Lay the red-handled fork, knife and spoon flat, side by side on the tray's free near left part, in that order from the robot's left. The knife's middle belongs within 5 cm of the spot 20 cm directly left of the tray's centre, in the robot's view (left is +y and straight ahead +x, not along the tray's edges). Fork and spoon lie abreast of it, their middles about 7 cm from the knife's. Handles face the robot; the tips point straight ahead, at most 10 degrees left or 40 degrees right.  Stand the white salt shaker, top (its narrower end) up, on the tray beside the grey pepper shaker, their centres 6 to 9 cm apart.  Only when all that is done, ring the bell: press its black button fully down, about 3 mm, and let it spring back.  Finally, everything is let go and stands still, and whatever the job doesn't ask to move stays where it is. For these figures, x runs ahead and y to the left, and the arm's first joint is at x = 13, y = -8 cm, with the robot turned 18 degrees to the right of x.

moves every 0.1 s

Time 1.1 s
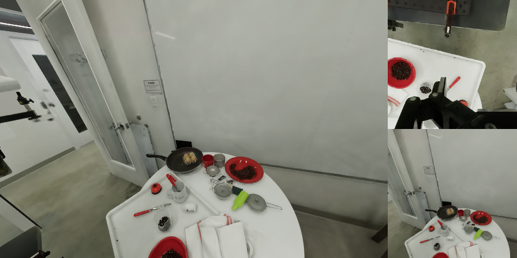C525 R383536308484599498416487552088e341441205

R507508504500500500472
R513515507500499500472
R527531515501495500475
R538544520501491499485
R550557524501483499495
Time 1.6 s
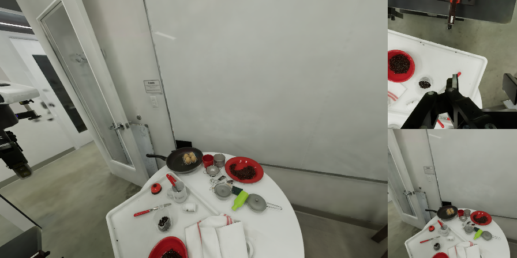C525 R388544313486599500413487548061e345438213

R556564527501477498500
R559567528502470498500
R560566531502465498500
R561564533502462497500
R561564534502460497500
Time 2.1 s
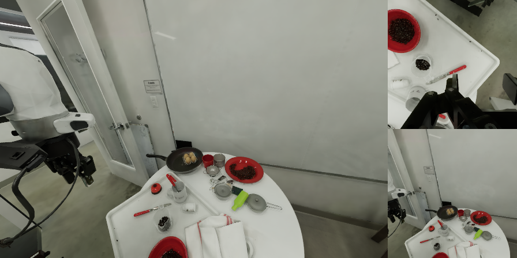C525 R407567321489599501401489512061e363432240

R561565535501460496500
R561565536501459496500
R561566536501459496500
R561566536501459496500
R562567535501459496500
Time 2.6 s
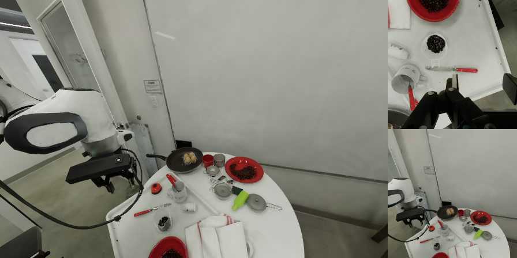C525 R425589332495600499408495462061e381440268

R563567535501459496500
R562567536501459496500
R561567538501459496500
R560567538501459496500
R559568539501459496500
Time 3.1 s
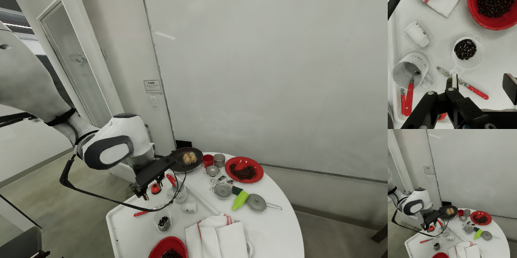C525 R445611341501600498437499422061e398458287

R558568539501460497500
R558569539500461497500
R556567537500466497500
R553566536501470497500
R547561532501477498500
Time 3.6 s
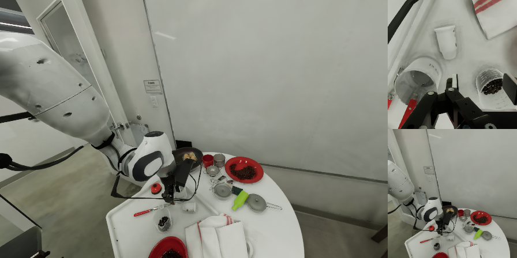C525 R463634351506600498476499403061e412482295

R542556530501483499500
R534548525501489500500
R528541520500492500500
R520532515500495501500
R515524512500497501500
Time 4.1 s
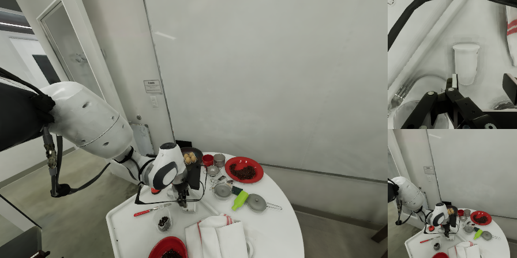C525 R472650357508600499487500401061e417500297

R510514509
R508507506
R506502504
R505500503
R504500502
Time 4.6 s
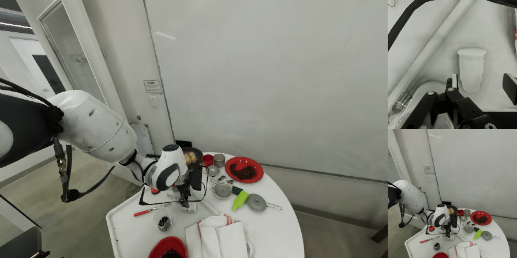C525 R474653358508600499488500401061e418505298

R503500502
R503501501
R502501501
hold
hold
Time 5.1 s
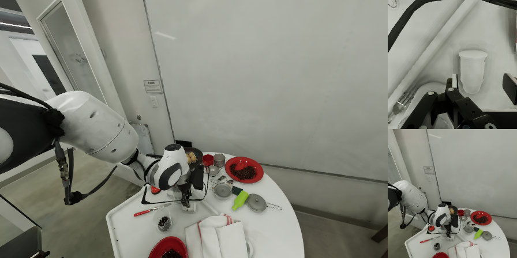C525 R475653359507600499489500401061e419506297

hold
hold
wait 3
R499507500
R498515501
R498524502
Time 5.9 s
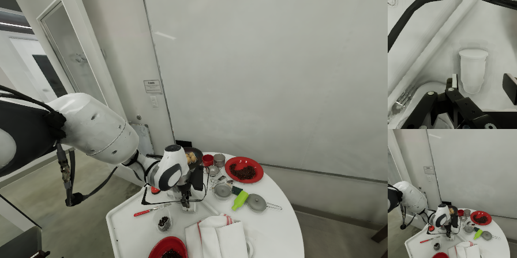C525 R474654359506600499489500401061e419507297

R498531503
R500532503
R502531504
R503526505
R504522505
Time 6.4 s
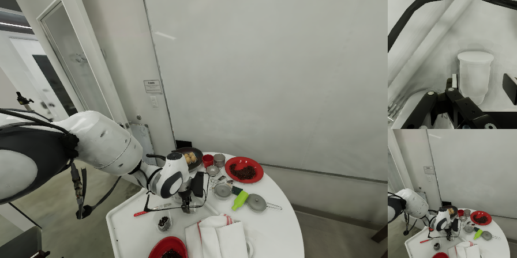C525 R473665358506600499489499401061e419516297

R504516505
R504512505
R503508504
R502504504
R501502503
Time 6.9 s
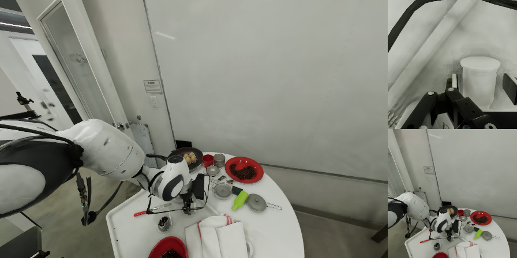C525 R474668359506600499489500401061e419521297

R500501502
R500501502
R499501502
R499501502
hold
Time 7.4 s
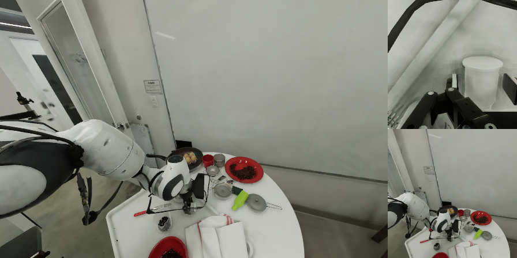C525 R474668359506600499489500401061e418522297

hold
hold
R502500498
R502500498
R502500498500501499460
R501500498500501499460
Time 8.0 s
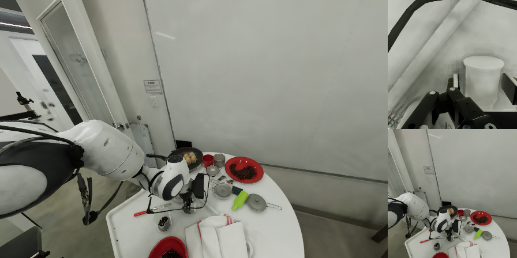C525 R474668359506600499489500401053e418522297

R501500499500501499460
R500500500500501500460
R499500500500501500460
R499500500500501500460
R499500500500501500460
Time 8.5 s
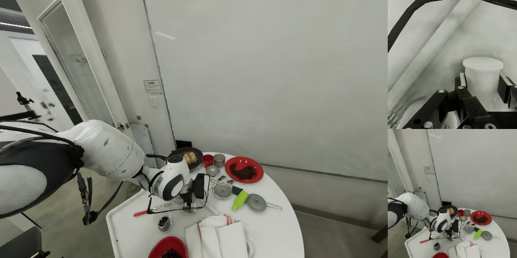C525 R474668359507600499489500401042e418522297

hold
hold
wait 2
R501491498
R502482497
R502465492500501500490
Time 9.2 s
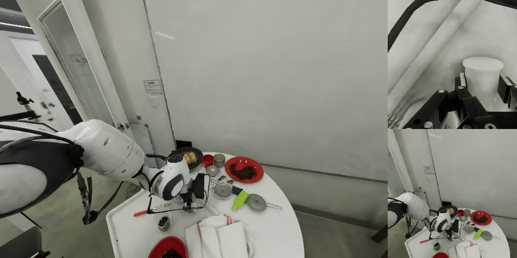C525 R475668359507600499488500401042e418520297

R501449488500503501490
R488432478499508502490
R474421470499513503490
R450425461498518504490
R430432454497521505490
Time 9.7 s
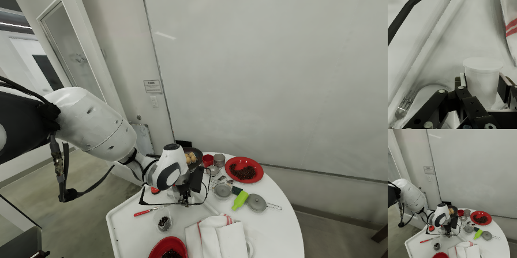C525 R472649355506600497475499403042e417501297

R412448451497523504490
R403460451497524504490
R399473453496524503490
R401481454496525502490
R409492458497524501490
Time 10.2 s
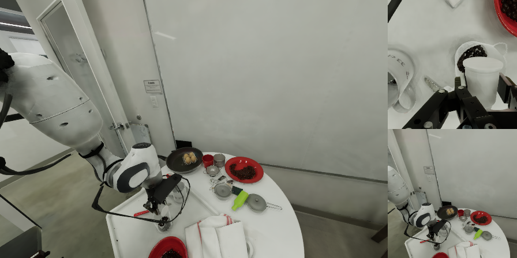C525 R439642342500600491447492416042e405481300

R416500462497523501490
R430513467498520501490
R442522472498518500490
R460532480499514500490
R473541487499510500490
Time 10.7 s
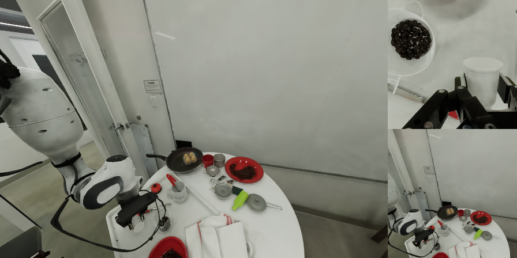C525 R415650332496599486428487431042e396482306

R485544493500506500490
R493545499501503500490
R498540504
R499535507
R500527508
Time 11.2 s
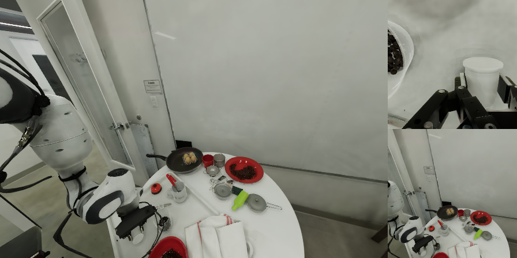C525 R412664329496599485426487434042e397494310

R499520509
R499512508
R499507508
R498503507
R498501507
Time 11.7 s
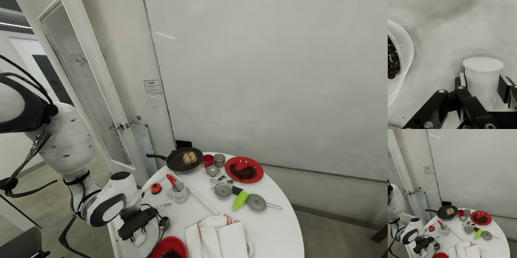C525 R413668330496599485426487434042e397498311

R497500506
R497500505
R497500504
R497501503
R497501502
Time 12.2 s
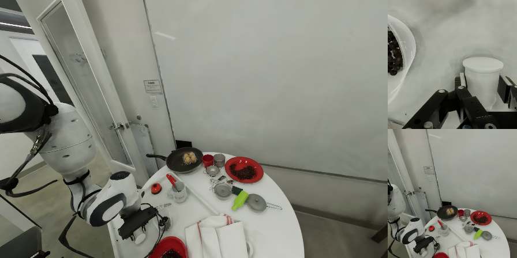C525 R412668331496599486426488434042e397498311

hold
hold
hold
hold
hold
hold
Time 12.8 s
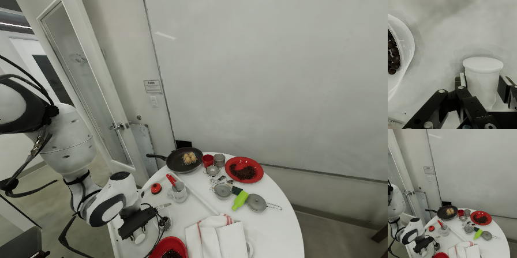C525 R412668331496599487425488434042e397499311

hold
hold
R500500500500500500525
R500500500500500500525
R500500500500500500525
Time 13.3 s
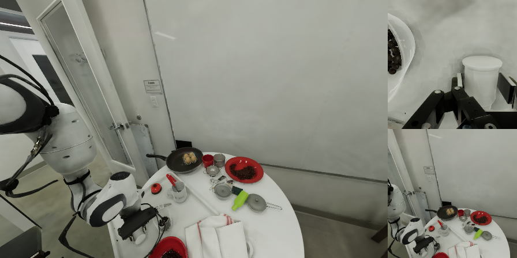C525 R412668331496599487426488434054e397499311

R500500500500500500518
R500500500500500500508
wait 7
R498500502497500497500
R497500503494500494500
R495500505488499487500
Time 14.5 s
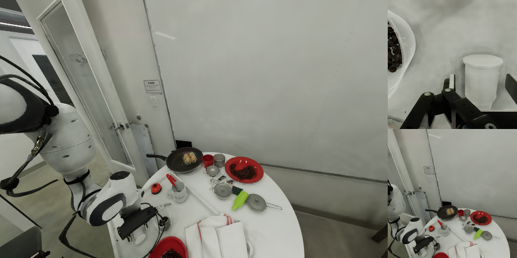C525 R411668331497599485426488434066e393499312

R495500505482499480500
R495499507478499474500
R495498510476498470500
R498498511477498469500
R503499511479499470500
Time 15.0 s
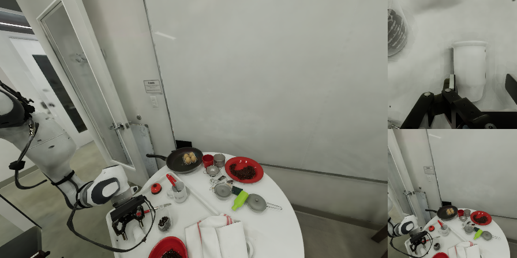C525 R406668332522589459425489435066e362506320

R509500510481499472500
R513500510483499473500
R516499510486499475500
R516497511487498477500
R515495512490498479500
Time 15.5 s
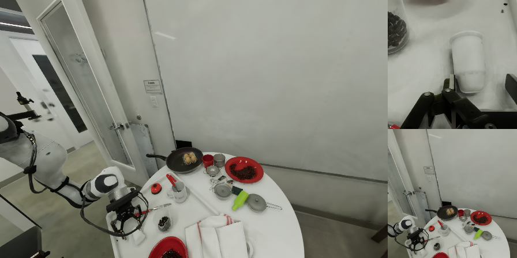C525 R405669333541571443424492436066e346520319

R513494513491498481500
R511492514494498483500
R510492514495497485500
R510490513498497488500e500512498
R510490512499498490500e501506499
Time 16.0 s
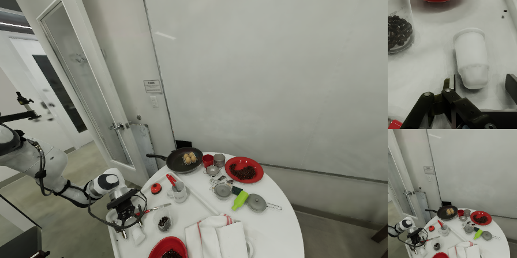C525 R405670334548562438424494435066e344528317

R510490510500499491500
R508490507500500492500
R508491507500500493500
R507492506501500494500
R505494504501500496500
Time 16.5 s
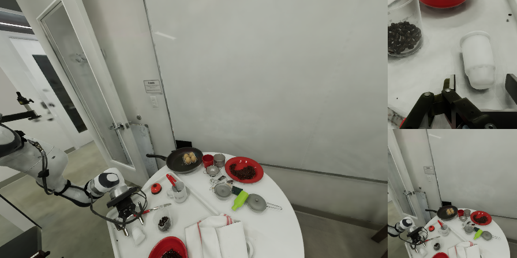C525 R407668336552559439425498434066e344528317

R503497502
R502498500
hold
hold
hold
hold
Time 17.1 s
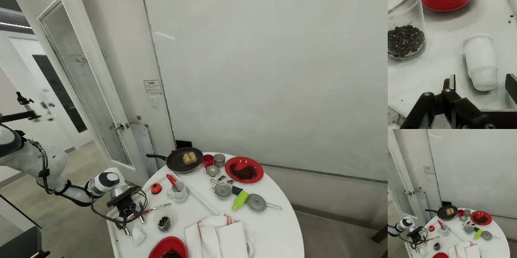C525 R407668337553559439425500434066e344528317

R499500499500500500460
R499500499500500500460
R499500499500500500460
R499500499500500500460
R499500499500500500460
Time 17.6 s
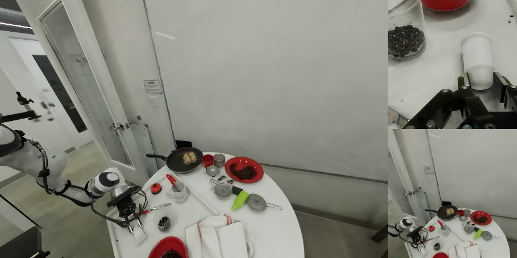C525 R407668337553559439425500434034e344528317

R499500499500500500466
R499500499500500500467
R499500499500500500467
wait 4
R500491499
R500482499
R505468496502502499490
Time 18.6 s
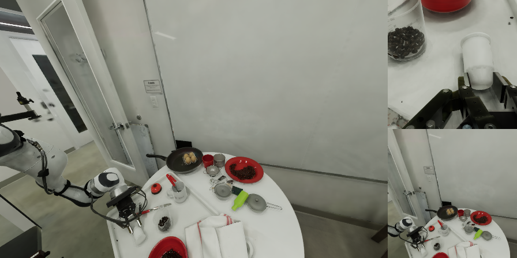C525 R408667336554558439425500434034e344527317

R508455493504504497490
R518450483511512492490
R526450473518519487490e494442502
R531457465526527481490e495448501
R533464461531532477490
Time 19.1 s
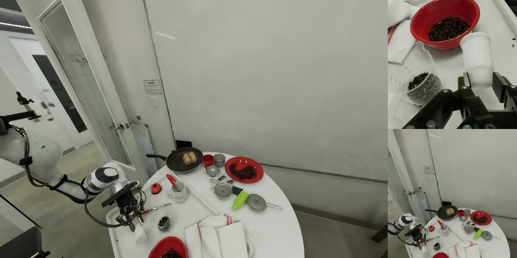C525 R418653330554558439417525450034e341516318

R532470460533536474490
R530474462534537472490
R530477464534538471490
R530479465534538470490
R531481466534539470490
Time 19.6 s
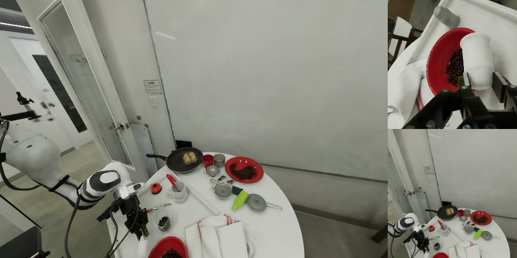C525 R432645316548563439425566508034e339510317

R533482467533539470490
R535484468533540470490
R537485469532540470490e510495503
R538487469531540470490e513498504
R539489468531540470490
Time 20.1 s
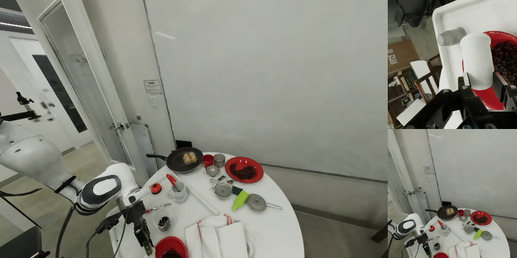C525 R445639303544568441474572564034e340510318

R541491468530541471490
R543492468530542471490
R543494469529542471490
R543495470528541472490
R541497472526539474490
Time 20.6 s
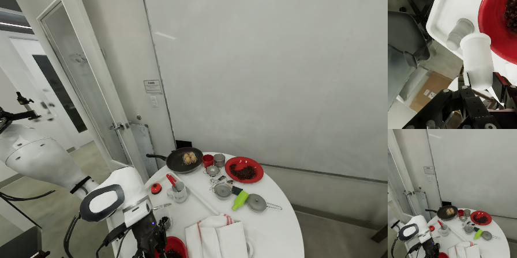C525 R459635290539572443539543581034e347513319

R540499473524538475490
R540503473522534477490
R540507474520531479490e544508503
R540516477516525483490e549512502
R539525479514521487490
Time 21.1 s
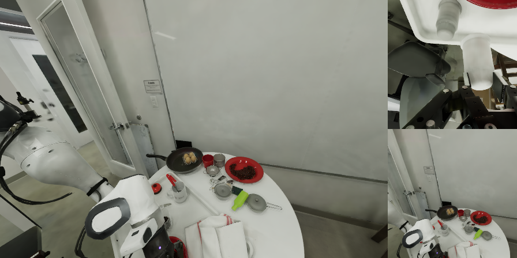C525 R472635277537574444577510563034e358517320

R530536487511513492490
R521544494508508495490
R513546500505503497490
R508545505504501498490e524526495
R506539506503499499490e521521495
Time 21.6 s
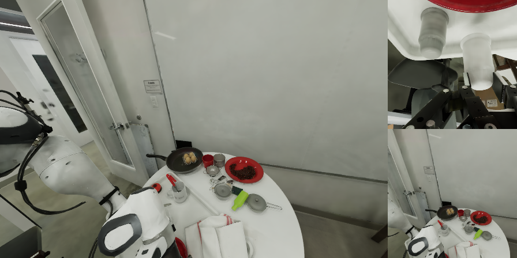C525 R477648273535576445583502555034e368524319

R507534505
R508526504
R508520504
R508515504
R507511504e518498498
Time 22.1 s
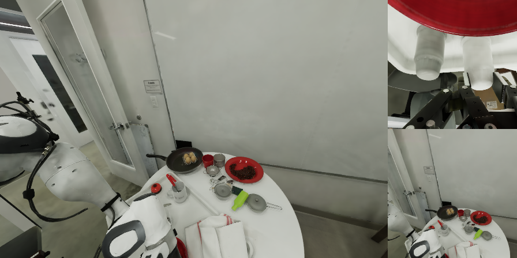C525 R477654274536576445583501555034e371529318

R506508504e517496499
R505507504
R504506504
R503506505
R502505504
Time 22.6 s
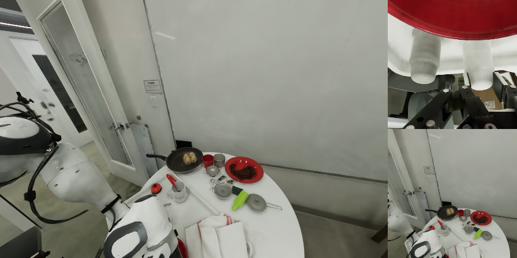C525 R478656274537576446583500556034e373530318

R501503503
R499500502
R498499502
R497498502
R497498501
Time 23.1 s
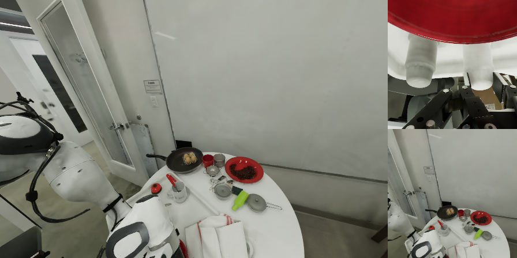C525 R479657275536577447583500556034e375529318

R497498499
R498498497
R498498496
R499498496
R499498497
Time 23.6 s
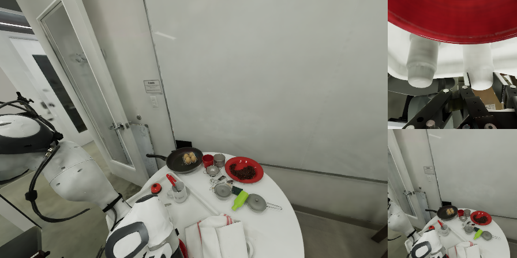C525 R479656275536577447583500556034e375528318

R499499499
hold
hold
hold
R499499501500500500521
R499499500500500500521
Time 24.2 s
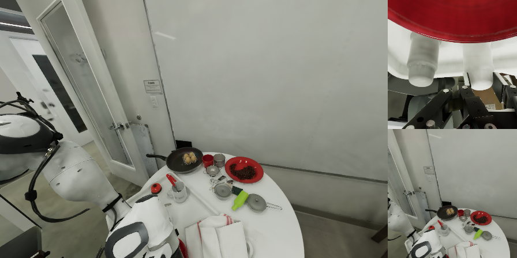C525 R478656275536577447583500556038e375528318

R499499500499500500521
R500500500499500500513
R500500500
hold
hold
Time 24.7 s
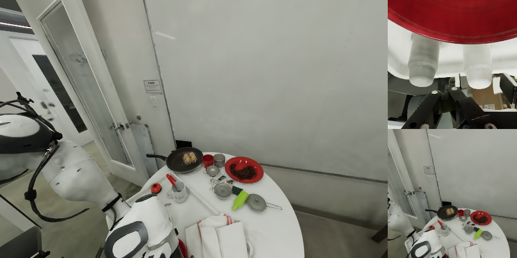C525 R478656275536577447583500556054e375528318

R501500498
R501500499
R502499499
R502499499
R503499500
R502489500
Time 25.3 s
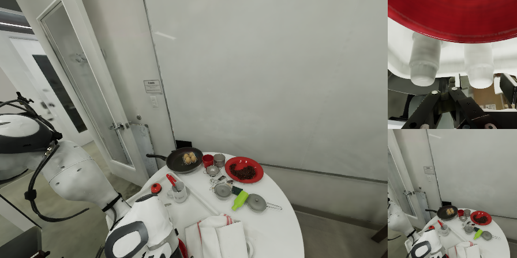C525 R478656275535577446583501556054e374527318

R502478500
R490465512500498501500
R476456526501497504500
R458461546503491511500e478434507
R444469560504486518500e481424504
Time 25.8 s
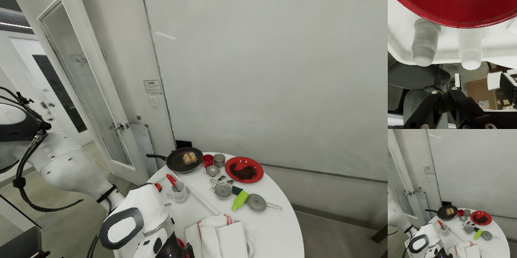C525 R475646282537577448579503561054e368519320

R436480566506481523500
R433487567507478527500
R434493567508475527500
R437495567509473527500
R440497568510472525500
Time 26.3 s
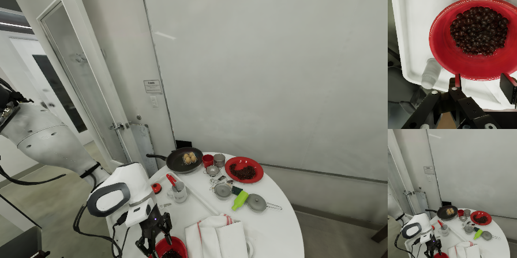C525 R452643307526588461554520582054e365498319

R443498569511471524500
R447497570513470522500
R448497570514470521500
R449499571515469519500
R451501572516469517500
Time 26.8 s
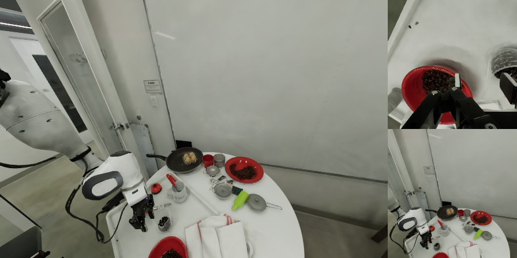C525 R430644332511597480513518597054e372486315

R455505570515471514500
R458509566515473512500
R465515558512479508500
R470520552510484506500
R479526542508490503500
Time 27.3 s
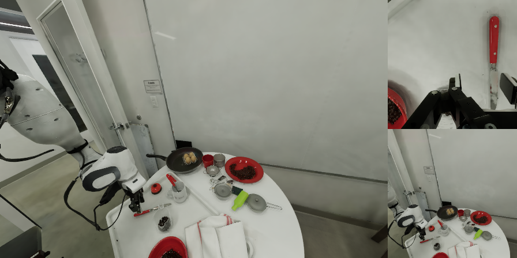C525 R414647352501600495481505598054e378485314

R486533534506494502500
R495534523505497500500
R501532516504499500500
R505524512503500499500
R506516510503501499500
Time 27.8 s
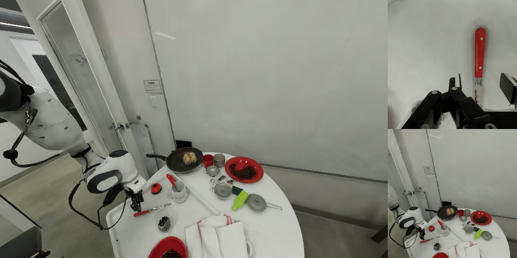C525 R410654357499600497477503597054e379491316

R506511510503501499500
R505508509503501499500
R505507508503501500500
R505507507503501500500
R504507506
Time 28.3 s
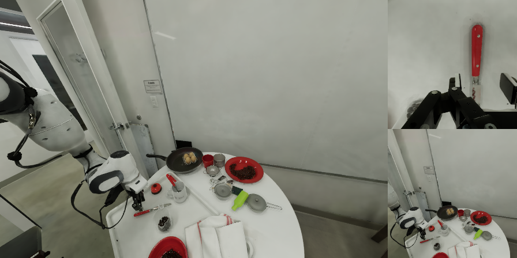C525 R411656359500600498477501597054e380493316

R503506504
R501503502
hold
R498499501
R498498500
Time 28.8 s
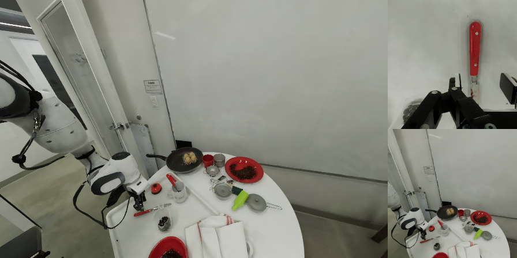C525 R411657360500600500477500597054e381495316

R499498499
R500498499
R500498499
R500498499
R500498499
R500498499
R500498499
R500498499
R500498499
R500498499
R500498499
R500498499
R500498499
R498508498500499500480
R497517497500499500480
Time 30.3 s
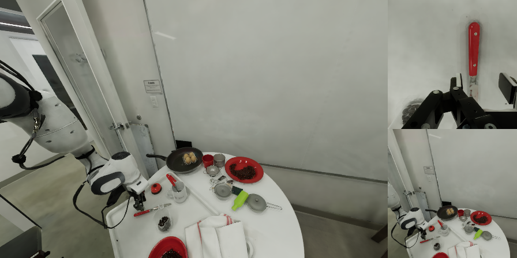C525 R411657360499600500477500597046e381495316

R497527497500499500483
R496535498500499500493
R498538501
R499538504
R501532506
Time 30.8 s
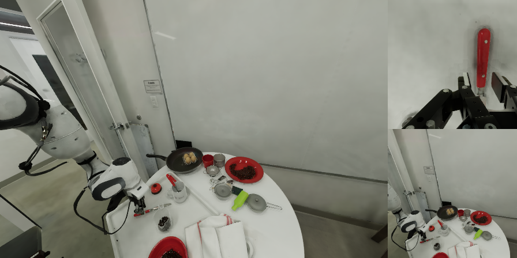C525 R410665358500600498476501597034e382501317

R501527507
R501521508
R501516507
R500513507
R500511506
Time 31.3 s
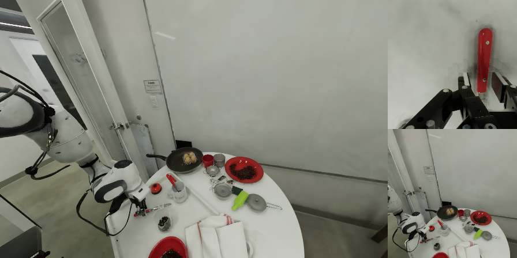C525 R410668358500600499475501597034e382505318

R500510505
R500510504
R500510503
R501508502
R501505501
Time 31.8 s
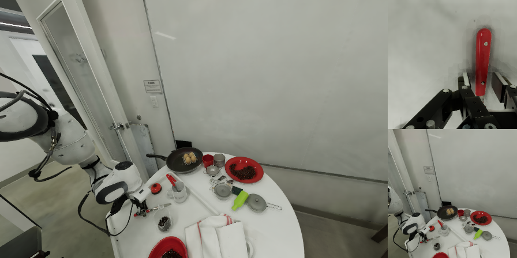C525 R410670359500600500476500597034e383507318

R501501501
hold
R499498501
R499498500
R499498499
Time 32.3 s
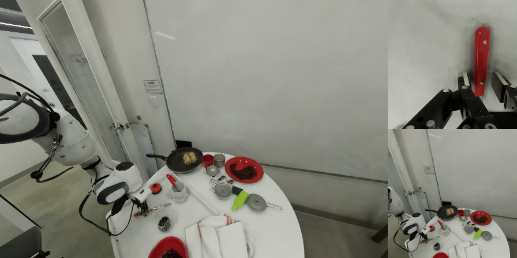C525 R410671360499600500476499597034e383508318

R499498499
R499498499
R499498499
R499498499
R499498499
R499498499
R499498499
R499498499
R499498499
R499498499
R499498499
R499498498499500500466
R500498498499500500466
R500499497499501500469
R500499497499501500479
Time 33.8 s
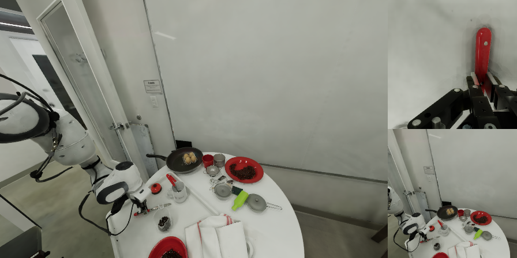C525 R410671360499600500476499597014e383507318

R501499497499501500487
R501499498499501500487
R501499499499501500487
hold
hold
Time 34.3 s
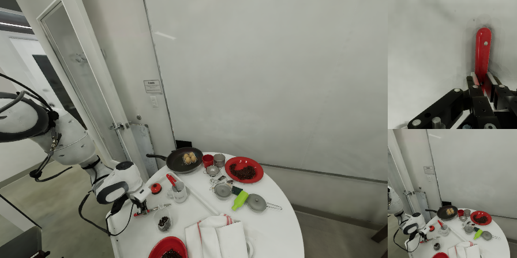C525 R410670359499600499476500597013e383507318

hold
hold
R491497505
R483493510
R477489505501486500490
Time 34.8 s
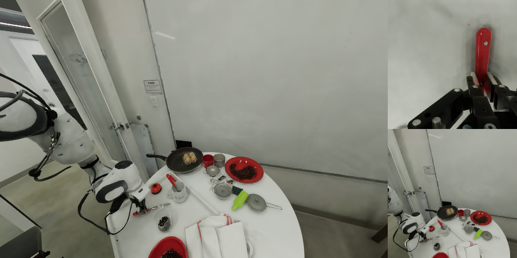C525 R408670361499600499476500597013e381506318

R474486498501472500490
R480487487501461500490
R487488480502456500490
R492491479502456501490
R494493480503458502490
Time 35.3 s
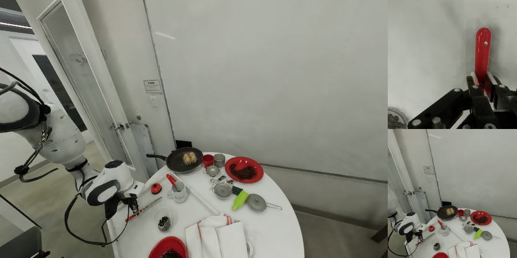C525 R401667355501600497436503576013e380501318

R495495484503463502490
R495497488504467502490
R495502492504474502490
R494507496504479502490
R495510501504486502490
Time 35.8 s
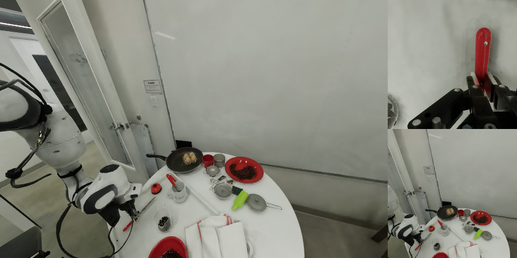C525 R400667349500600496414502551013e384500316

R496512505504491502490
R498512508505495502490
R498511509505496501490
R499510509505497501490
R500509510505497501490
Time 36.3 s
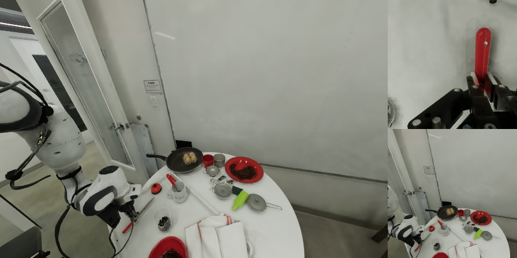C525 R399668348500600496412502547013e384501316

R500508510505497501490
R500508510505497501490
R500508509504498501490
R501507507
R501505505
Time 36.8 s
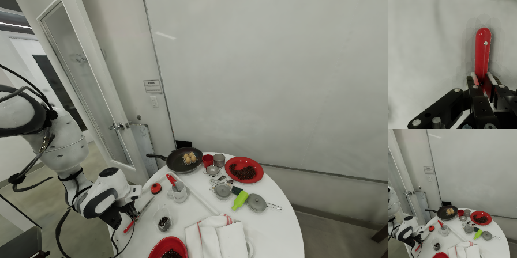C525 R399669350499600500411500545013e386502316

R500503504
R499501502
hold
hold
R500498499
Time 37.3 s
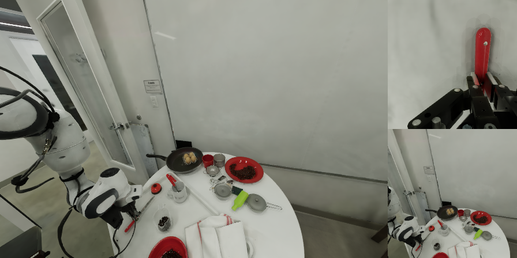C525 R399670351499600500411499545013e387504316

R500498499
R500498499
R500498499
R500498499
R500498499
R500498498
R500498498
R500498499
R500498498
R500498498
R501498498
R501498498499500500527
R501498498499501500527
R501498498499501500527
R500499498499500500517
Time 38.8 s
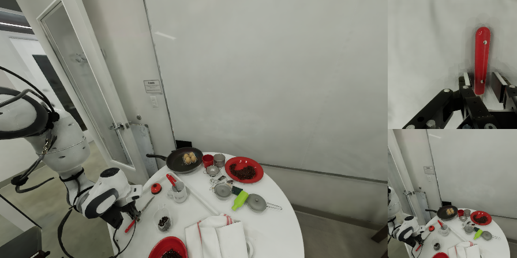C525 R399670351499600500411499545037e387503316

R499499498499500500508
hold
hold
hold
hold
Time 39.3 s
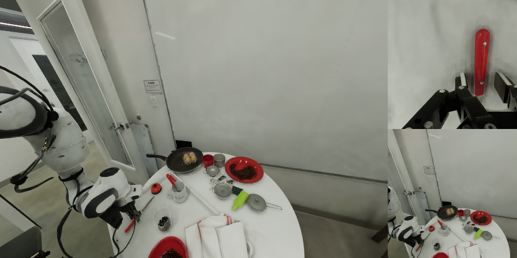C525 R399670350499600500411500545041e387502316

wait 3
R501489501
R501479501501501500500
R511462505503508504500
R520449509504515508500
R531447514507527515500
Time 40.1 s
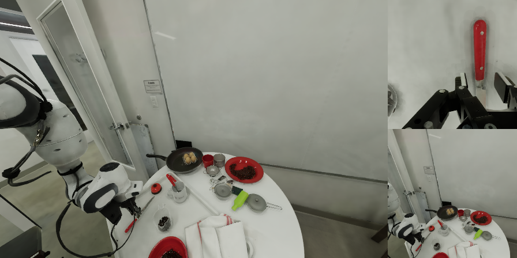C525 R402661352497600502415497552041e391496312

R539448517509536521500
R545455519509542526500
R548461521508544529500
R548467526506545531500
R548472533505544532500
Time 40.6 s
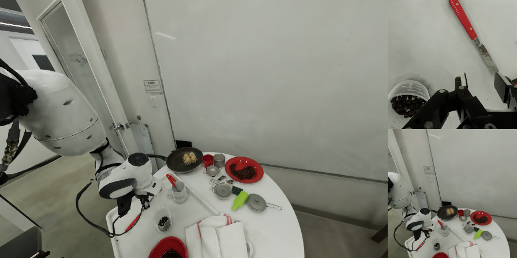C525 R419645356471594516457472586041e417487293

R549476538502544533500
R550480542501543534500
R552485543498542535500
R554488543496541536500
R555493542495537536500
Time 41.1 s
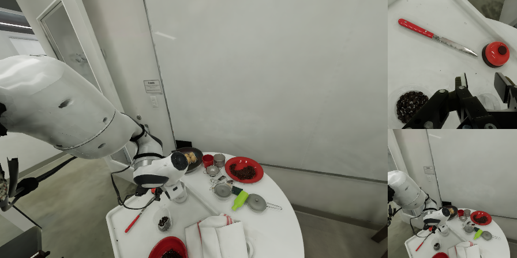C525 R435634364446578532517473595041e428492281

R556496539494534535500
R556502535494528530500
R556506533495524526500
R552512530497518519500
R549517527498514513500
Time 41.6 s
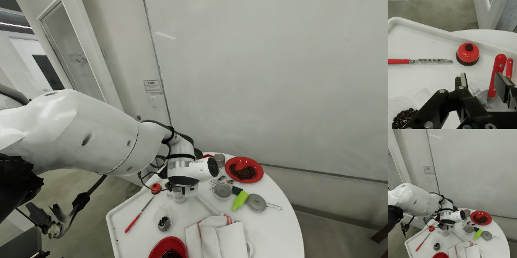C525 R450629373432560542549494587041e432509280

R539523521500510508500
R530527516500507504500
R521525511501505501500
R516521507501504500500
R515516504501504499500
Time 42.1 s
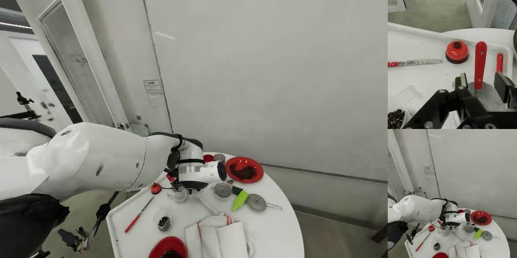C525 R455632378431556545553497585041e430523281

R515512502500504499500
R515510500500503499500
R514510499500503499500
R512510500501503499500
R511507501
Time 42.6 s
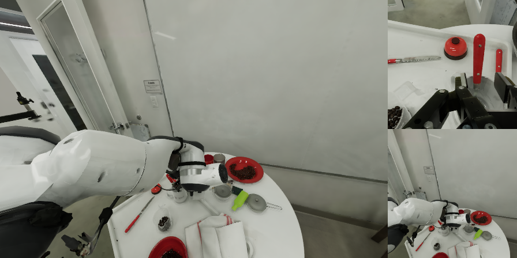C525 R457635377432557546554497584041e430526281

R508502502
R506498503
R503496503
R501496502
R499497502
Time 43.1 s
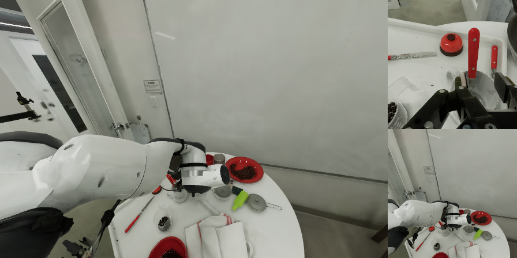C525 R459636378433557547556496583041e429528281

R498498501
R498498500
R498499499
R499499499
R499499499
R499499499
R499499499
R499499499
R499499499
R499499499
R499499499
R499499499
R492504503500498501500
R485508507500496501500
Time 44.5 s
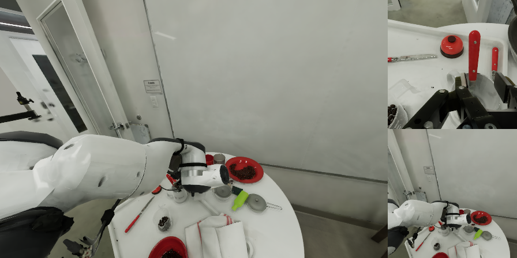C525 R458635378432556547555497584041e429529282

R480514511500496501500
R478520515500497500500
R482522515
R486522515
R493519513
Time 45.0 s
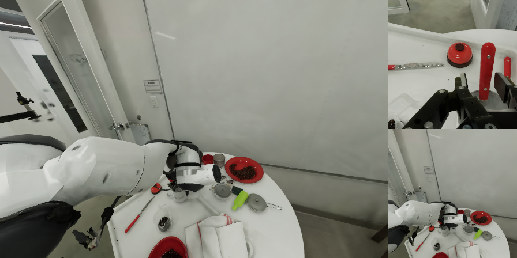C525 R448639381428555543551498586041e426531285

R498516512
R503512510501502498500
R506510509501503498500
R508509508501503498500
R507508508501503498500
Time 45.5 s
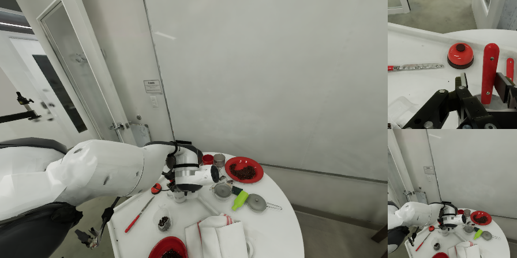C525 R447641382428555543550498586041e425533286

R507508507500502498500
R506508507500502498500
R506507507
R505505505
R506502504
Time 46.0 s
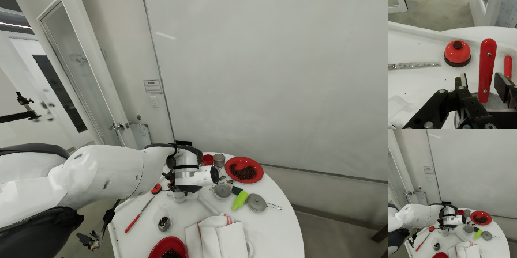C525 R447643384429555544552498586041e424536286

R505500502
R503499501
hold
R499499498
R498500498
R498500498
R498500498
R499500498
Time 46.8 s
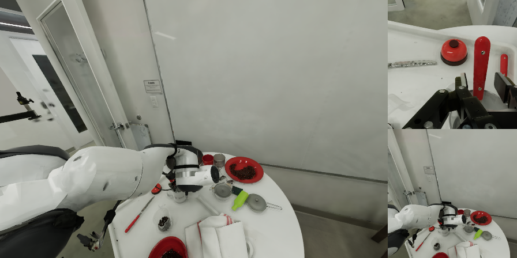C525 R449643384430556545552497585041e423537286

R499500498
R499499498
R499499499
R499499499
R499499499
R499499499
R499499499
R499499499
R499499499500500500460
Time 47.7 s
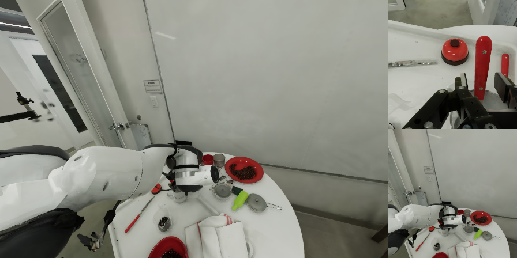C525 R448643384430556544552497585039e423537286

R500498499500500500460
R500498499500500500463
R501498499501500500473
R502498499501500500483
R502498499501501500486
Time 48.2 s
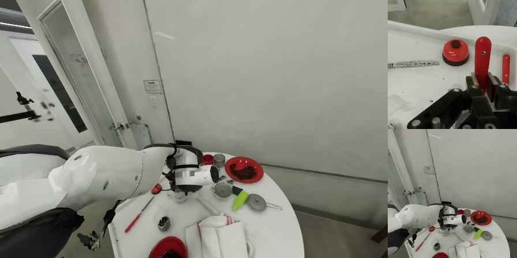C525 R448643384430556544552498586015e423537286

R502499499501500500486
R501499500501500500486
hold
hold
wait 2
R499492501
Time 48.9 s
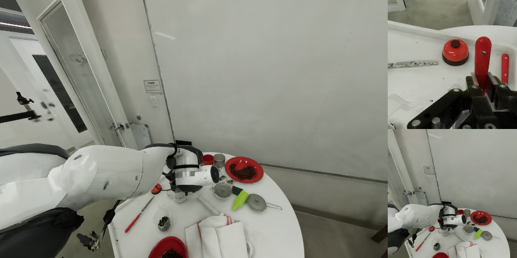C525 R448643384430556544552497585015e424535286

R497485502
R495472503
R492462504
R489450504
R486441504
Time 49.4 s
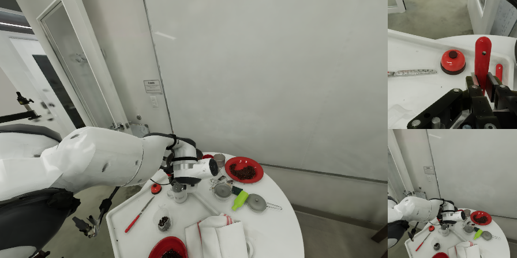C525 R447633386430556545552496586015e427523286

R478439494502497494490
R470439484505494487490
R462459467510486476490
R450479448511480468490
R434508431510473465490
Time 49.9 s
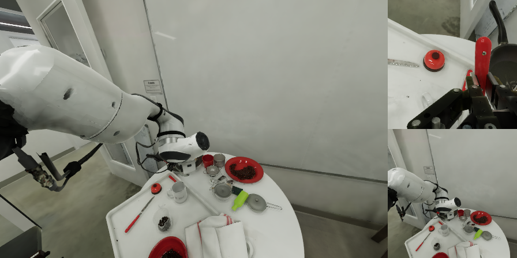C525 R451611388446569548536467587015e428494283

R418532418506468465490
R409549411502464466490
R416552414501462465490
R438542428502461462490
R462528445503460461490
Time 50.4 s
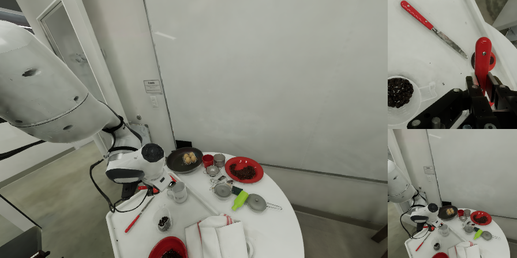C525 R425628361465588533478458588015e422478281

R475523458502459461490
R481523466500458462490
R485529472497459464490
R488533477495460466490
R492541486495466472490
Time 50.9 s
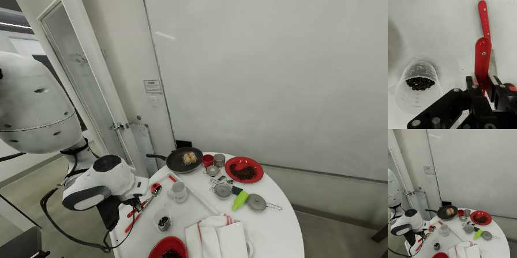C525 R416639344493598519424482563015e412478293

R495549493496471478490
R500557502498481486490
R506563507499489491490
R512562513501495495490
R514559517502497497490
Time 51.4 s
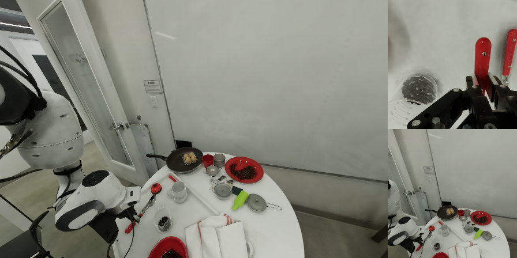C525 R412654339503599514412496547015e404490305

R513552519503498497490
R511546520503498497490
R510537519503499498490
R509531519503499498490
R509523518502499498490
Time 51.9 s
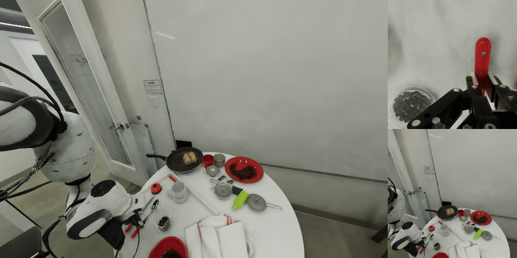C525 R413665340504599514412497547015e405502307

R509517517502499498490
R508513516502498498490
R507511515502498498490
R507511514502498498490
R507511514502498498490
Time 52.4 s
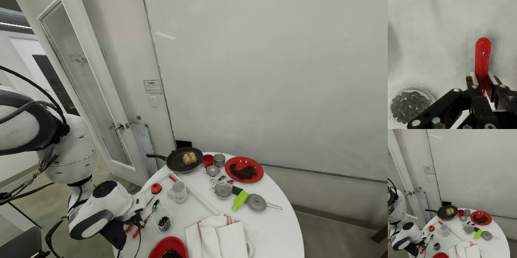C525 R414667341504599515411497546015e405504307

R507510513
R506508511
R504505509
R502501506
R500499503
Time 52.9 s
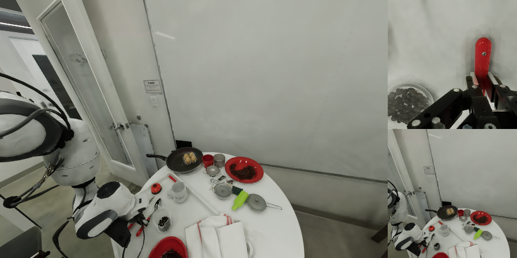C525 R415670344505599516411497545015e405507308

R500497500
R500497498
R500497498
R500497498
R499497498
R499497498
R499497498
R499497498
R499498498
R499498498
R499497499
R500497499
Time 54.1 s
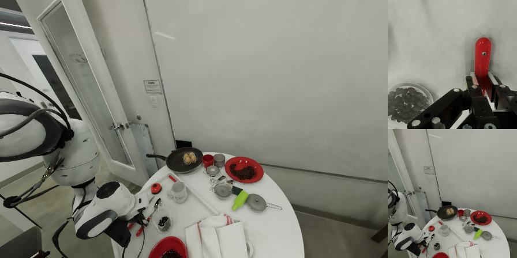C525 R415670344506599516411498545015e405507308

R500497500
hold
hold
hold
hold
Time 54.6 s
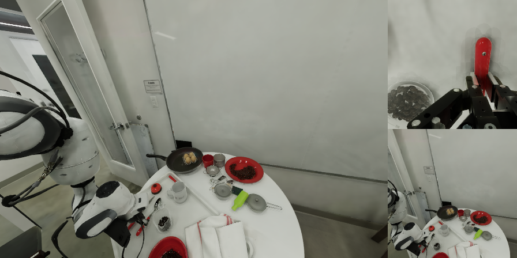C525 R415669344506599516411498545015e405507308

hold
hold
R500501500500501500516
R500501500500501500516
R500501500500500500516
R500501500500500500508
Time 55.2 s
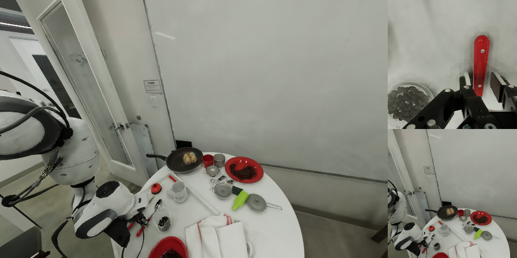C525 R415669344506599516411498546031e404506308

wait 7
R500491500
R500480500
R503461507500507501500
R506444514501515501500
R511441528502529503500
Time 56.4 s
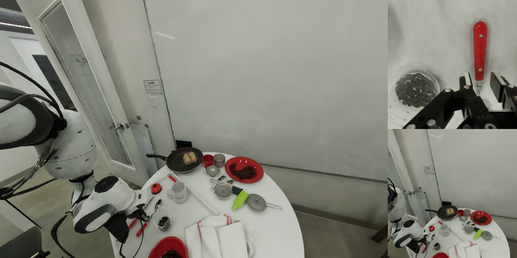C525 R418661346508598518416497554031e403500308

R512445539503539505500
R514459550505546506500
R515473557506550506500
R519489562507551506500
R522500565507552505500
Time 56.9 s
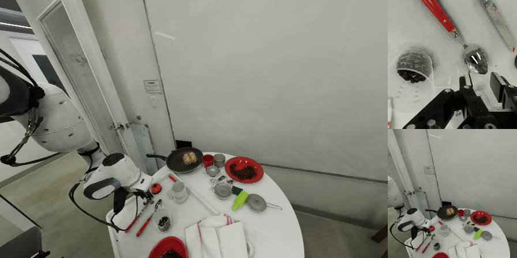C525 R426647363512598518461487591031e393490311

R524508567509552505500
R526514570510552505500
R526520570511551505500
R527524570511550504500
R526525568511547504500
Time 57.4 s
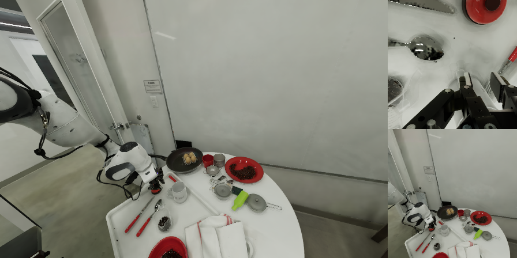C525 R436647383517597519528476593031e377501318

R523526567512544503500
R519527563511535503500
R517528560509529502500
R513528553507519502500
R510528549505512501500
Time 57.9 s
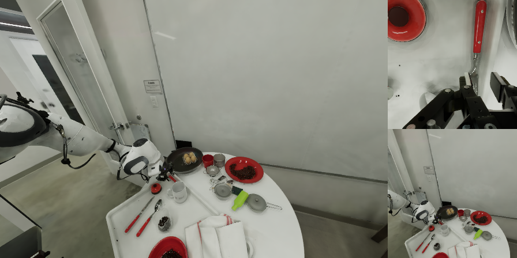C525 R446652400523595521565469569031e372521319

R503527539504505501500
R498526530
R495522521
R494516516
R493511513
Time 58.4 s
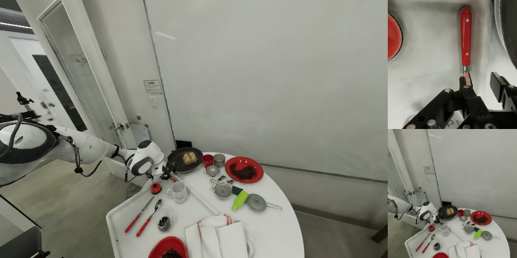C525 R448657406524594522569467565031e375532317

R492508512
R492507510
R492506509
R493505508
R495503507
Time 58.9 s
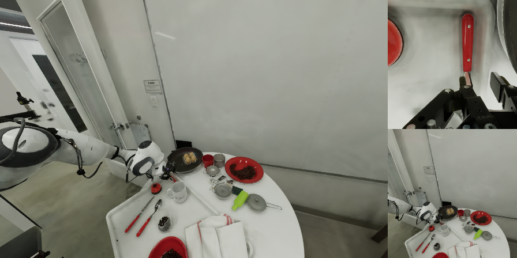C525 R446659408523595522568468566031e375535316

R497501505
R499500503
hold
hold
hold
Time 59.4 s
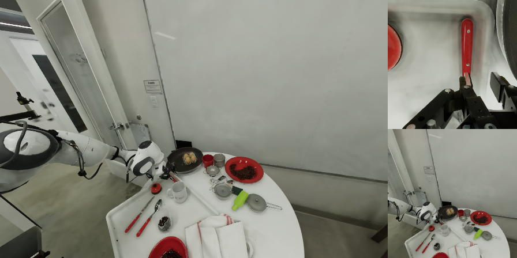C525 R446659409523595523567467566031e376536316

hold
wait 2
R500503498499501501492
R501507497498501502492
R501507497498500502494
R502509498
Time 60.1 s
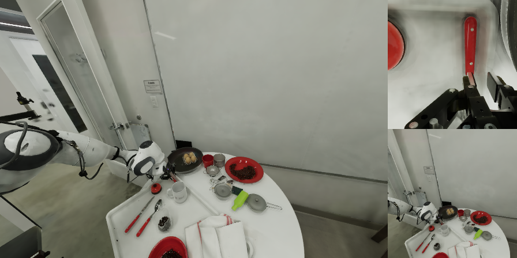C525 R446660408522595521568470567023e377537315

R502512499
R501510500500500501500
R501512501e513511493
R501513502e515513492
R500513503
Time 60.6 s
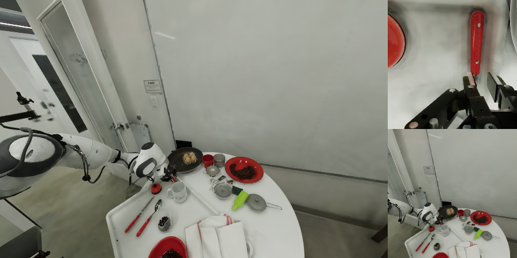C525 R447664407521596518568472568023e379540314

R499513505
R498512505
R496511506
R495510505
R496509504
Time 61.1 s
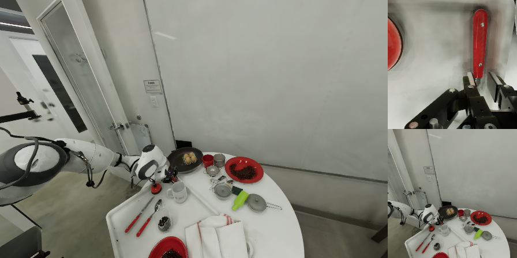C525 R447667407522596519568471567023e382544312

R496508504
R497507503
R497505504
R497505504
R496505505
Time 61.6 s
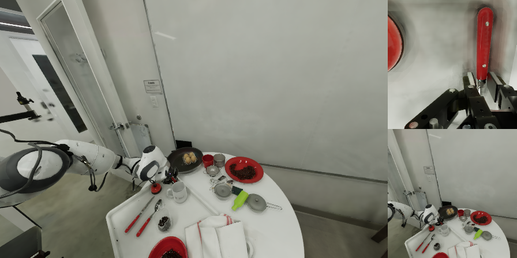C525 R447669406521596518568472568023e384545310

R496505505
R497503505
R497502506503500500500
R496502505503500500500
R495502506503500500500
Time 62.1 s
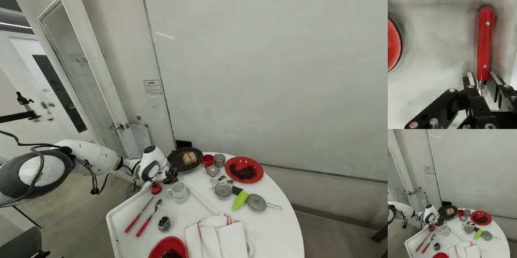C525 R447670407521596518569472567023e386546309

R495502505
R496502504
R497502502
R499502500
R499502499
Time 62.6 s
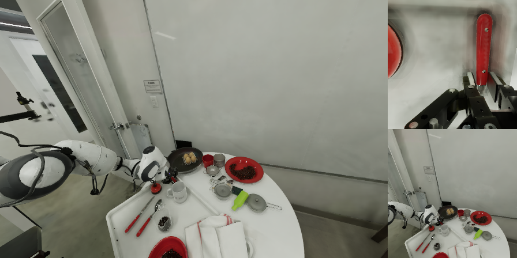C525 R446670408521596520569471567023e386546309

R499502499
R499502499500500500478
R499502499500500500478
R500502499500500500481
R500501499500499500488
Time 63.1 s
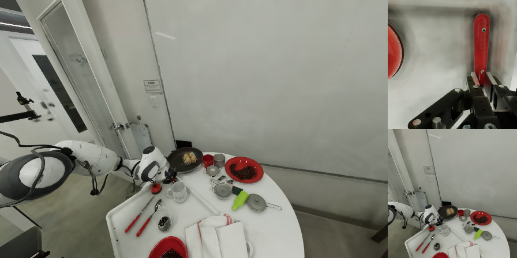C525 R446670408521596520569471567013e386546309

R500501499500499500488
R500501499500500500488
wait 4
R500493503
R500484506
R499468513500499500490
R498451519499498500490
R486436512496488501490
R472426504493478502490
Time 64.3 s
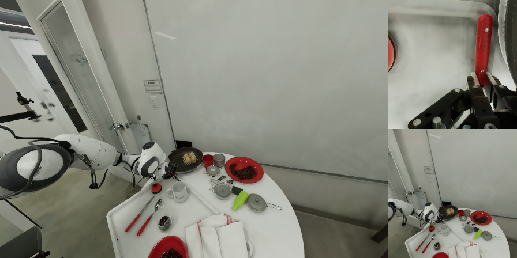C525 R446661413521595523565469570012e386539312

R454434484490464503490
R439448462487456504490e497380515
R431468440486450504490e506390504
R428487420486447504490
R430499410487445504490
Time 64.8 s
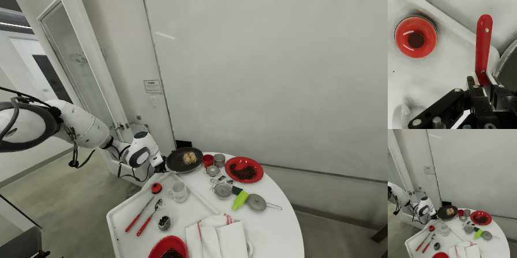C525 R429648409507597523518476595012e387512316

R433501411490444504490
R437497418494444504490
R441495423497444505490
R446495428499446505490
R450497431501448504490
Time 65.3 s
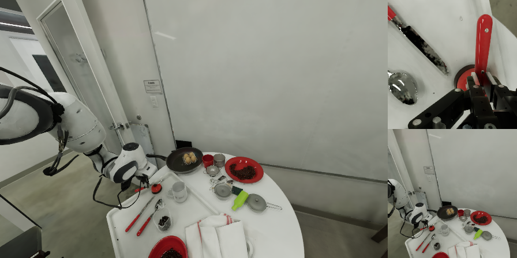C525 R407653387488598518454479586012e399501310

R454500435502452504490
R457503439503455504490
R461508444503463503490
R465512448503469503490
R470520455502478502490
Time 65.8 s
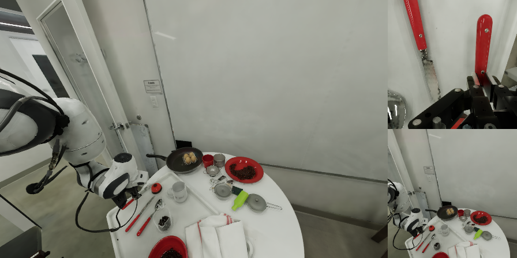C525 R392657372476596515420472553012e408501305

R474526461501484501490
R483528470500490501490
R490528477499494500490
R498523483499496500490
R503519488498497499490
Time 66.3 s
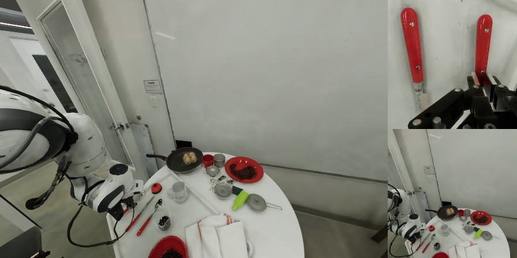C525 R385666366473595514416469545012e410508304

R506513489498497499490
R506509489498497499490
R506506488498497499490
R505505488498498499490
R504504487498498499490
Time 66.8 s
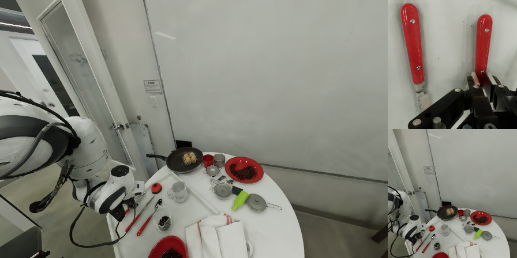C525 R385667366473595515416469545012e410510304

R504504487497498499490
R504504488497498499490
R503502489498498499490
R501500492
R499499495
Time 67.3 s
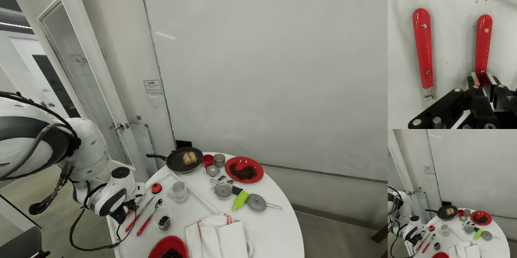C525 R387669364473595513415470544012e410510304

R498498497
R499497498
R499497499
R500497499
R500497500
R500497500
R501497500
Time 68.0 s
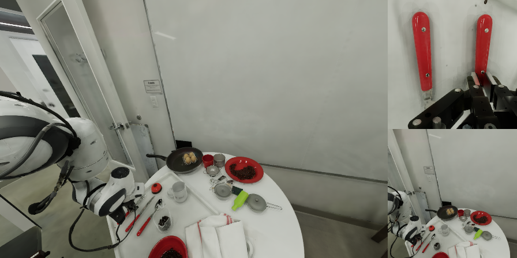C525 R386669363473595513415470543012e410510304

R501498499
hold
hold
hold
hold
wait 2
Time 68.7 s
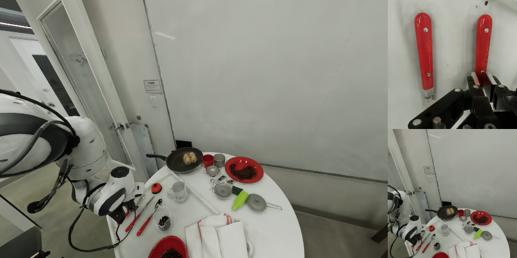C525 R386668363473596512415471543012e410509304

R500500501500501500516
R500500501500501500516
R500500501500501500516
R500500501500501500507
hold
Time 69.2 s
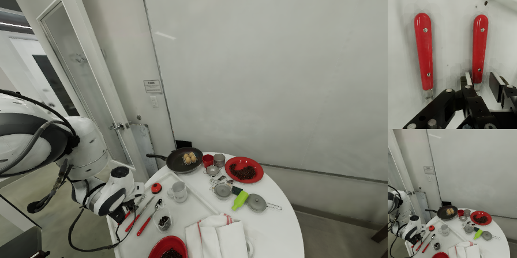C525 R386668363473596512415471543028e410509304

hold
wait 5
R500490501
R501480502
R511466513498500497500
R520456523497500494500
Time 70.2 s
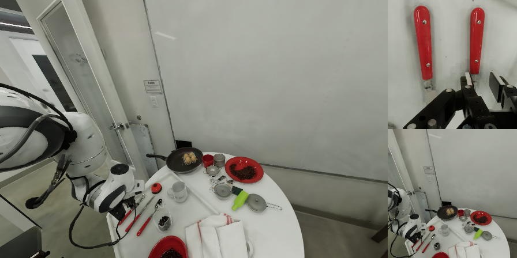C525 R388664365475596513415472544028e409506305

R534457538494500490500
R544463548492500487500
R548475554492500486500
R547486556492500486500
R542498550493500488500
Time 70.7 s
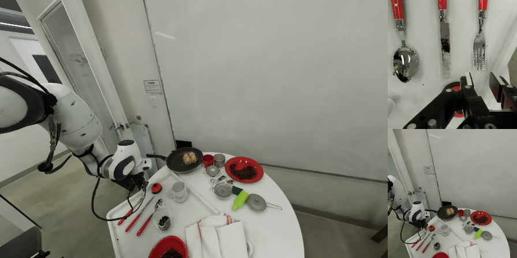C525 R404649383491599505411490545028e398496310

R539507545494500490500
R533516537496500493500
R529524532497500496500
R521530522
R515533515
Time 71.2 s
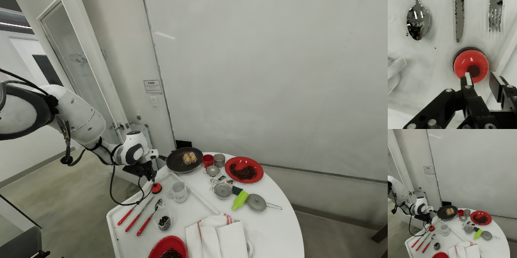C525 R414648395500600500411500546028e393502313

R510529508
R506524504
R504519502
R503515501
R503514500
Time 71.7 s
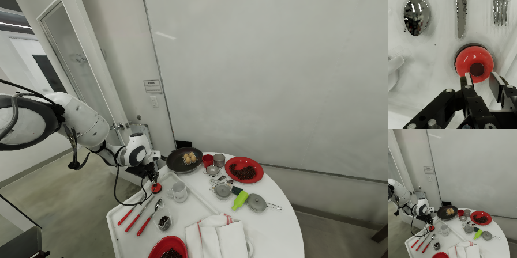C525 R416652396500600500411500546028e393508314

R502512500
R502509501
R501505501
hold
hold
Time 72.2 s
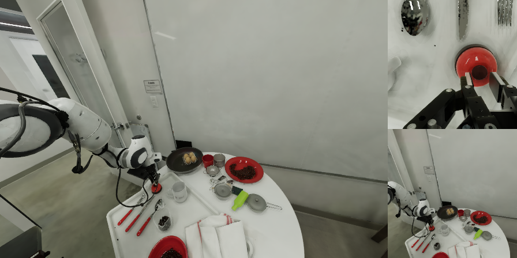C525 R416656396500600499411500545028e394511314

R500497499
R500498499
R500498498
R500498498
R500498498
R499498498
R499498498
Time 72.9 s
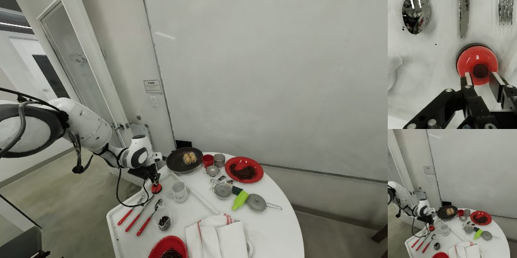C525 R417655397500600499411500545028e394511314

R498498499
R498498499
R498498499
R498498499
R498498499
R498498498
R499498498
R499499498
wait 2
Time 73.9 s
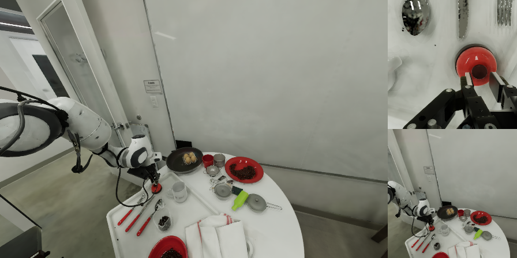C525 R416655396499600499411500545028e394511314

hold
hold
hold
hold
R500503502500500499472
R499506503500500499472
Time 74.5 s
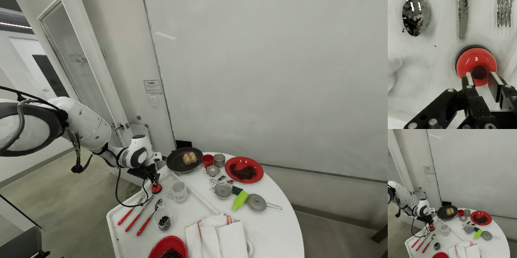C525 R416655396499600499411500545020e394511314

R499510504500500499475
R498513505500500499485
R499516505501500499495
R499518505
R500520507
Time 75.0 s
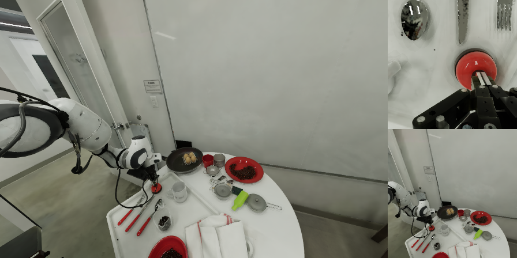C525 R415657395499600498411500545000e394511314

R501520509
R502518510
R502518511
R503519512
R503517512
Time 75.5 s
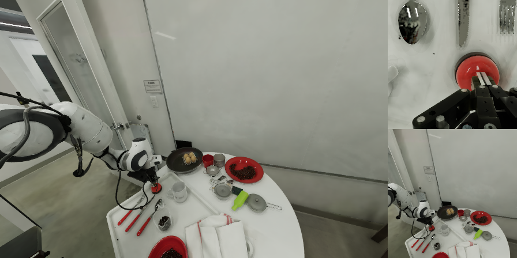C525 R415659394498600498411499546000e394514314

R502515512
R502513511
R502511511
R502511511
R502511510
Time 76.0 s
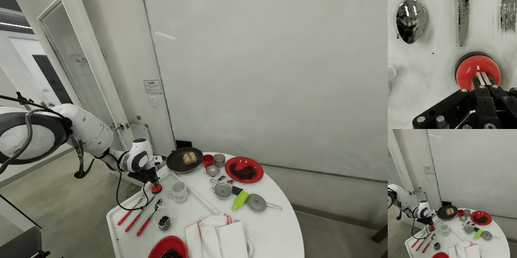C525 R415661395498600498411499546000e394515314

R502510510
R502509509
R502509507
R502508507
R502508506
R502508506
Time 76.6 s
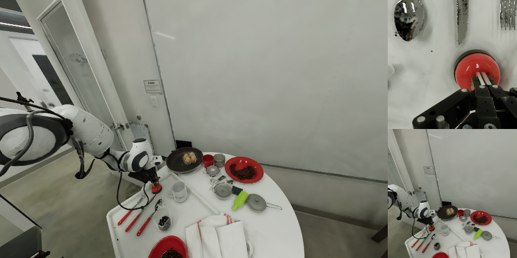C525 R415661396499600499411499546000e394516314

R502498506501500499540
R502488506501500499540
R498469499501500499540
R495449492501500499540
R491430477501500499540
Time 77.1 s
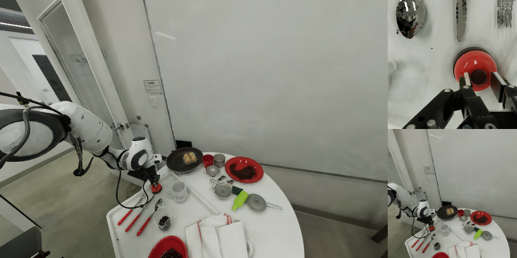C525 R415656396499600500411499545036e393511314

R486418463500500499540
R484417450499501499540
R483422441499502499538
R484432440500503499529
R486440442500503499520
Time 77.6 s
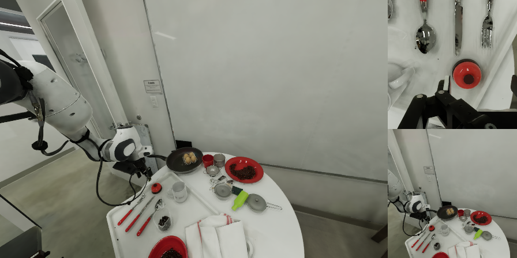C525 R409634384499600499410499543083e392484309

R489450450501503499510
R491457458501503499500
R494465468502503498500
R496471476502503498500
R499478485502503498500
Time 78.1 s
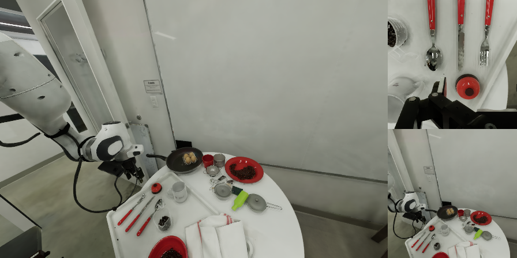C525 R405624372499600498410500543088e390470303

R501483491502503499500
R503486496502503499500
R504488498502503499500
R504489499503503499500
R504489500503503498500
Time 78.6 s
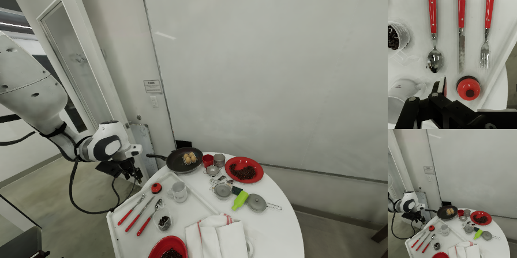C525 R405623371499600498410500544088e389468302

R503490499502502499500
R502492499
R502495499
hold
hold
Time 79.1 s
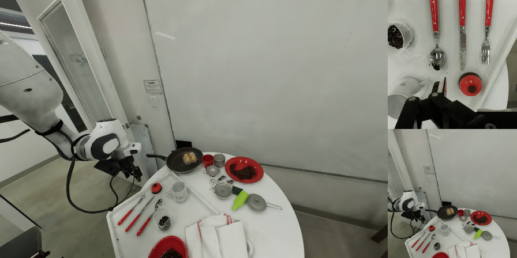C525 R406620370500600500411500546088e389466300

R499502501
R499502502
R499502502
R500502502
R500502502
R501502501
R501502501
R501502501
R500502502
R500502502
R500502502
R500502502
R501502502
R501502502
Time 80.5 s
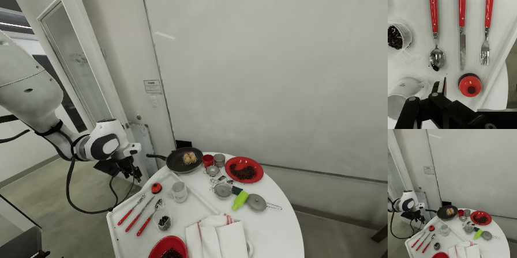C525 R405620370499600499411500545088e389466300

R501501502
hold
hold
hold
hold
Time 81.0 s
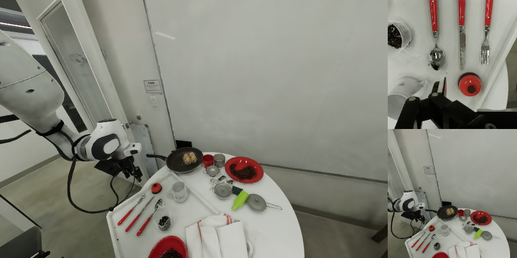C525 R406620371499600500411500546088e389466300

hold
hold
hold
hold
hold
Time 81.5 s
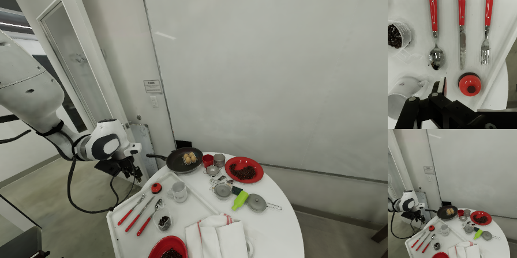C525 R406620371499600500411500546088e389466300

hold
hold
hold
hold
hold
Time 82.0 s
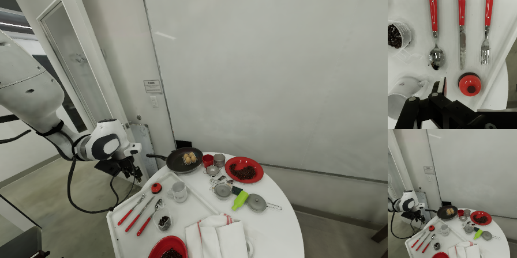C525 R406620371499600500411500546088e389466300

done
